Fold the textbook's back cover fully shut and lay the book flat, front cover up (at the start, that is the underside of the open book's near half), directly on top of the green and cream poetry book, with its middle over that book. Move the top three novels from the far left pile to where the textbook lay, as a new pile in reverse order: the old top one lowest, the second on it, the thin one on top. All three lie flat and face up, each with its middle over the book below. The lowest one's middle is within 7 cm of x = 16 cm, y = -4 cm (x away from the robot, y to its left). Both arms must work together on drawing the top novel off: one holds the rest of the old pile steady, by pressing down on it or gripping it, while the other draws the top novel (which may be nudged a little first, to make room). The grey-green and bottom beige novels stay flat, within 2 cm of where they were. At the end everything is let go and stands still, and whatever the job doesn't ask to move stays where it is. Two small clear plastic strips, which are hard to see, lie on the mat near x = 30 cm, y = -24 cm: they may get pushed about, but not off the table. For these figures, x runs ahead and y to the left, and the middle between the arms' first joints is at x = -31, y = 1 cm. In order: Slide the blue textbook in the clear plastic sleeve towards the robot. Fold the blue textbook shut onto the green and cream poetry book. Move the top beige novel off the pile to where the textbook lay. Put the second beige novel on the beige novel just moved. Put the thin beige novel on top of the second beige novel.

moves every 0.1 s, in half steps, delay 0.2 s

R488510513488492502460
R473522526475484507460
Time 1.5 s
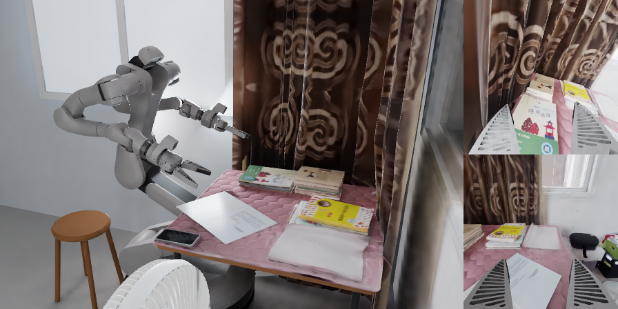C520 R471654616587538470467500406119e324607688 L516649739589535471481470407119e356610776

R456542550462474511460
R445552562452468513474
R438558571447464512482
R439556573449464512500
R438556571449466512500
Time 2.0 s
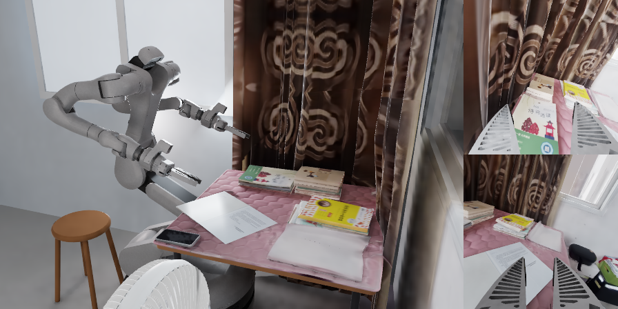C520 R461662626591534475489462408049e316596682 L516649739589535471481470407119e356610776

R439554566448466510500
R437554569448466508500
R439554566447468506500
R438554564446468504500
R440554564446468504500
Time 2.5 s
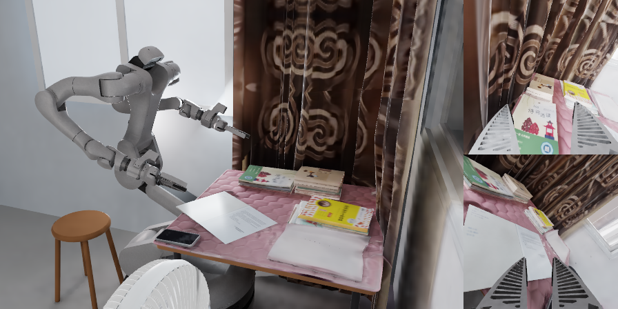C520 R447675642594532486517423439049e312589677 L516649739589535471481470407119e356610776

R441556561449472501500e507510513
R444558552451474498500e510518516
R458566536457482492500
R471570525463486486500
R493576511474492480500
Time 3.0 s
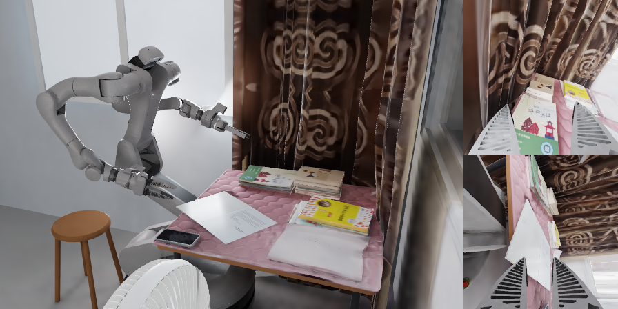C520 R432689657596526497525405485049e314594678 L516649739589535471481470407119e356610776

R513578500482498474500
R541556496491500480500
R561534493493500487500e541574483
R560510496497500491500e524542485
R550502493
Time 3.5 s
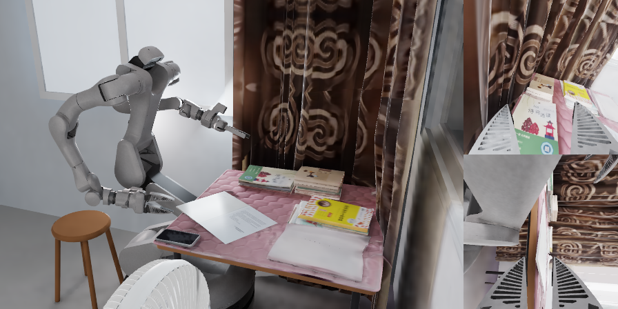C520 R436704659599511498511401499049e323614678 L516649739589535471481470407119e356610776

R537500496
R527498499
R515498501
R508498499
R504498501
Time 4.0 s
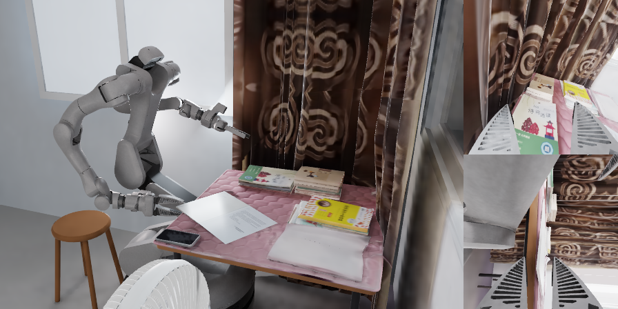C520 R443705658600509498509400500049e326620676 L516649739589535471481470407119e356610776

hold
hold
R503500501500500500460
R502500499500500500460
R502500499500500500468
R502498499500500500493
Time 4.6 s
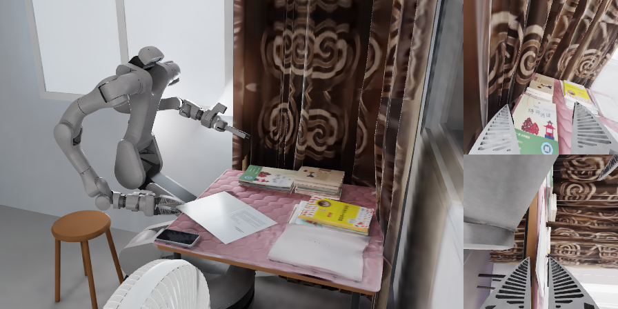C520 R444705658600509498509400500007e326620676 L516649739589535471481470407119e356610776

R499500498500500500493
R497502499500500500493
hold
hold
hold
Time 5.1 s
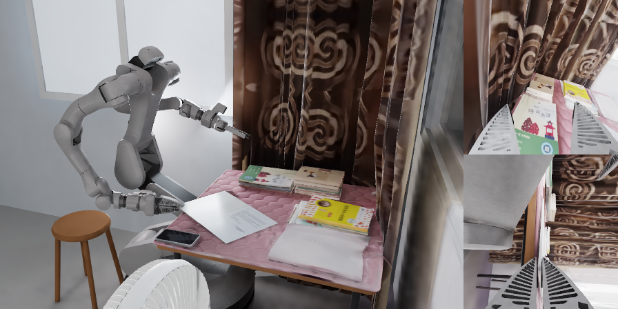C520 R444704658600508498508400500007e326620674 L516649739589535471481470407119e356610776

hold
R495502493501492502494
R493500486499486503494
R489498476499474504494
R486498473499466504494
R482498474499462504494
R482498474500462506493
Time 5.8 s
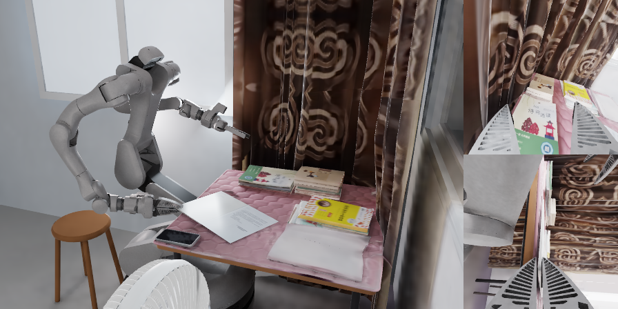C520 R442704653599510511510400501007e325620664 L516649739589535471481470407119e356610776

R482498473498462507493
R482498473498462505493
R481498471498464505493
R482498468498464505493
R484500474498468505493e534494410
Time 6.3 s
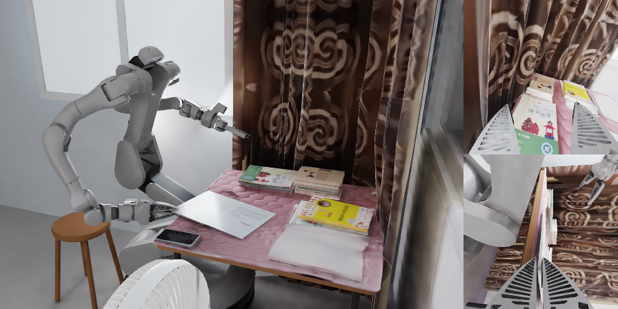C520 R438702644591513540512401506007e326621640 L516649739589535471481470407119e356610776

R486502477498474505493e533494425
R488504489498480505493
R490506495499486504493
R491506503501492502493
R491506505
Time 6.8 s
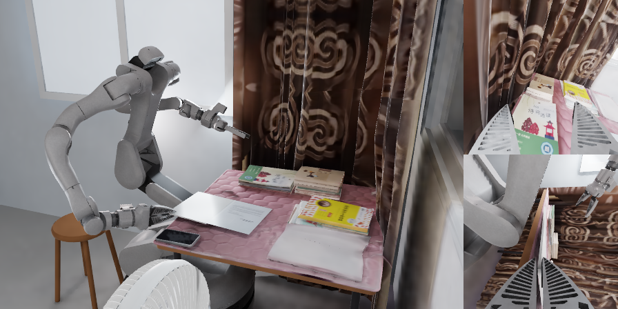C520 R437701638582516556513401510008e332620623 L516649739589535471481470407119e356610776

R492506507
R491506505
R492506507
R492506507
R493506505
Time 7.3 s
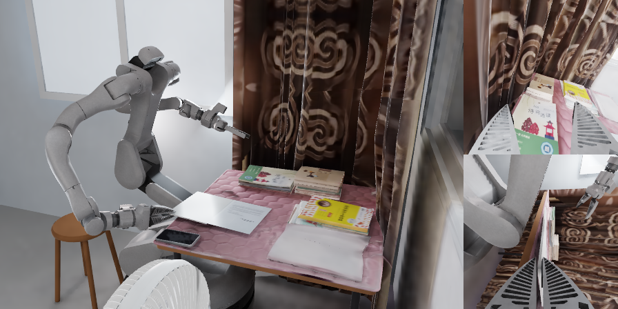C520 R436701638581517556513401510008e333619621 L516649739589535471481470407119e356610776

R493504505
R495504504
hold
hold
hold
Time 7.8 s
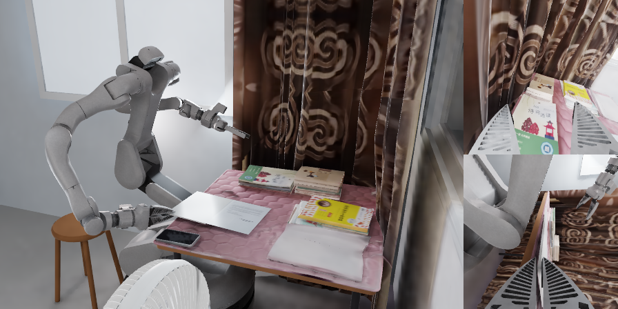C520 R436701639581517557514401510008e333618621 L516649739589535471481470407119e356610776

R489502500499498503492
R480502498
R476500493497496503492
R478500491
R480500492498496501491
R485500493
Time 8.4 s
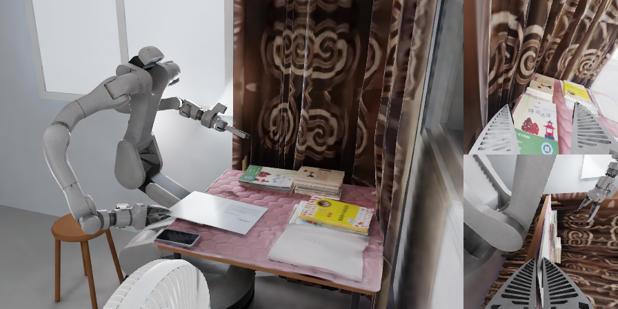C520 R431702639579520558516402512009e331616620 L516649739589535471481470407119e356610776

R493500492
R498500494
R500500494
R500500494
R502500493
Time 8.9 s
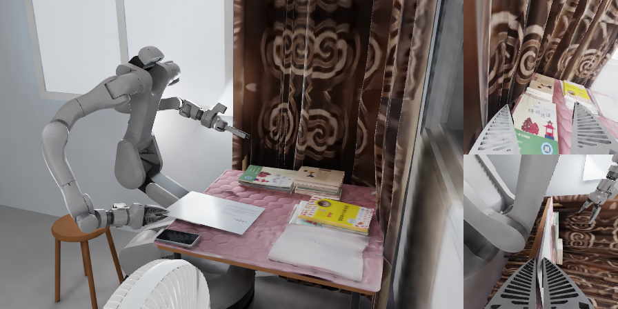C520 R429702639578521558518402512010e330614620 L516649739589535471481470407119e356610776

R502500493
R502500493
R502500493
R503500497497500499540
R504500499497500499540
R508500516502510495531
R510502539506520492508
R517502560506528492500
R530498566506530492500
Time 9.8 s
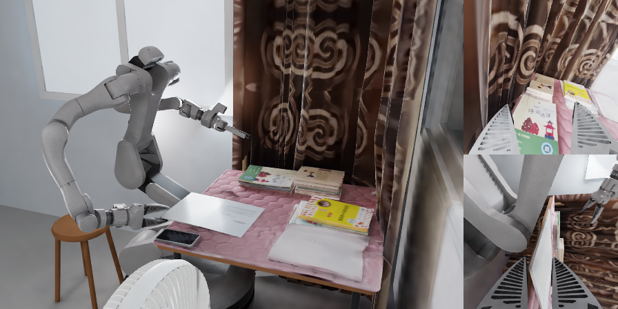C520 R429704643581521554517402512048e328615625 L516649739589535471481470407119e356610776

R539494567506532492500
R546492564504532492500
R546490558504528492500
R544490552502524493500
R538492535501514496500
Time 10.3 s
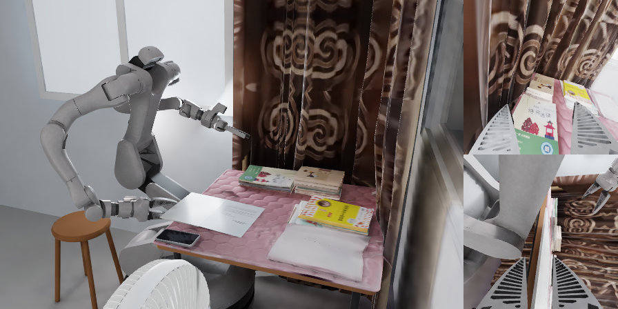C520 R437705660593516534515401505048e322617645 L516649739589535471481470407119e356610776

R533490522501508496500
R525492510
R522490507e503504501
R515490501
R511490496
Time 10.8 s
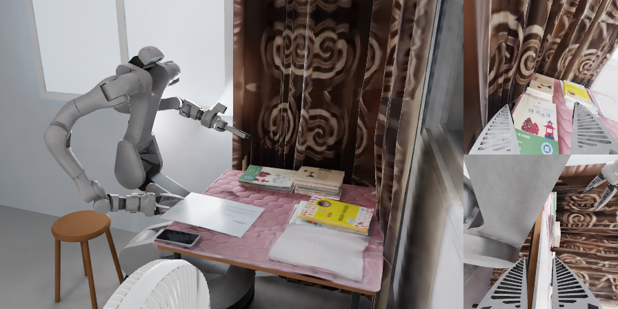C520 R442705667595515528514401504048e321618654 L516649739589535471481470407119e356610776

R508492493
R509492495
R505494496
R504496499
hold
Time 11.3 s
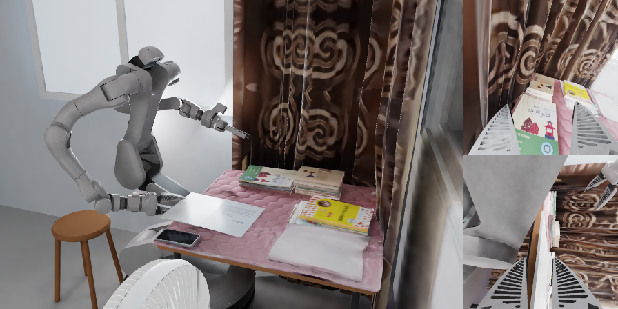C520 R443705667595514527513401504048e322619654 L516649739589535471481470407119e356610776

hold
hold
hold
R500500500500502500460
R500500500500500500460
R500500500500500500469
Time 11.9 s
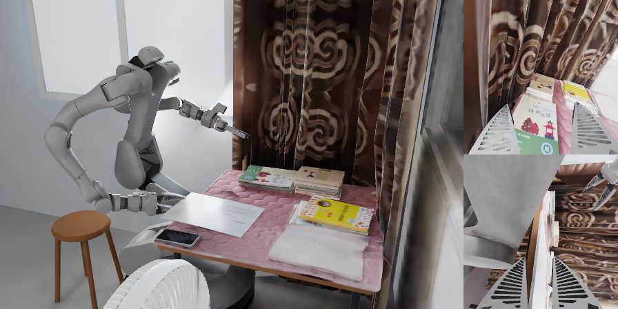C520 R444704666595513527513401504031e322619654 L516649739589535471481470407119e356610776

R498502501501500502491
R498504501501500502491
R497506499501500502492
R498506501
R496506501
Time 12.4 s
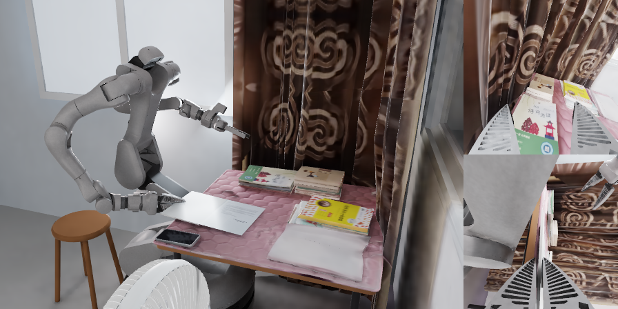C520 R444703666595513527513401503008e320615653 L516649739589535471481470407119e356610776

R496506499
R497506499
R497480499504500505492
R497454497508498510492
R502420495519500517492
R506404498529502522494
R510396509540502524495
R515402512545504526495
R519406510546508528495
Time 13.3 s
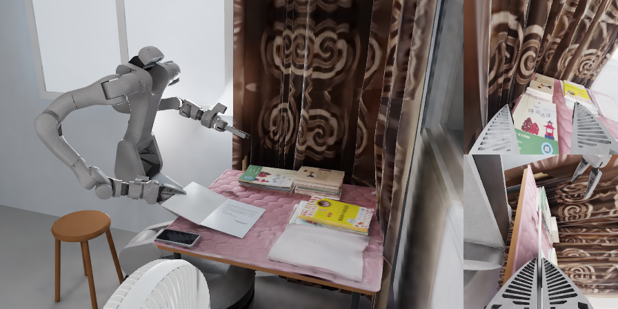C520 R447687663593523527528406483006e314603648 L516649739589535471481470407119e356610776

R520410510546510528495
R522416509545510526495
R525420506544512527495
R530430500544516527495
R530438500544518527495e493482524
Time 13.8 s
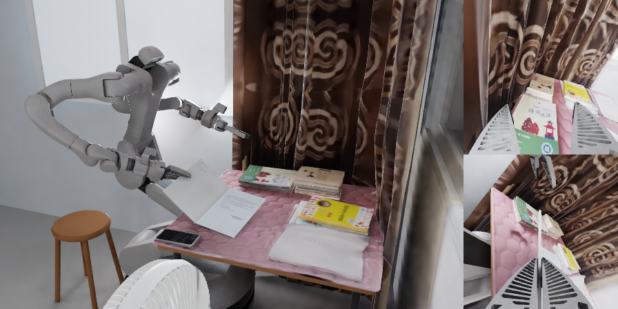C520 R453667663588535530547431445005e309589644 L516649739589535471481470407119e356610776

R533448497542518528495e495506534
R538448489541520526495
R545454488540522524495
R544460493540524524495
R547466494542524521495e527594499
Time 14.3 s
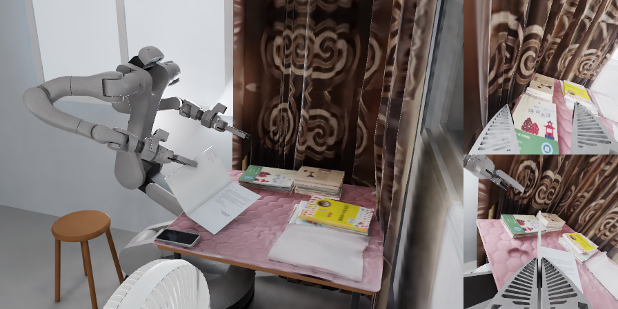C520 R461654662583546532546477414005e311593646 L516649739589535471481470407119e356610776

R549472493541522519495e545620490
R554478491540522518495
R558484490540524518495
R562490489541524515495
R564494488541524513495e607620496
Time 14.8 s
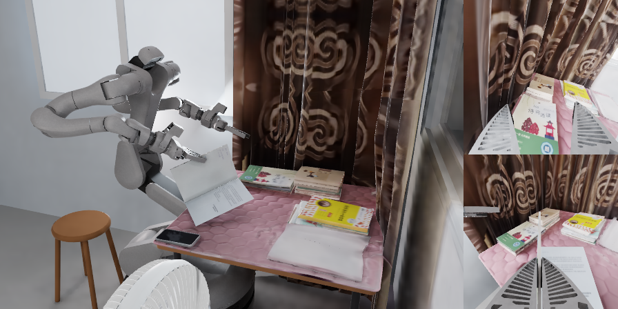C520 R472651663579549536528523407005e324617644 L516649739589535471481470407119e356610776

R567506491544524512495e596590500
R568516495544522512495
R571528498546520511495
R576534505548520510495e561542517
R581546512552516509495e555532517
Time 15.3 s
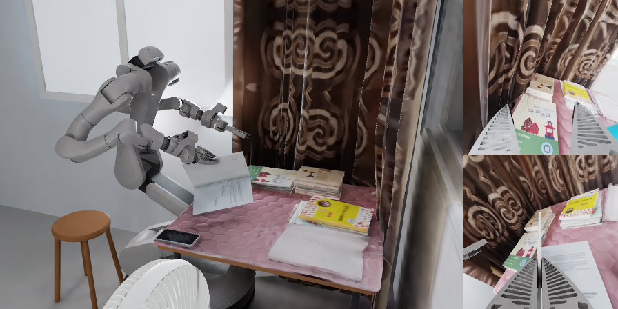C520 R486654664581543540509559419005e344639646 L516649739589535471481470407119e356610776

R585554512552514509495
R590556521549512508495
R593552529549510506495
R592548538542508504495
R592544544535506503495
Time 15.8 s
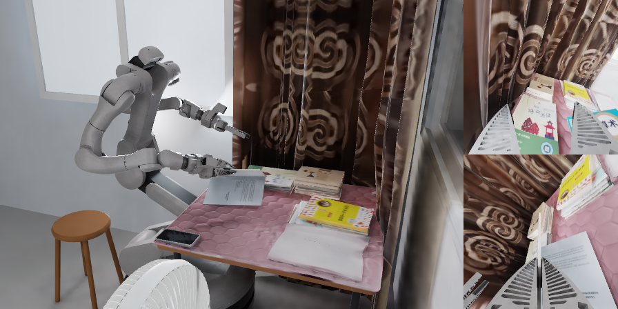C520 R505669672582530549495588453005e360647653 L516649739589535471481470407119e356610776

R592536556528504501495
R590530563521504499495
R589524570518504496495
R586524574516504497495
R575530575514504497495
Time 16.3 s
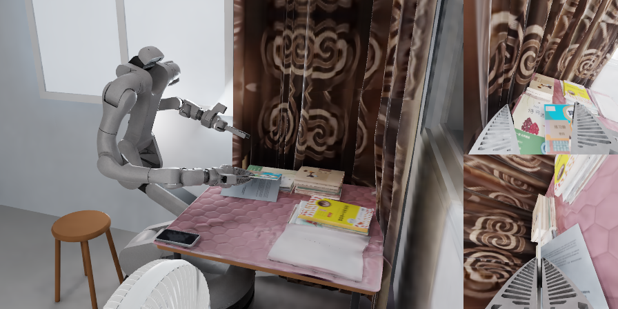C520 R526680688583519553493597476005e377651662 L516649739589535471481470407119e356610776

R568532573514506497495
R551530560511506496495
R537526551509506497495
R525518536506504498495
R518512527504504499495
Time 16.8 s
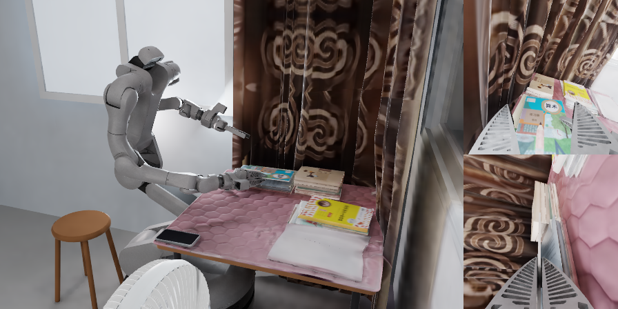C520 R540689706585511551495599487005e389650670 L516649739589535471481470407119e356610776

R511506513
R504502505
hold
hold
hold
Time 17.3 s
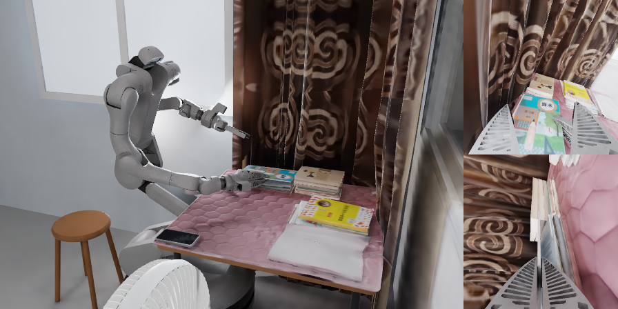C520 R541690708586510550496599489005e391650673 L516649739589535471481470407119e356610777

hold
R503500501499500503519 L500500500500500500460
R501498502498500505519 L500500500500500500460
R495496498496500506516 L525510493504500501460e536540540
R485500495494500508505 L552518486509500501460e570582554
R467502484496500512500 L587526469516504503460
R453502474495500515500 L612530462520502502460
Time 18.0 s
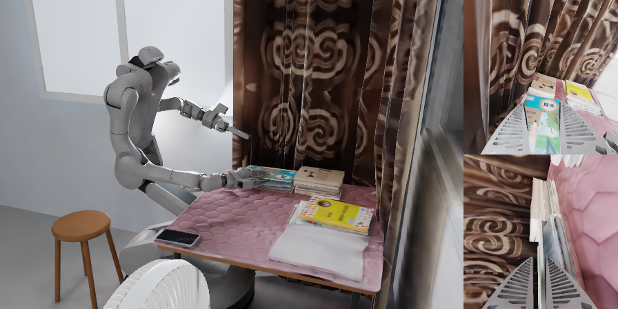C520 R540689708586516549491598485022e388649674 L523653738589538473482474405034e368621779

R456498467496504512500 L626528462520502502474
R468490463496508508500 L626526462520502502494
R500486458501514504500 L627526463520502502500e683578484
R525482457506518500500 L625528464520502502500e675552485
R559484456513518500500e530500502 L623530463518504504500
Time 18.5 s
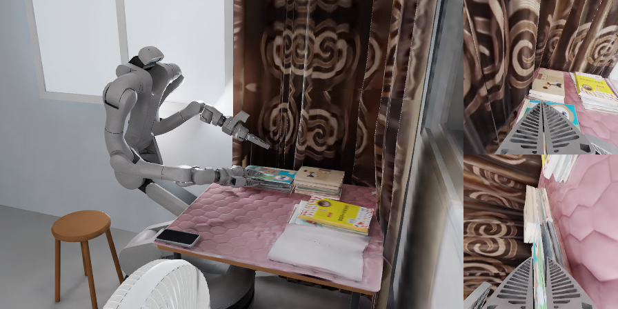C520 R535687700587523543483597483023e385649675 L551663730587546479482490402000e405646778

R576492458515516499500e554504491 L620532468517504507500
R593498463513512500500 L615536470512502509500
R601496473515508499500 L608538470510500509500
R607494466516508498500 L587534476506500511500
R607494466516508498500 L569528480503500509500
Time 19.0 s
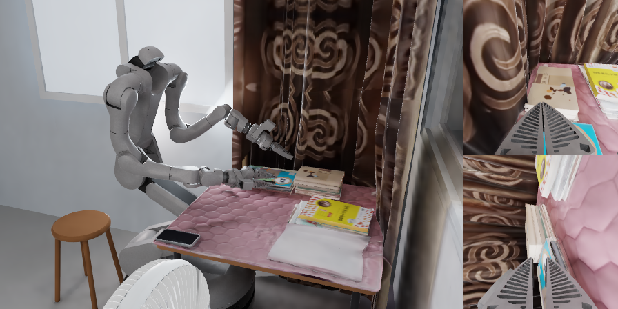C520 R552687693591519537481598495023e395648675 L576674722582554482480499402000e435650773

R591492470515508499500e584488468 L548518485502500506500
R576492475512506498500e567488468 L533512491
R551498478506504500500 L518504496
R535498485 L508500497
R518496491
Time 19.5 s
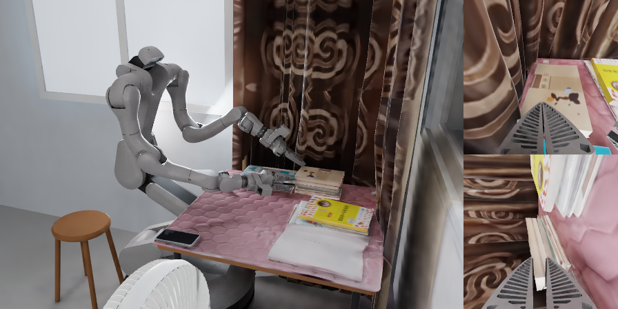C520 R572687687593515534481598507023e414646670 L586679719580558483480500402000e449648769

R509496490
R504498492
R502498493
R501498491
R501498491
R502500493
R501500496
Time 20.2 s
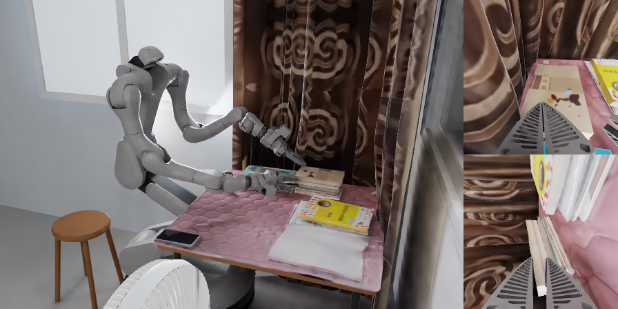C520 R574687687593515534481598508023e417645669 L586679719580558483480500402000e449648769

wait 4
L500504500
L500510500
L498512501
L497514503
L497514503
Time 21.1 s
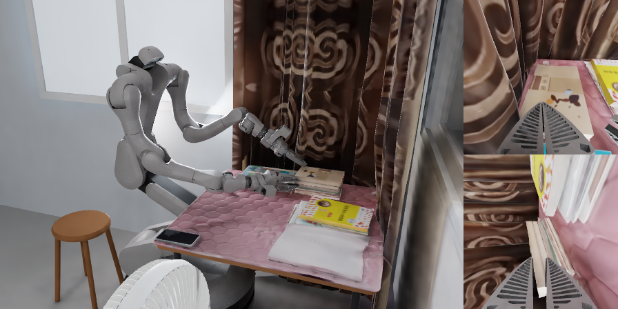C520 R574687686593515534481598508023e417645669 L587680719580558483480500402000e449648769

L499514503
L498514501
L498514501
L496514501
L497514503e499498515
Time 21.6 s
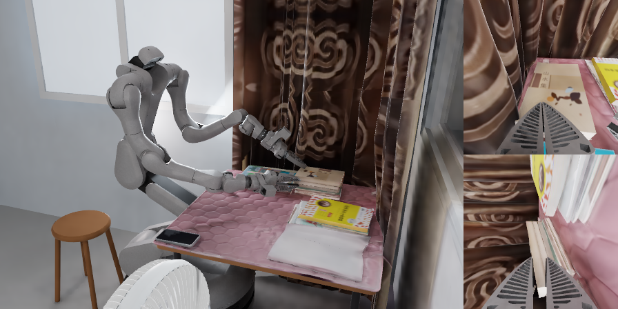C520 R574687686593515534481598508023e417645669 L587682719580558483480500402000e449648770

L497516503e499498515
L500500500
L500500500500500500500
hold
hold
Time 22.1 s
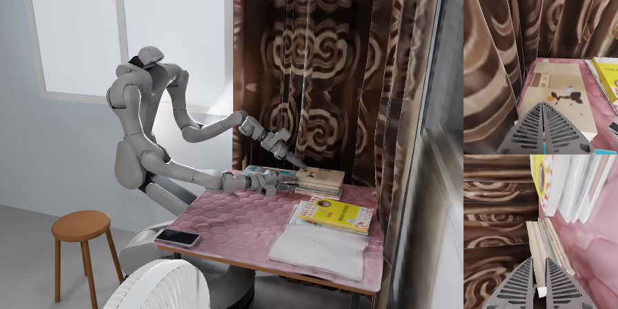C520 R574687686593515534481598508023e417645669 L588682719581557483480500402000e449648771

L497504499
L497504499
R516500509502494499527 L497504499
R532502518501488497527 L498504501
R536500523499486498516
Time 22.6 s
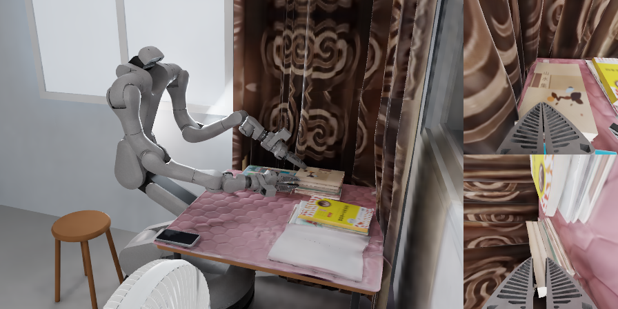C520 R575687686593515534481598509034e419644668 L587682719581557483480500402000e449648771

R534496524499488498500
R525496527497492499500 L498504501
R519498525 L496508501
R512498521 L494510502
R508498516 L494512502
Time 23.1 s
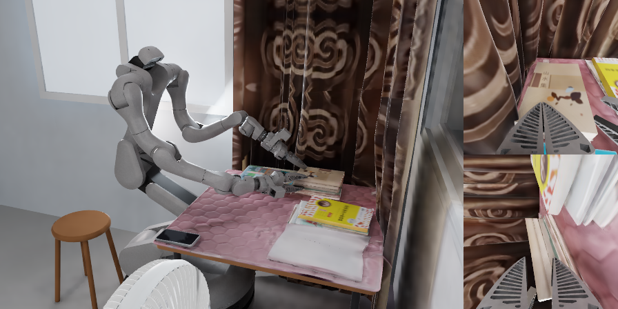C520 R582687690591514540482598508048e430639663 L587682719581556483480500402000e448648771

R502500512e503500490 L493512492
R500502511e500502487 L491512480
R501504497 L489510464
L487510445e508500480
R500502506 L485512433
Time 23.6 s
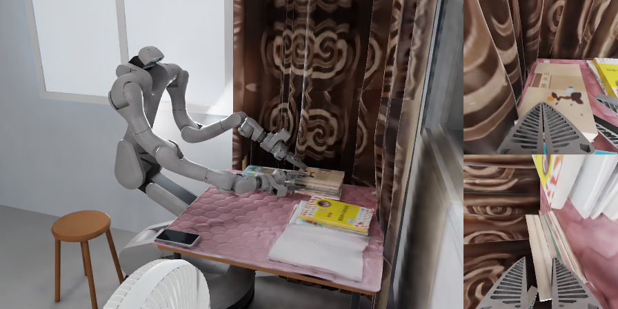C520 R583687691590514541482598507048e431639663 L587682718582556485481501402000e448649770

R498502505 L485512433497504503500
L485512440497504503500
L486512450
R499502503 L487512464498504505500
R500500500 L500500500500500500500
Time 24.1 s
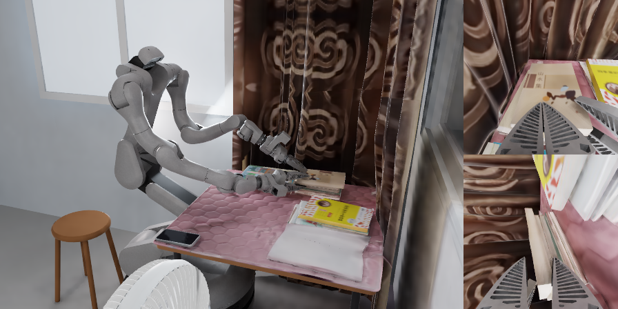C520 R583687691590514541482598507048e431639663 L586682707582555486482501402000e449649765

R500500500 L500500500
L500502511
L500502511
L501502508
L500502506
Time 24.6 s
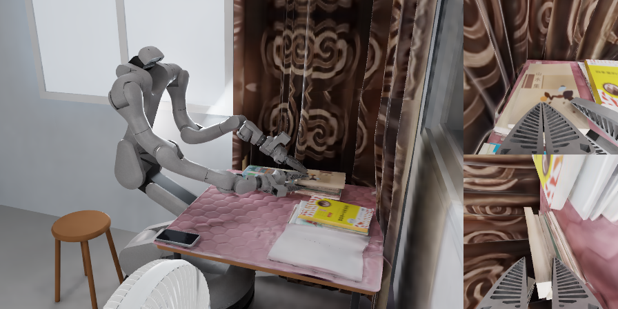C520 R583687691590514541482598507049e431639662 L586682707582555485481501402000e449649765

L500502506
R500502500 L499504504
R500504500 L496506501
L494506489
L493506479
L493506473
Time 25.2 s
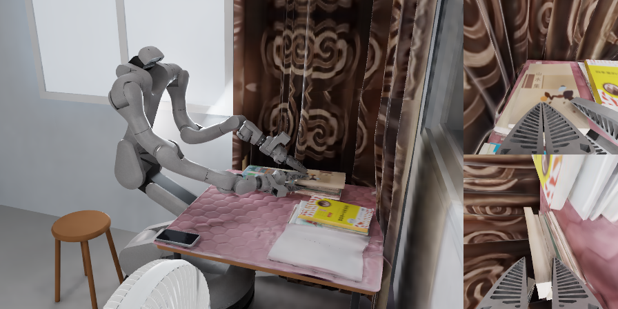C520 R583688691590514541482598507049e431638662 L586682707583554486483502402000e449649764

L491504467
L491506475
L495506485
L496506489
L494504489
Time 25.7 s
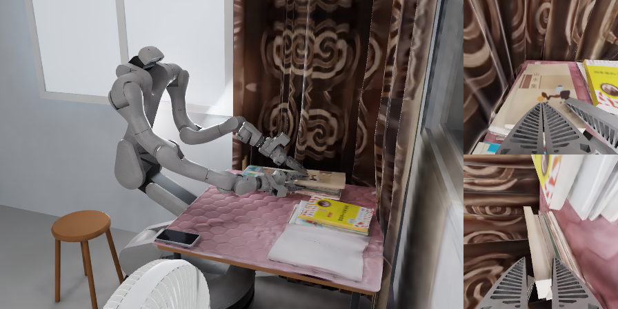C520 R583688691590514541482598507049e431638662 L585682704583554487483502401000e449649762

L495504491
L495504491
L495504491
L495504491
L497492503498504507500
L500478517498506511500
R499500492497506499500 L507478549499504509500
R497498484495512498500 L515478573
R493500487491514499500 L514488582
R492502494489514498500 L510498583
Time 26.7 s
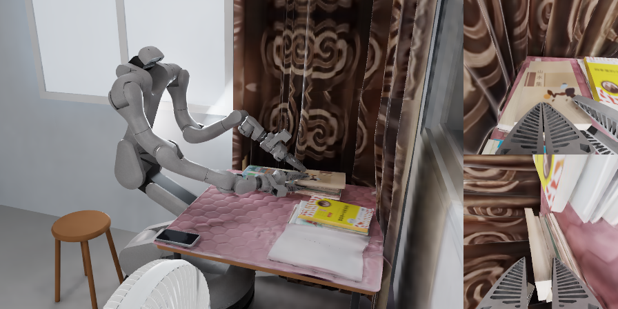C520 R584687689592514536483599504049e429640664 L586680714579559484480499402000e451648767

R494502500488512496500 L508514565
R494504502490510497500 L507526549
R496502501493506498500e484508502 L504532524e491494535
R498502501496504499500e485508495 L503534516e492496526
R499504490 L504528518
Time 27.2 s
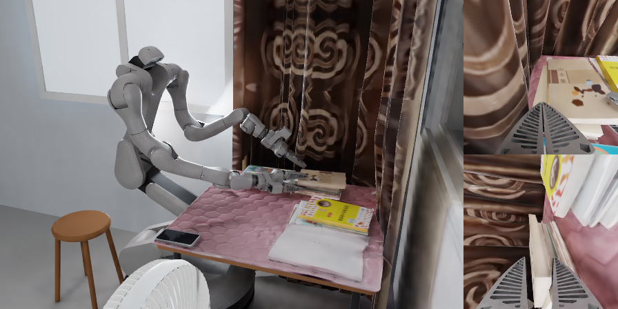C520 R583687690595514528486599497049e423642668 L587685724579559482479498402000e450647776

R501500491 L503520516
R500500500 L500500500500500500500
R500500500 L500500500
L503496501
L505496502
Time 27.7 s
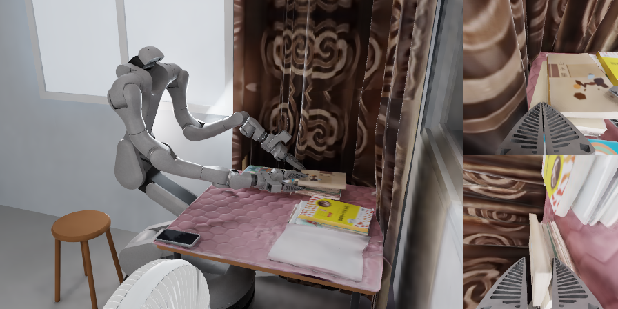C520 R583687689595515527486599496049e422643668 L587687724578559482479499402000e449647778

L504494501
L504494501
L504494501
L504494501
L503494501
L503500501501500497500
L502506499503502497500
L499510503
L495512504
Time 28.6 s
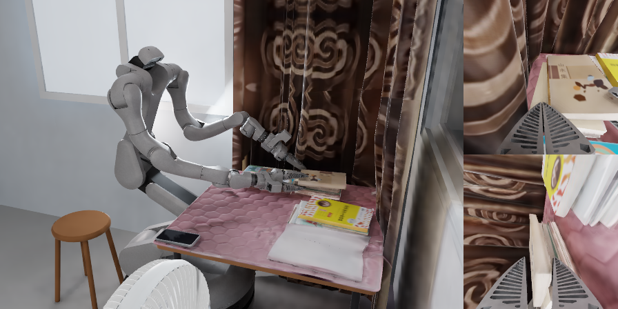C520 R583687689595515526486599496049e422643668 L588687724579558482478499402000e449647778

L495512504
L495514504
L495512504
L495510504
L495508504
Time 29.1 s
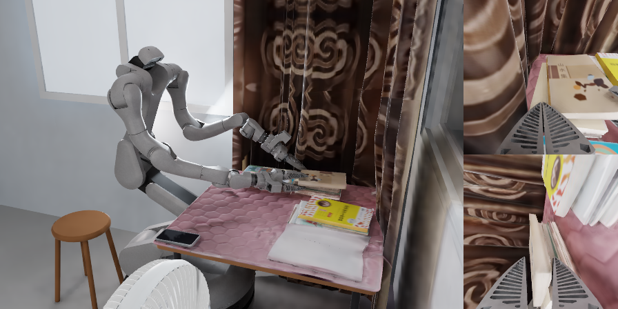C520 R583687689595515526486599496049e422643668 L588688724580557481478499402000e448647779

L496506501
L496506501
L496504501
L496504501
L498504501
R500500500500500500460 L498504501
R500500500500500500460 L498506501
R500498500499500498468 L498506501
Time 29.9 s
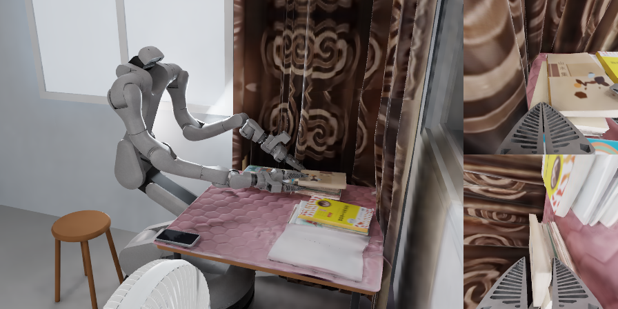C520 R583687689595515526486599496031e422643668 L587688724580558482478500402000e448647779

R500500500500498500470 L498506501
R500502500500498500470 L498504501
R499502503498500501470 L498504501
R485500499 L498504501
R469500496499500498490 L498504501
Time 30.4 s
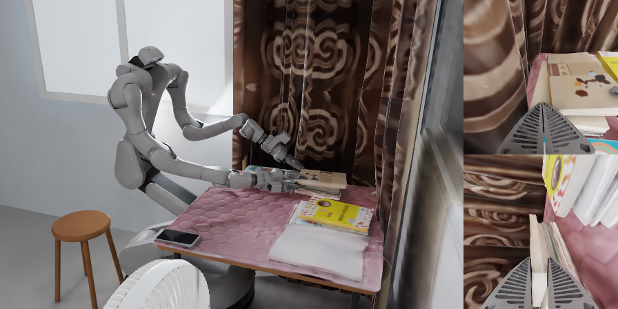C520 R583687689595514526486599496030e419644668 L587688724580558482478500402000e448647779

R444500497 L498504501
R426498501501498496490 L498504501
R411496506 L498504501
R403494509502498495490 L498504501
R398490513504500492490 L498504501
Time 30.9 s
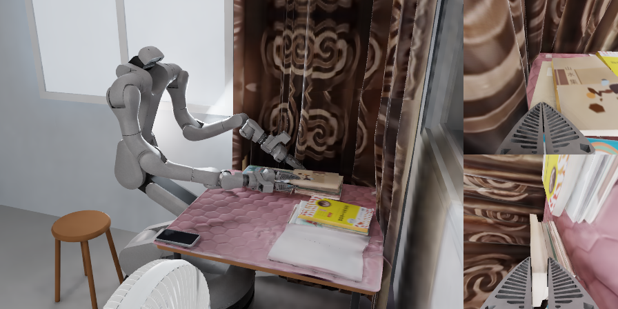C520 R570686688596513526488599496030e406648668 L587688724580558482478500402000e448647779

R393488517502500493490 L498504501
R388482514502500493490 L498504501
R386478508504500492490 L498504501
R386480500502500493490 L498504501
R387482493502502493490 L498504501
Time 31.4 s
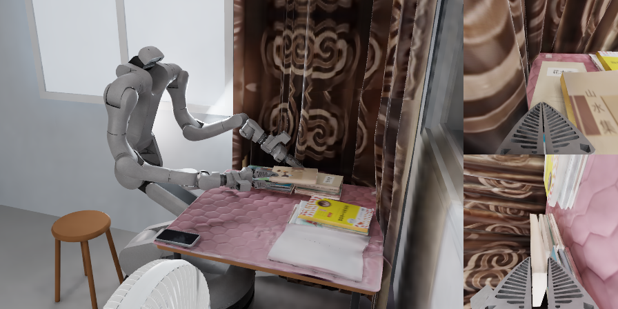C520 R544683691596507527493600498030e381650669 L587688724580558482478500402000e448647779

R394488470 L498504501
R400496446500504500490 L498504501
R407502429499504503490 L498504501
R408504426498502505490e421470479 L498504501
R409508418498502507490e426468477 L498504501
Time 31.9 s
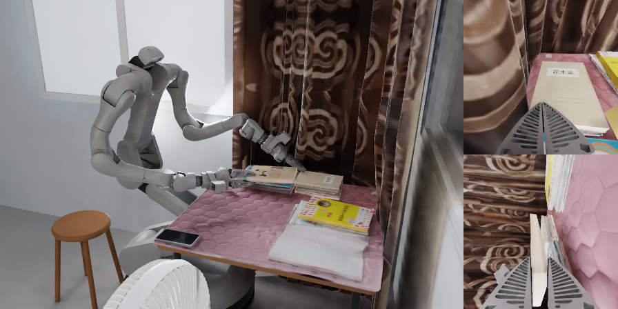C520 R517683681597507525493600497030e356644665 L587688724580558482478500402000e448647780

R409506422500502506490 L498504501
R411508423499502504490 L498504501e501496510
R412508421498502505490 L498504501e502496512
R416510426498502507490 L498504501
R420512431498502507490 L500504500
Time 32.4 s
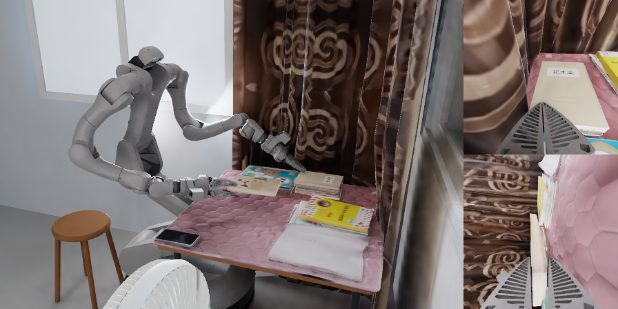C520 R497686661597513522487599496030e341638659 L587688724580558482478500403000e448646780

R438524445500504506490 L500504500
R453534457499504509490 L498504501
R470536470498504507490 L498504501
R481532477500504506490e500500506 L500504500
R492520484 L500504500
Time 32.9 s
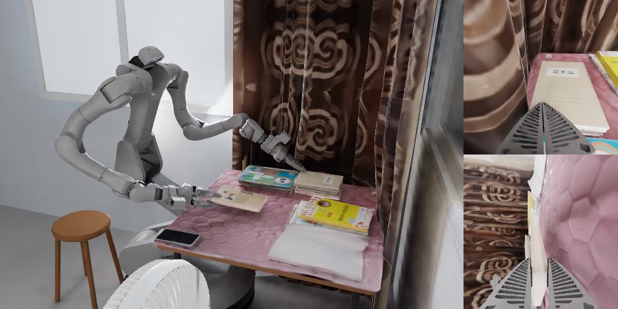C520 R483694648596522518479598495030e333631655 L587688724580558482478500403000e448646781

R496510489 L498504501
R499504492 L498504501
R500502494 L498504501
R502500493 L498504501
R502498495 L498504501
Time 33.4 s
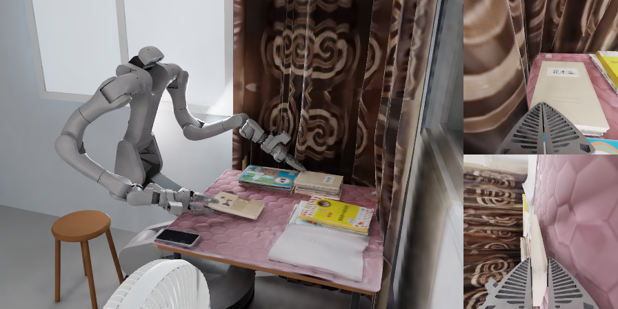C520 R482697646596522517478597496030e333632655 L587688724580558482478500403000e448646781

R502498495 L498504501
R502498495 L498504501
R501498496 L498504501
R501498496 L498504501
L498504501
L498504501
L498504501
L498504501
R500498500496500514520 L498504501
R500496500494500530520 L498504501
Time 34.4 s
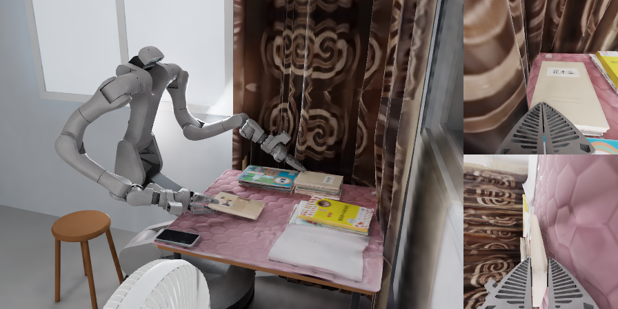C520 R482697645596524517476597495030e333631655 L587688724580558482478500403000e448646781

R494500506494500536519 L498504501
R496492508496500531505 L498504501
R477494500498500518500 L498504501
R459492493 L498504501
R443502495501502504500 L498504501
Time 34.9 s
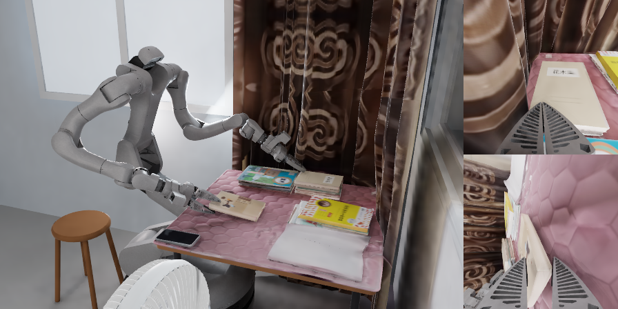C520 R480697645587546516455589491048e329627655 L587688724580558482478500403000e448646781

R441500500 L498504501
R464460506503494497500 L498504501
R484426510504486492500 L498504501
R531434527506486492500 L498504501
R563462541506488494500 L498504501
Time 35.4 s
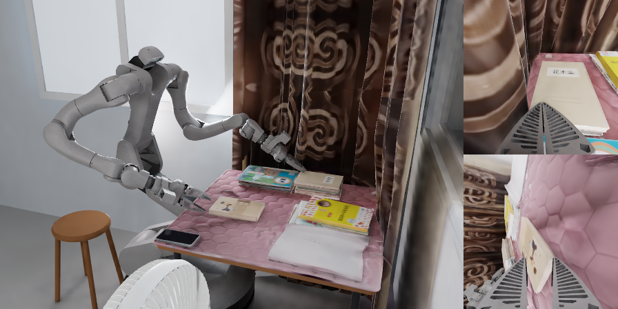C520 R472689642588544518457590490049e325623653 L587688724580558482478500403000e448646781

R598478548506490494500 L498504501
R615486548506492494500e584584491 L498504501
R625490541508496493500e597586499 L498504501
R629490541508496493500 L498504501
R629490541508496493500 L498504501
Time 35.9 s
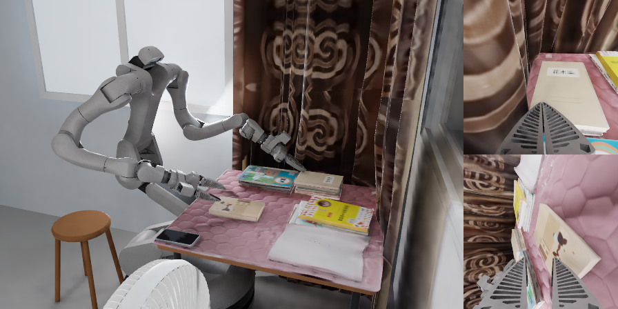C520 R496686655587539528461592492049e341636648 L587688724580558482478500403000e448646781

R632490536507496491500 L498504501
R630490539508496493500 L498504501
R630492539506496494500 L498504501
R631490541506496494500 L498504501
R629492541507496495500 L498504501
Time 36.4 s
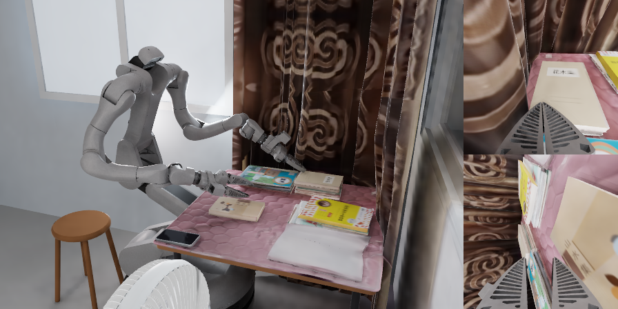C520 R523686665588534534465594496049e365648648 L587688724580558482478500403000e448646781

R625496543507496495500 L498504501
R624498543506496494500 L498504501e501496510
R613504545506496494500e615496525 L498504501e503496509
R604512548506498494500e609490527 L500504500
R592520556506496494500 L500504500
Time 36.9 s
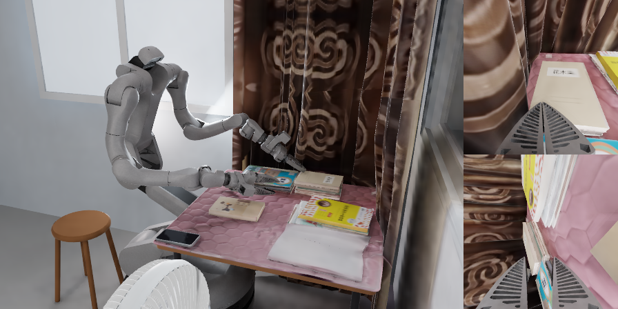C520 R555688676588528539469595500049e396651651 L587688724580558482478500403000e449646781

R586528550502498495500 L498504501
R579526542502500495500 L498504501
R572520542 L500504500
R556510533501500496500 L500504500
R541500526 L498504501
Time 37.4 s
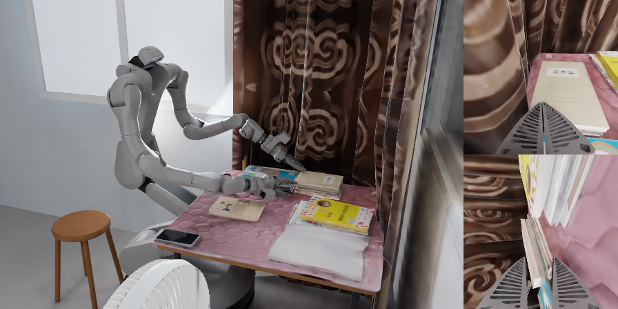C520 R572695686588524540473596503049e415647655 L587688724580558482478500403000e449646782

R526500518501500497500 L498504501
R518498515 L500504500
R508500512 L498504488
R503500508 L496504476
R500502506 L493504456
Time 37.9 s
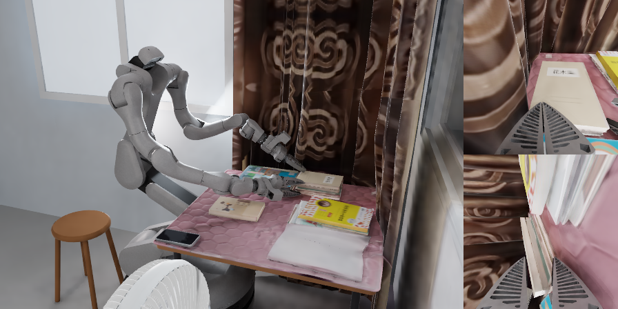C520 R579695689589522540475597504049e425643657 L587688724580558482478501402000e449646781

R500502506 L489504438
R498502507 L486504431
R498502507 L487506433
L488506441
L488504449
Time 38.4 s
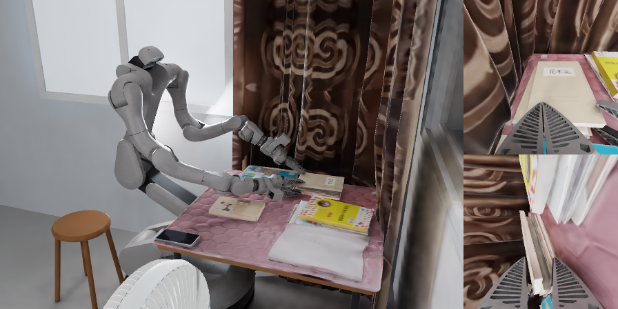C520 R579695689589522540475597503049e425643658 L586688713580557484479502402000e450647775

L492504465
L495506479
L496506489
L496504489
L496504489
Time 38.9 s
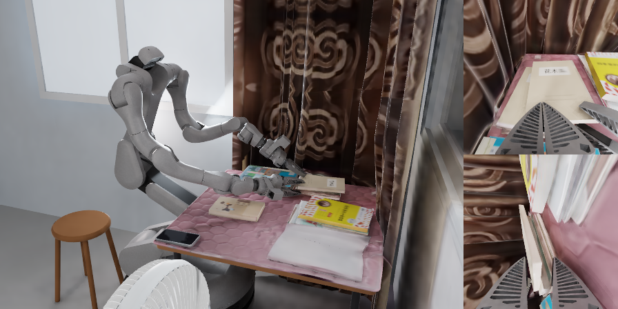C520 R579695690589522540475597503049e425643658 L585688708580558483479501402000e451648772

L496504489
L496504489
L495504491
L498490501498500501500
L500474511498496501500
R500494489499508498500 L506476540
R500490481497516497500 L514478559
R502494482495522498500 L515500560
R507498485493526498500 L510516547
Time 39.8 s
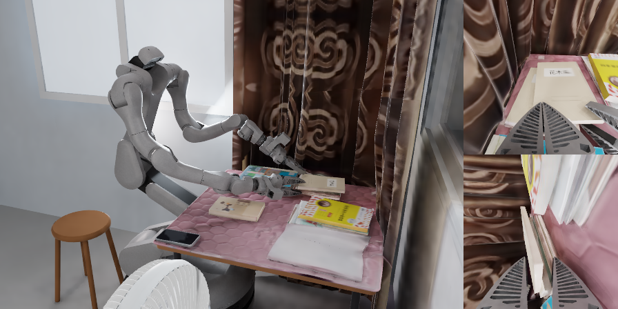C520 R579693688591521536477597503049e423643660 L586685716580558485481500402000e450647773

R512500492491528499500 L506524530
R514502497489528500500 L504524518
R512502498491524499500 L504518505
R510502499494520500500 L503514501
R506502500496514499500 L502510499
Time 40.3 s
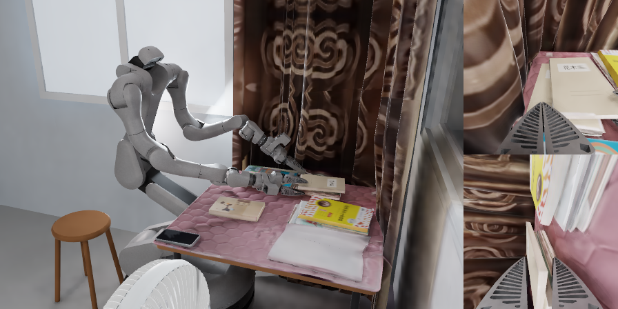C520 R582693685597521512479598499049e419643670 L587691723580558484480500402000e449646779

R504500501497510499500 L502508499
R504498499e504500494 L502504499
R504498501e501504485 L500504500
R505500485
R503500490
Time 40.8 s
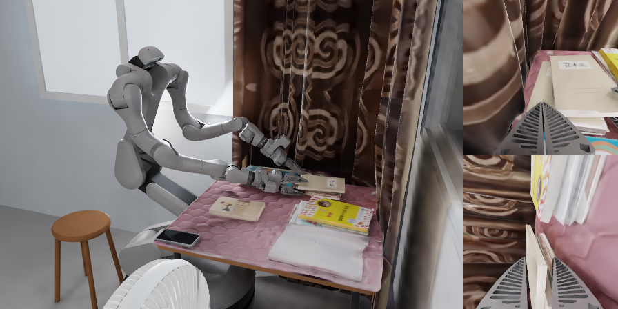C520 R583693686598521504479598499049e420641675 L587693723580558484480500402000e448646780

R501500496
hold
hold
hold
hold
hold
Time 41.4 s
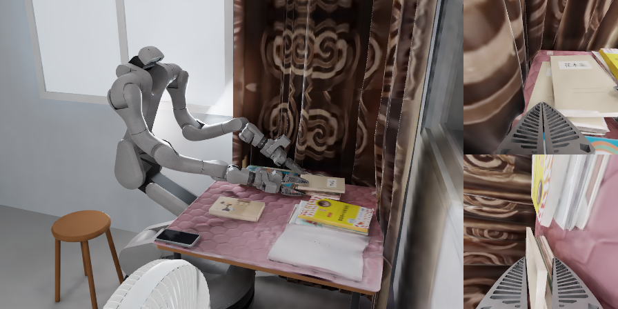C520 R583693685598521504479598498049e421642674 L587693723580558484480500402000e448646780

hold
hold
R501498502500498500460
R501498502500498500460
R501500504500500500469
R499506504501500502475
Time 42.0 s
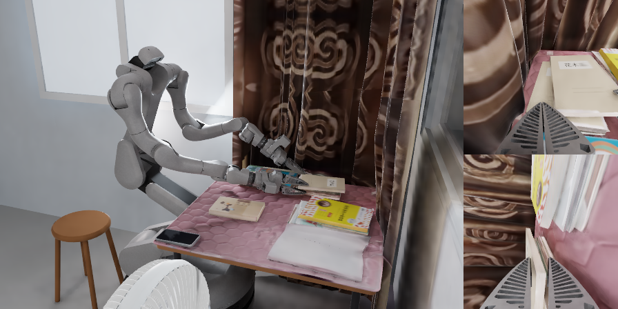C520 R583692684598521504480598498026e421642674 L587693723580558484480500402000e448646780

R497508503501500502475
R496508501499500503475
R499506503
R499506503
R496506501
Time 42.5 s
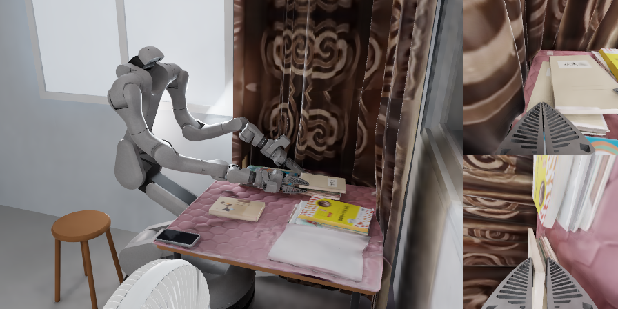C520 R584692684598521504480598499025e420642673 L587693723580558484480500402000e448646780

R496508501
R485498499501500497490
R471488497500500494490
R442482497499498490490
R421480498500498489478
R401478501500500489479
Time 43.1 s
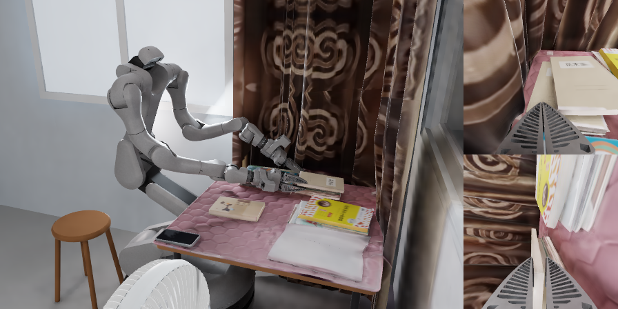C520 R579689684598517504483599499022e413644673 L587693723580558484480500402000e448646780

R388476508499500492479
R378480509500500494490
R373480507
R374484502501502496490
R376484497
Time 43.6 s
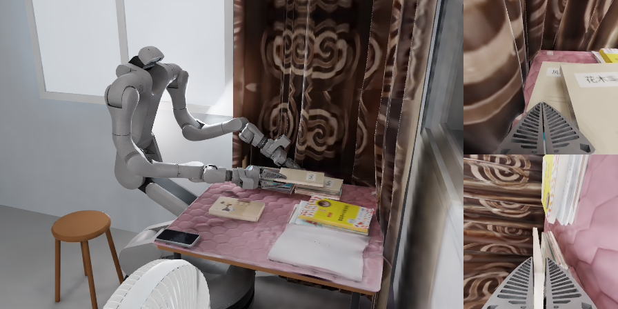C520 R552683686599511505489599499022e386650670 L587693723580558484480500402000e448646780

R381488481499504496490
R385488469e390472496
R392494447499506498490e397468492
R397498437
R400504427501506502490
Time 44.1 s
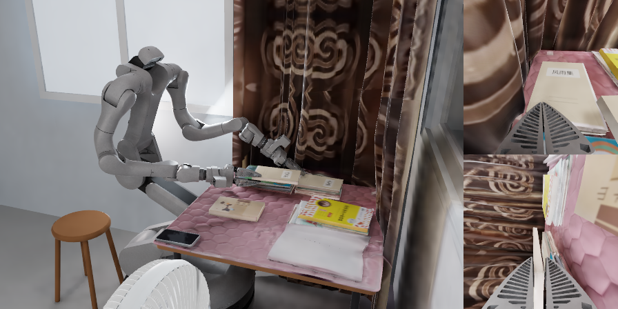C520 R525681680600509503491600499022e359645667 L587693723580558484480500402000e448646780

R402504420499506503490
R402504420499506503490
R403504418
R408506425499504503490e431448480
R409508428499504503490e438448488
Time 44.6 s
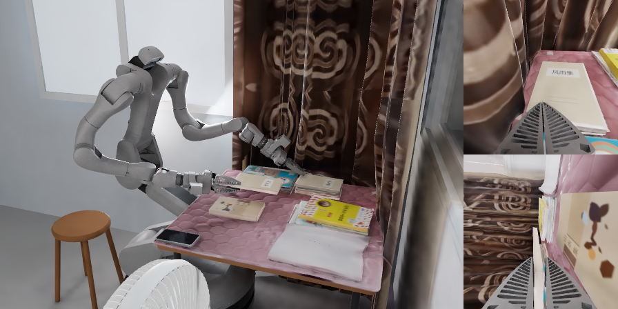C520 R501683660599512498488599500022e340636660 L587693723580558484480500402000e448646780

R422520443502506506490
R438530450501506508490
R461528467500504506490
R477526476499504504490
R488520483
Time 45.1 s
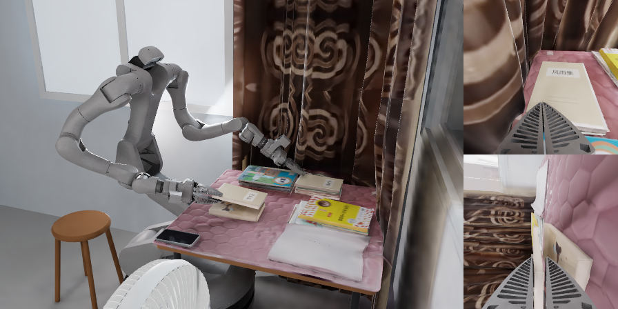C520 R484690646598518493482598501022e329628656 L587693723580558484480500402000e448646780

R492510484499502503490
R495506487
R497500492
R497500492
R497500492
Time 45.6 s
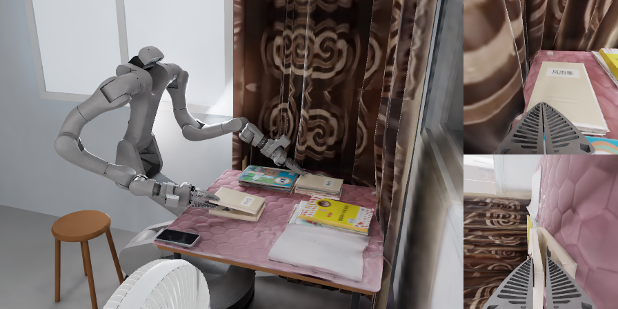C520 R483693644598520493480598501022e328627656 L587693723580558484480500402000e448646780

R497500492
R499500492
R500500494
R501500496
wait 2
R499496498500502513519
R499494498501502527519
R496496499503500537517
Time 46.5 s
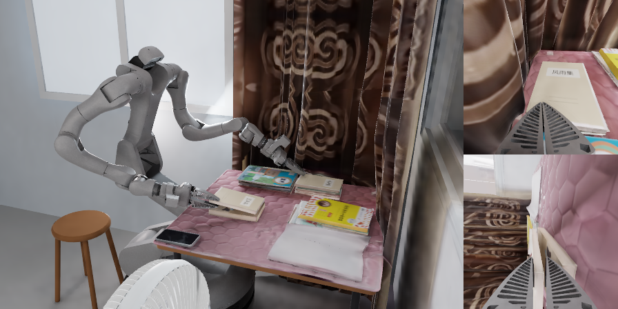C520 R483692644597523492477597502023e328626655 L587693723580558484480500402000e448646780

R499488503503498539500
R479486505502498523500
R460484508500500506500
R446498509
R445496507
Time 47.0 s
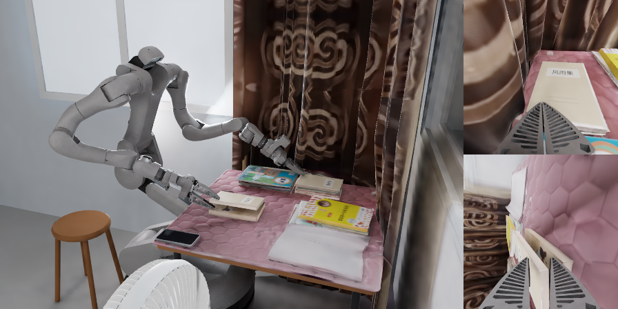C520 R478693644588547493453588504038e323620652 L587693723580558484480500402000e448646780

R468458505499492496500
R491420505499486492500
R540430530503482490500e505504477
R574462548506482494500e535554485
R608474547506482492500
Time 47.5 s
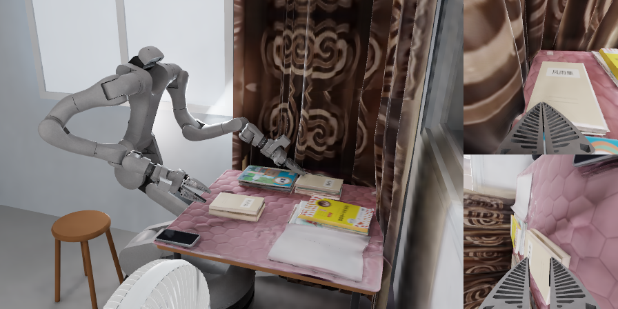C520 R473683645590544498456590500039e320615648 L587693723580558484480500402000e448646780

R624480550505482490500
R632486549503482490500
R636486547503482490500
R638484547506482492500
R638484547506482492500e630580496
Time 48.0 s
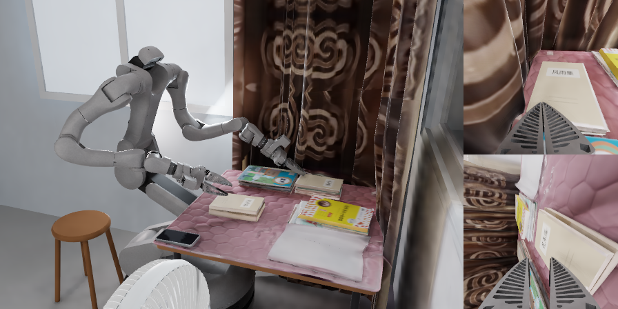C520 R504682657590540515460591499039e342635644 L587693723580558484480500402000e448646780

R636482547505482490500e634568501
R634482550507482491500
R634484548506484494500
R634484548504484494500
R626490551506484492500
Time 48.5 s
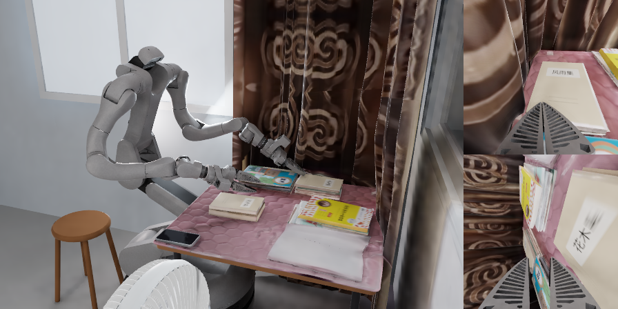C520 R535683668589535530463593499039e372649642 L587693723580558484480500402000e448646780

R621496548506484492500
R608510547504488494500
R599518546502492493500e607492528
R585532548502496493500e594490537
R576540552504496492500
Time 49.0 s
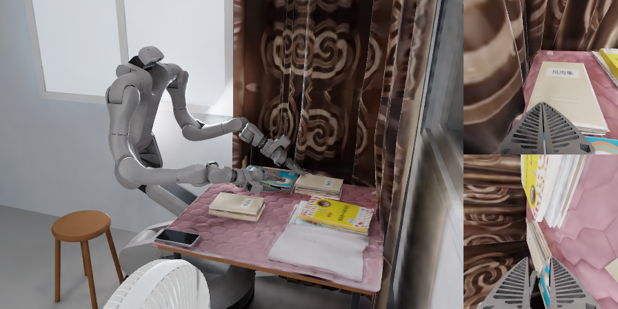C520 R559687677587531538466594500039e399651644 L587693723580558484480500402000e448646780

R570536547502498493500
R568528544500498494500
R555508540502498495500
R542496530
R528492526501496496500 L497502499
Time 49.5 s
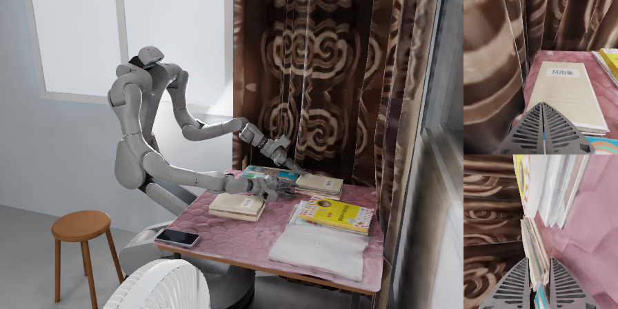C520 R574697686588527539470595502039e417647651 L587693723580558484480500402000e448646780

R519492523498496494500 L499504498
R510492518 L497504486
R503492514 L495504474
R501494510 L490504455
R501496508 L488504436
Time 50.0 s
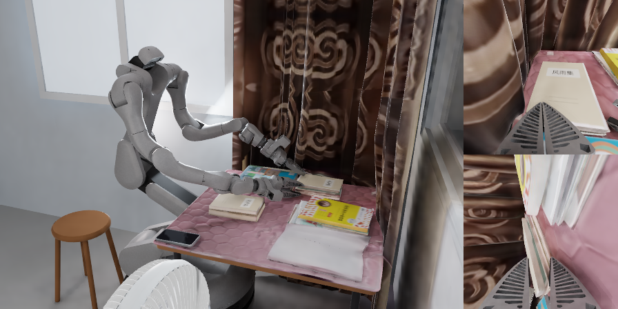C520 R578697689588525539472596503039e424644653 L587692722581557486481501402000e448647778

R501494508 L486504431
R500494511 L486504431
R501496508 L488504441
R501496504 L490504448
L492504467
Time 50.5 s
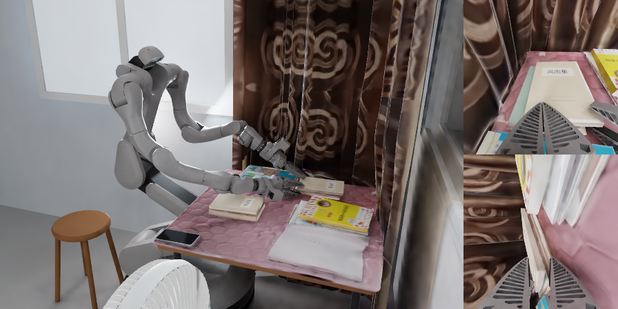C520 R578697689588525540472596502039e424644653 L585692710581557485481501402000e449648772

L493504481
L496504489
L497504491
L497504491
L497504491
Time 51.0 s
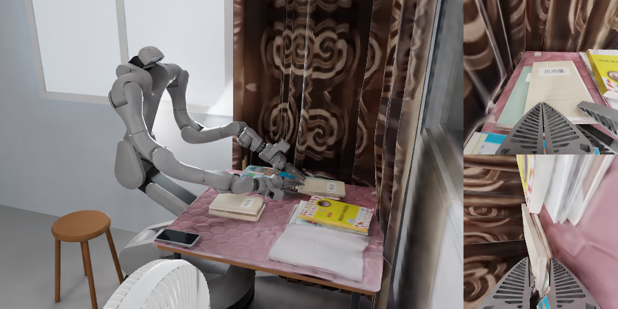C520 R579696690588525540472596502039e423644654 L585693707581557485481501402000e449648770

L497504491
L497504491
R499504492500508500500 L491472493498502501540
R500508481497518499500 L487442494498502501540
R503512478494524500500 L467422509498500494538
R509510482492526501500 L452420519496502489515
R513504489491528499500 L430430529495502487507
R513504493489530500500 L422434538495502485500
R511504494492526501500 L415436541494502483500
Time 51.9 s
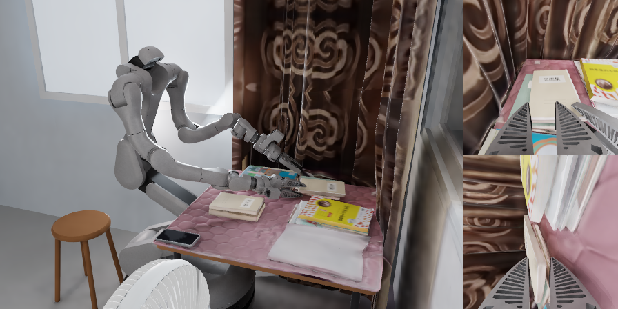C520 R581696685595525519475597499039e420644662 L573675711584551482479500402048e438649775

R509506495494522502500 L412434540496504482500
R505506496496514501500 L425446533497504486500
R506502498498510501500 L440456530498502488500
R504500494498506501500 L461468520497500491500
R501498496 L473476514498500494500
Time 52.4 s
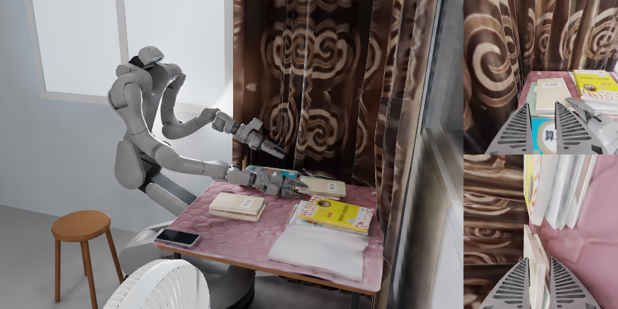C520 R583697685596526506474596499039e421642671 L557663718589541479477500403049e421648787

R500500494 L488484508
R500502494 L497488503
R498504494 L503490501
R499502496 L503490501
L503492501
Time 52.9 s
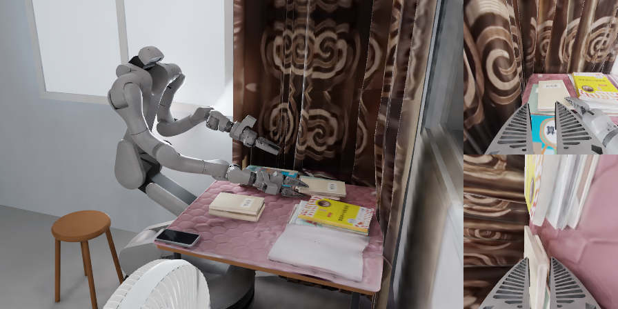C520 R583697685596527505473596498039e422642672 L553661720590539479477500403049e414646791

L502492499
L502494499
L502494499
L502496499
hold
hold
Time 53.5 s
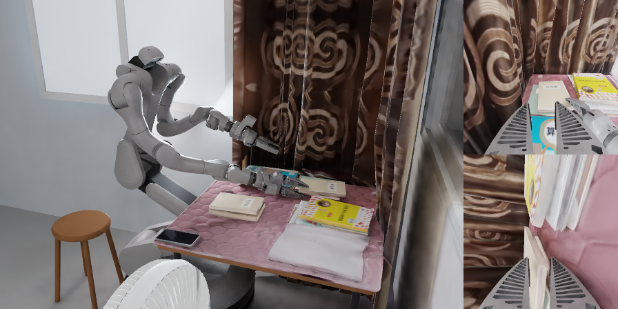C520 R583697685596527504473596498039e422642672 L553660720590539479477500403049e414646791

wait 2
R500500500500500500461
R500500500500500500461
R500502500500500500475
R498504501500500500476
R498504501500500500476
R500504500
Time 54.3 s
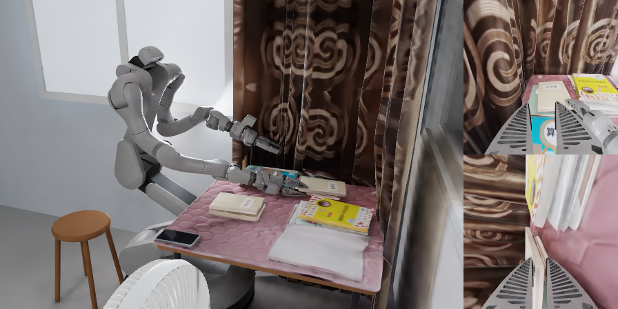C520 R583696685597526504474597498024e422642672 L553659720590538479477500403049e415646791

R500504500
hold
R497504499
R497488499500500494490
R496472499500500487490
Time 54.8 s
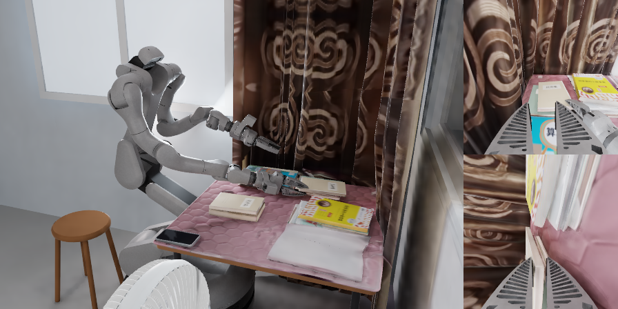C520 R583696685597525504475597498024e420643672 L553659720590538479477500403049e415646791

R472460504500500483478
R448454503502500480480
R415462505501500485483
R394462506500500489483
R377472507500500494483
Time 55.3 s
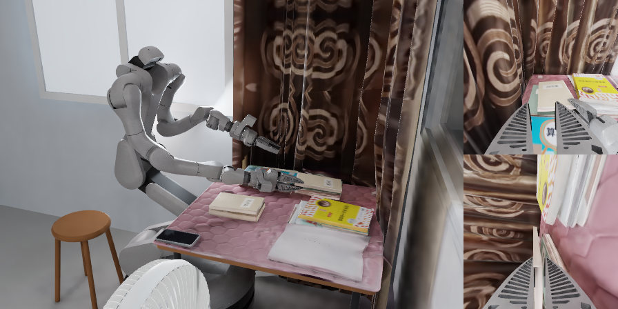C520 R575687686599513505487599499018e409646671 L553659720590538479477500403049e415646791

R373474507
R372476503501502496490
R374476498
R377482482
R382484472501502497490e383476493
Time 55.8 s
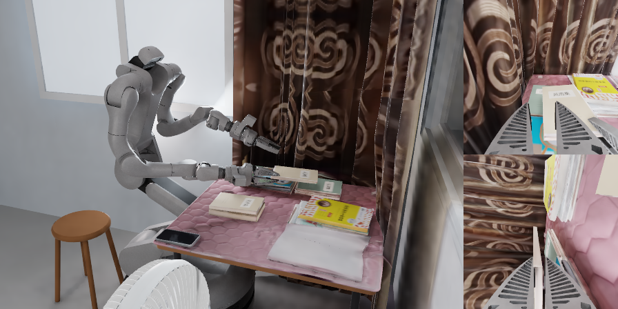C520 R545681688599510504490600499018e379650667 L553659720590538479477500403049e415646791

R388490453499504498490e388470491
R390494446499504498490
R392498434500504500490
R395500425500504500490
R398500422500504500490
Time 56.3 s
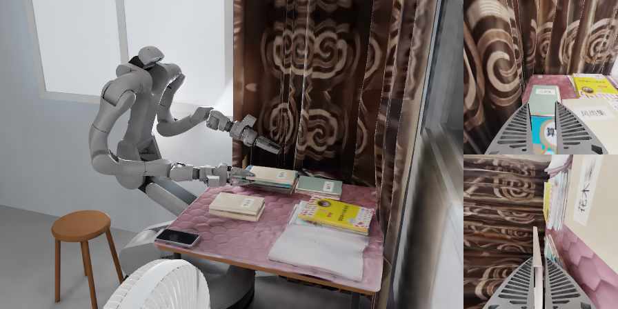C520 R515679674600510500490600499018e350642662 L553659720590538479477500403049e415646791

R398500422500504500490e415444471
R400502427501504502490e422440477
R401506435501504504490
R416514443499504504490
R431522448499504504490
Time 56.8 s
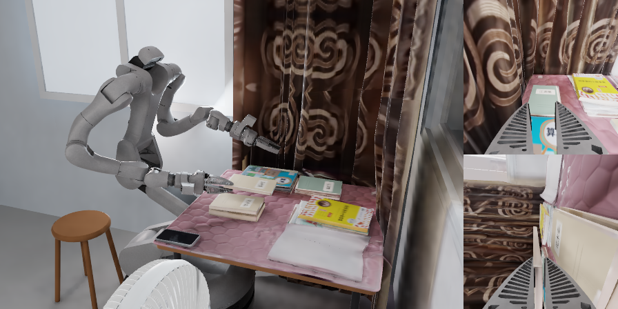C520 R491682654599512495488599500018e333631654 L553659720590538479477500403049e415646791

R457526462500504506490
R475528477500504506490
R488520485
R494510483501502502490
R497502486
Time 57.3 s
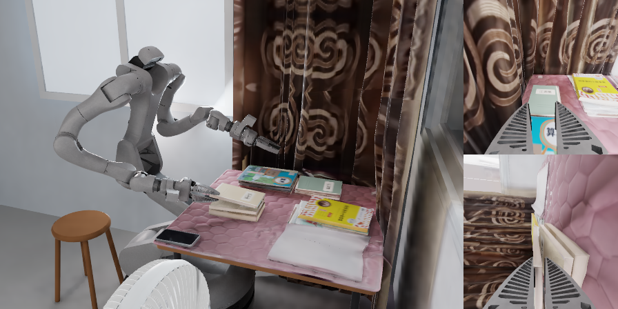C520 R482689648598517493483598500018e327625652 L553659720590538479477500403049e415646791

R499500492e499498509
R500498494e499500509
R501498496
R501498496
R501498496
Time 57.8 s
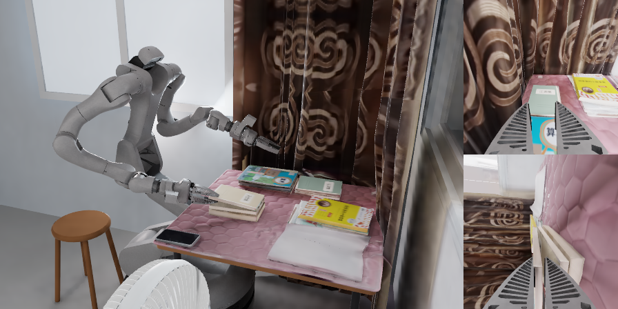C520 R482689646598518492482598501018e327625652 L553659720590538479477500403049e415646791

R501498496
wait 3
R500498500501500515525
R500496500501500527525
R496494501503500537521
R496492501504500541505
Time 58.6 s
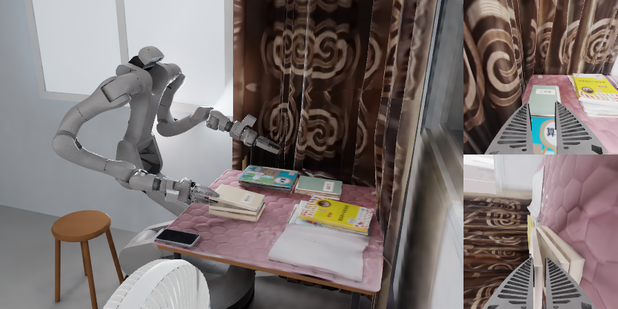C520 R482689646596527492473596501036e325623651 L553659720590538479477500403049e415646791

R476490504502500525500
R458488506500500506500
R445498507
R444498505501500502500
R456478495500500500500e468448505
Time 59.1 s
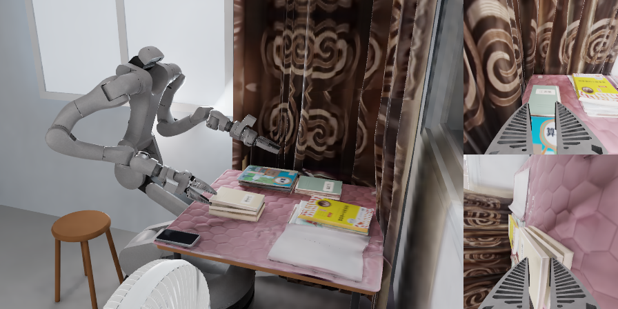C520 R474688646589545493455589503040e319614649 L553659720590538479477500403049e415646791

R465460485501500496500e471446502
R469452490502500493500
R467454490502498493500
R474460492502498495500
R478470499
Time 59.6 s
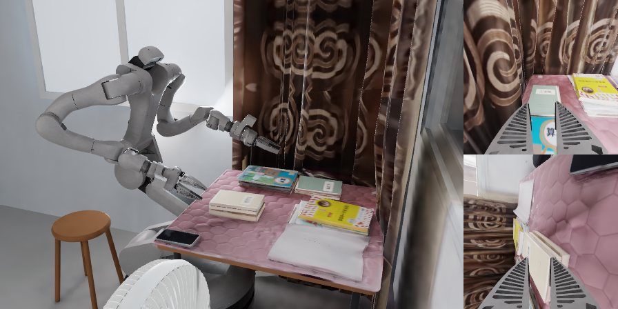C520 R466679641591541491459591502040e314604648 L553659720590538479477500403049e415646791

R486478503501498497500
R491484503
R495490504
R500494506
R503496508
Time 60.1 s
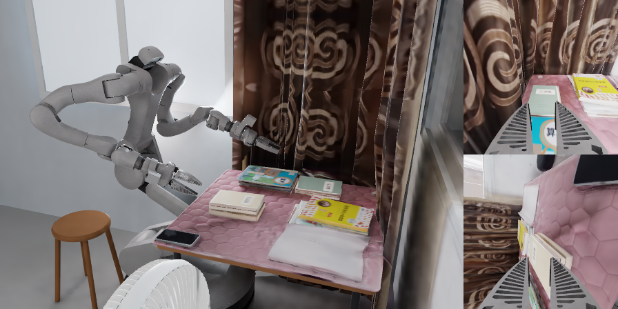C520 R462675639591541491459591502040e311596646 L553659720590538479477500403049e415646791

R505496507
R505496507
R503496508
R502496506
R503496503
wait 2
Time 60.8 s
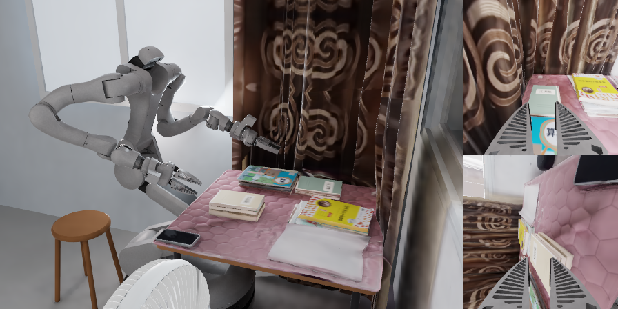C520 R463674640591540492460592502040e311596646 L553659720590538479477500403049e415646791

hold
hold
hold
hold
hold
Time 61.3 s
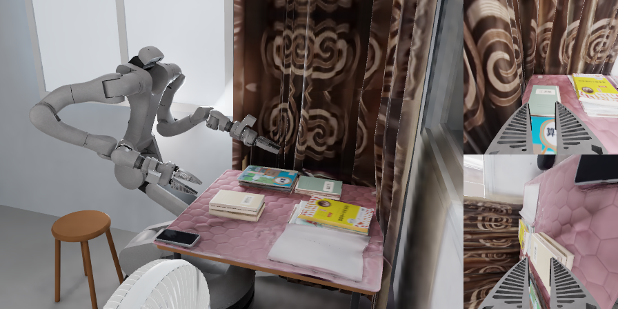C520 R463674640591540492460592502040e311596646 L553659720590538479477500403049e415646791

hold
hold
hold
hold
hold
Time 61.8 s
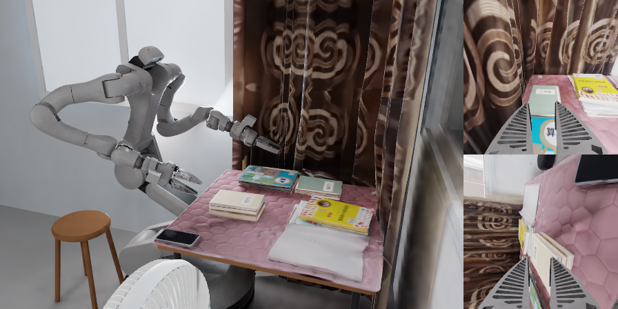C520 R463674640591540492460592502040e311596646 L553659720590538479477500403049e415646791

hold
hold
hold
hold
hold
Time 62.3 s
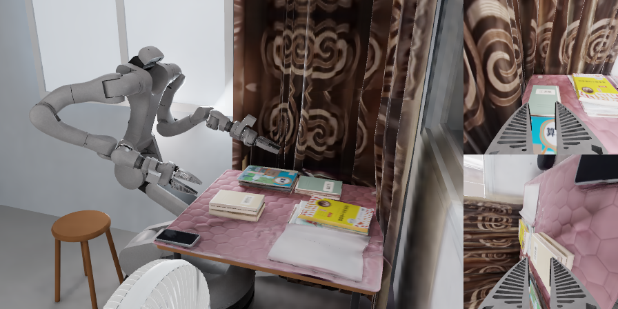C520 R463674640591540492460592502040e311596646 L553659720590538479477500403049e415646791

done
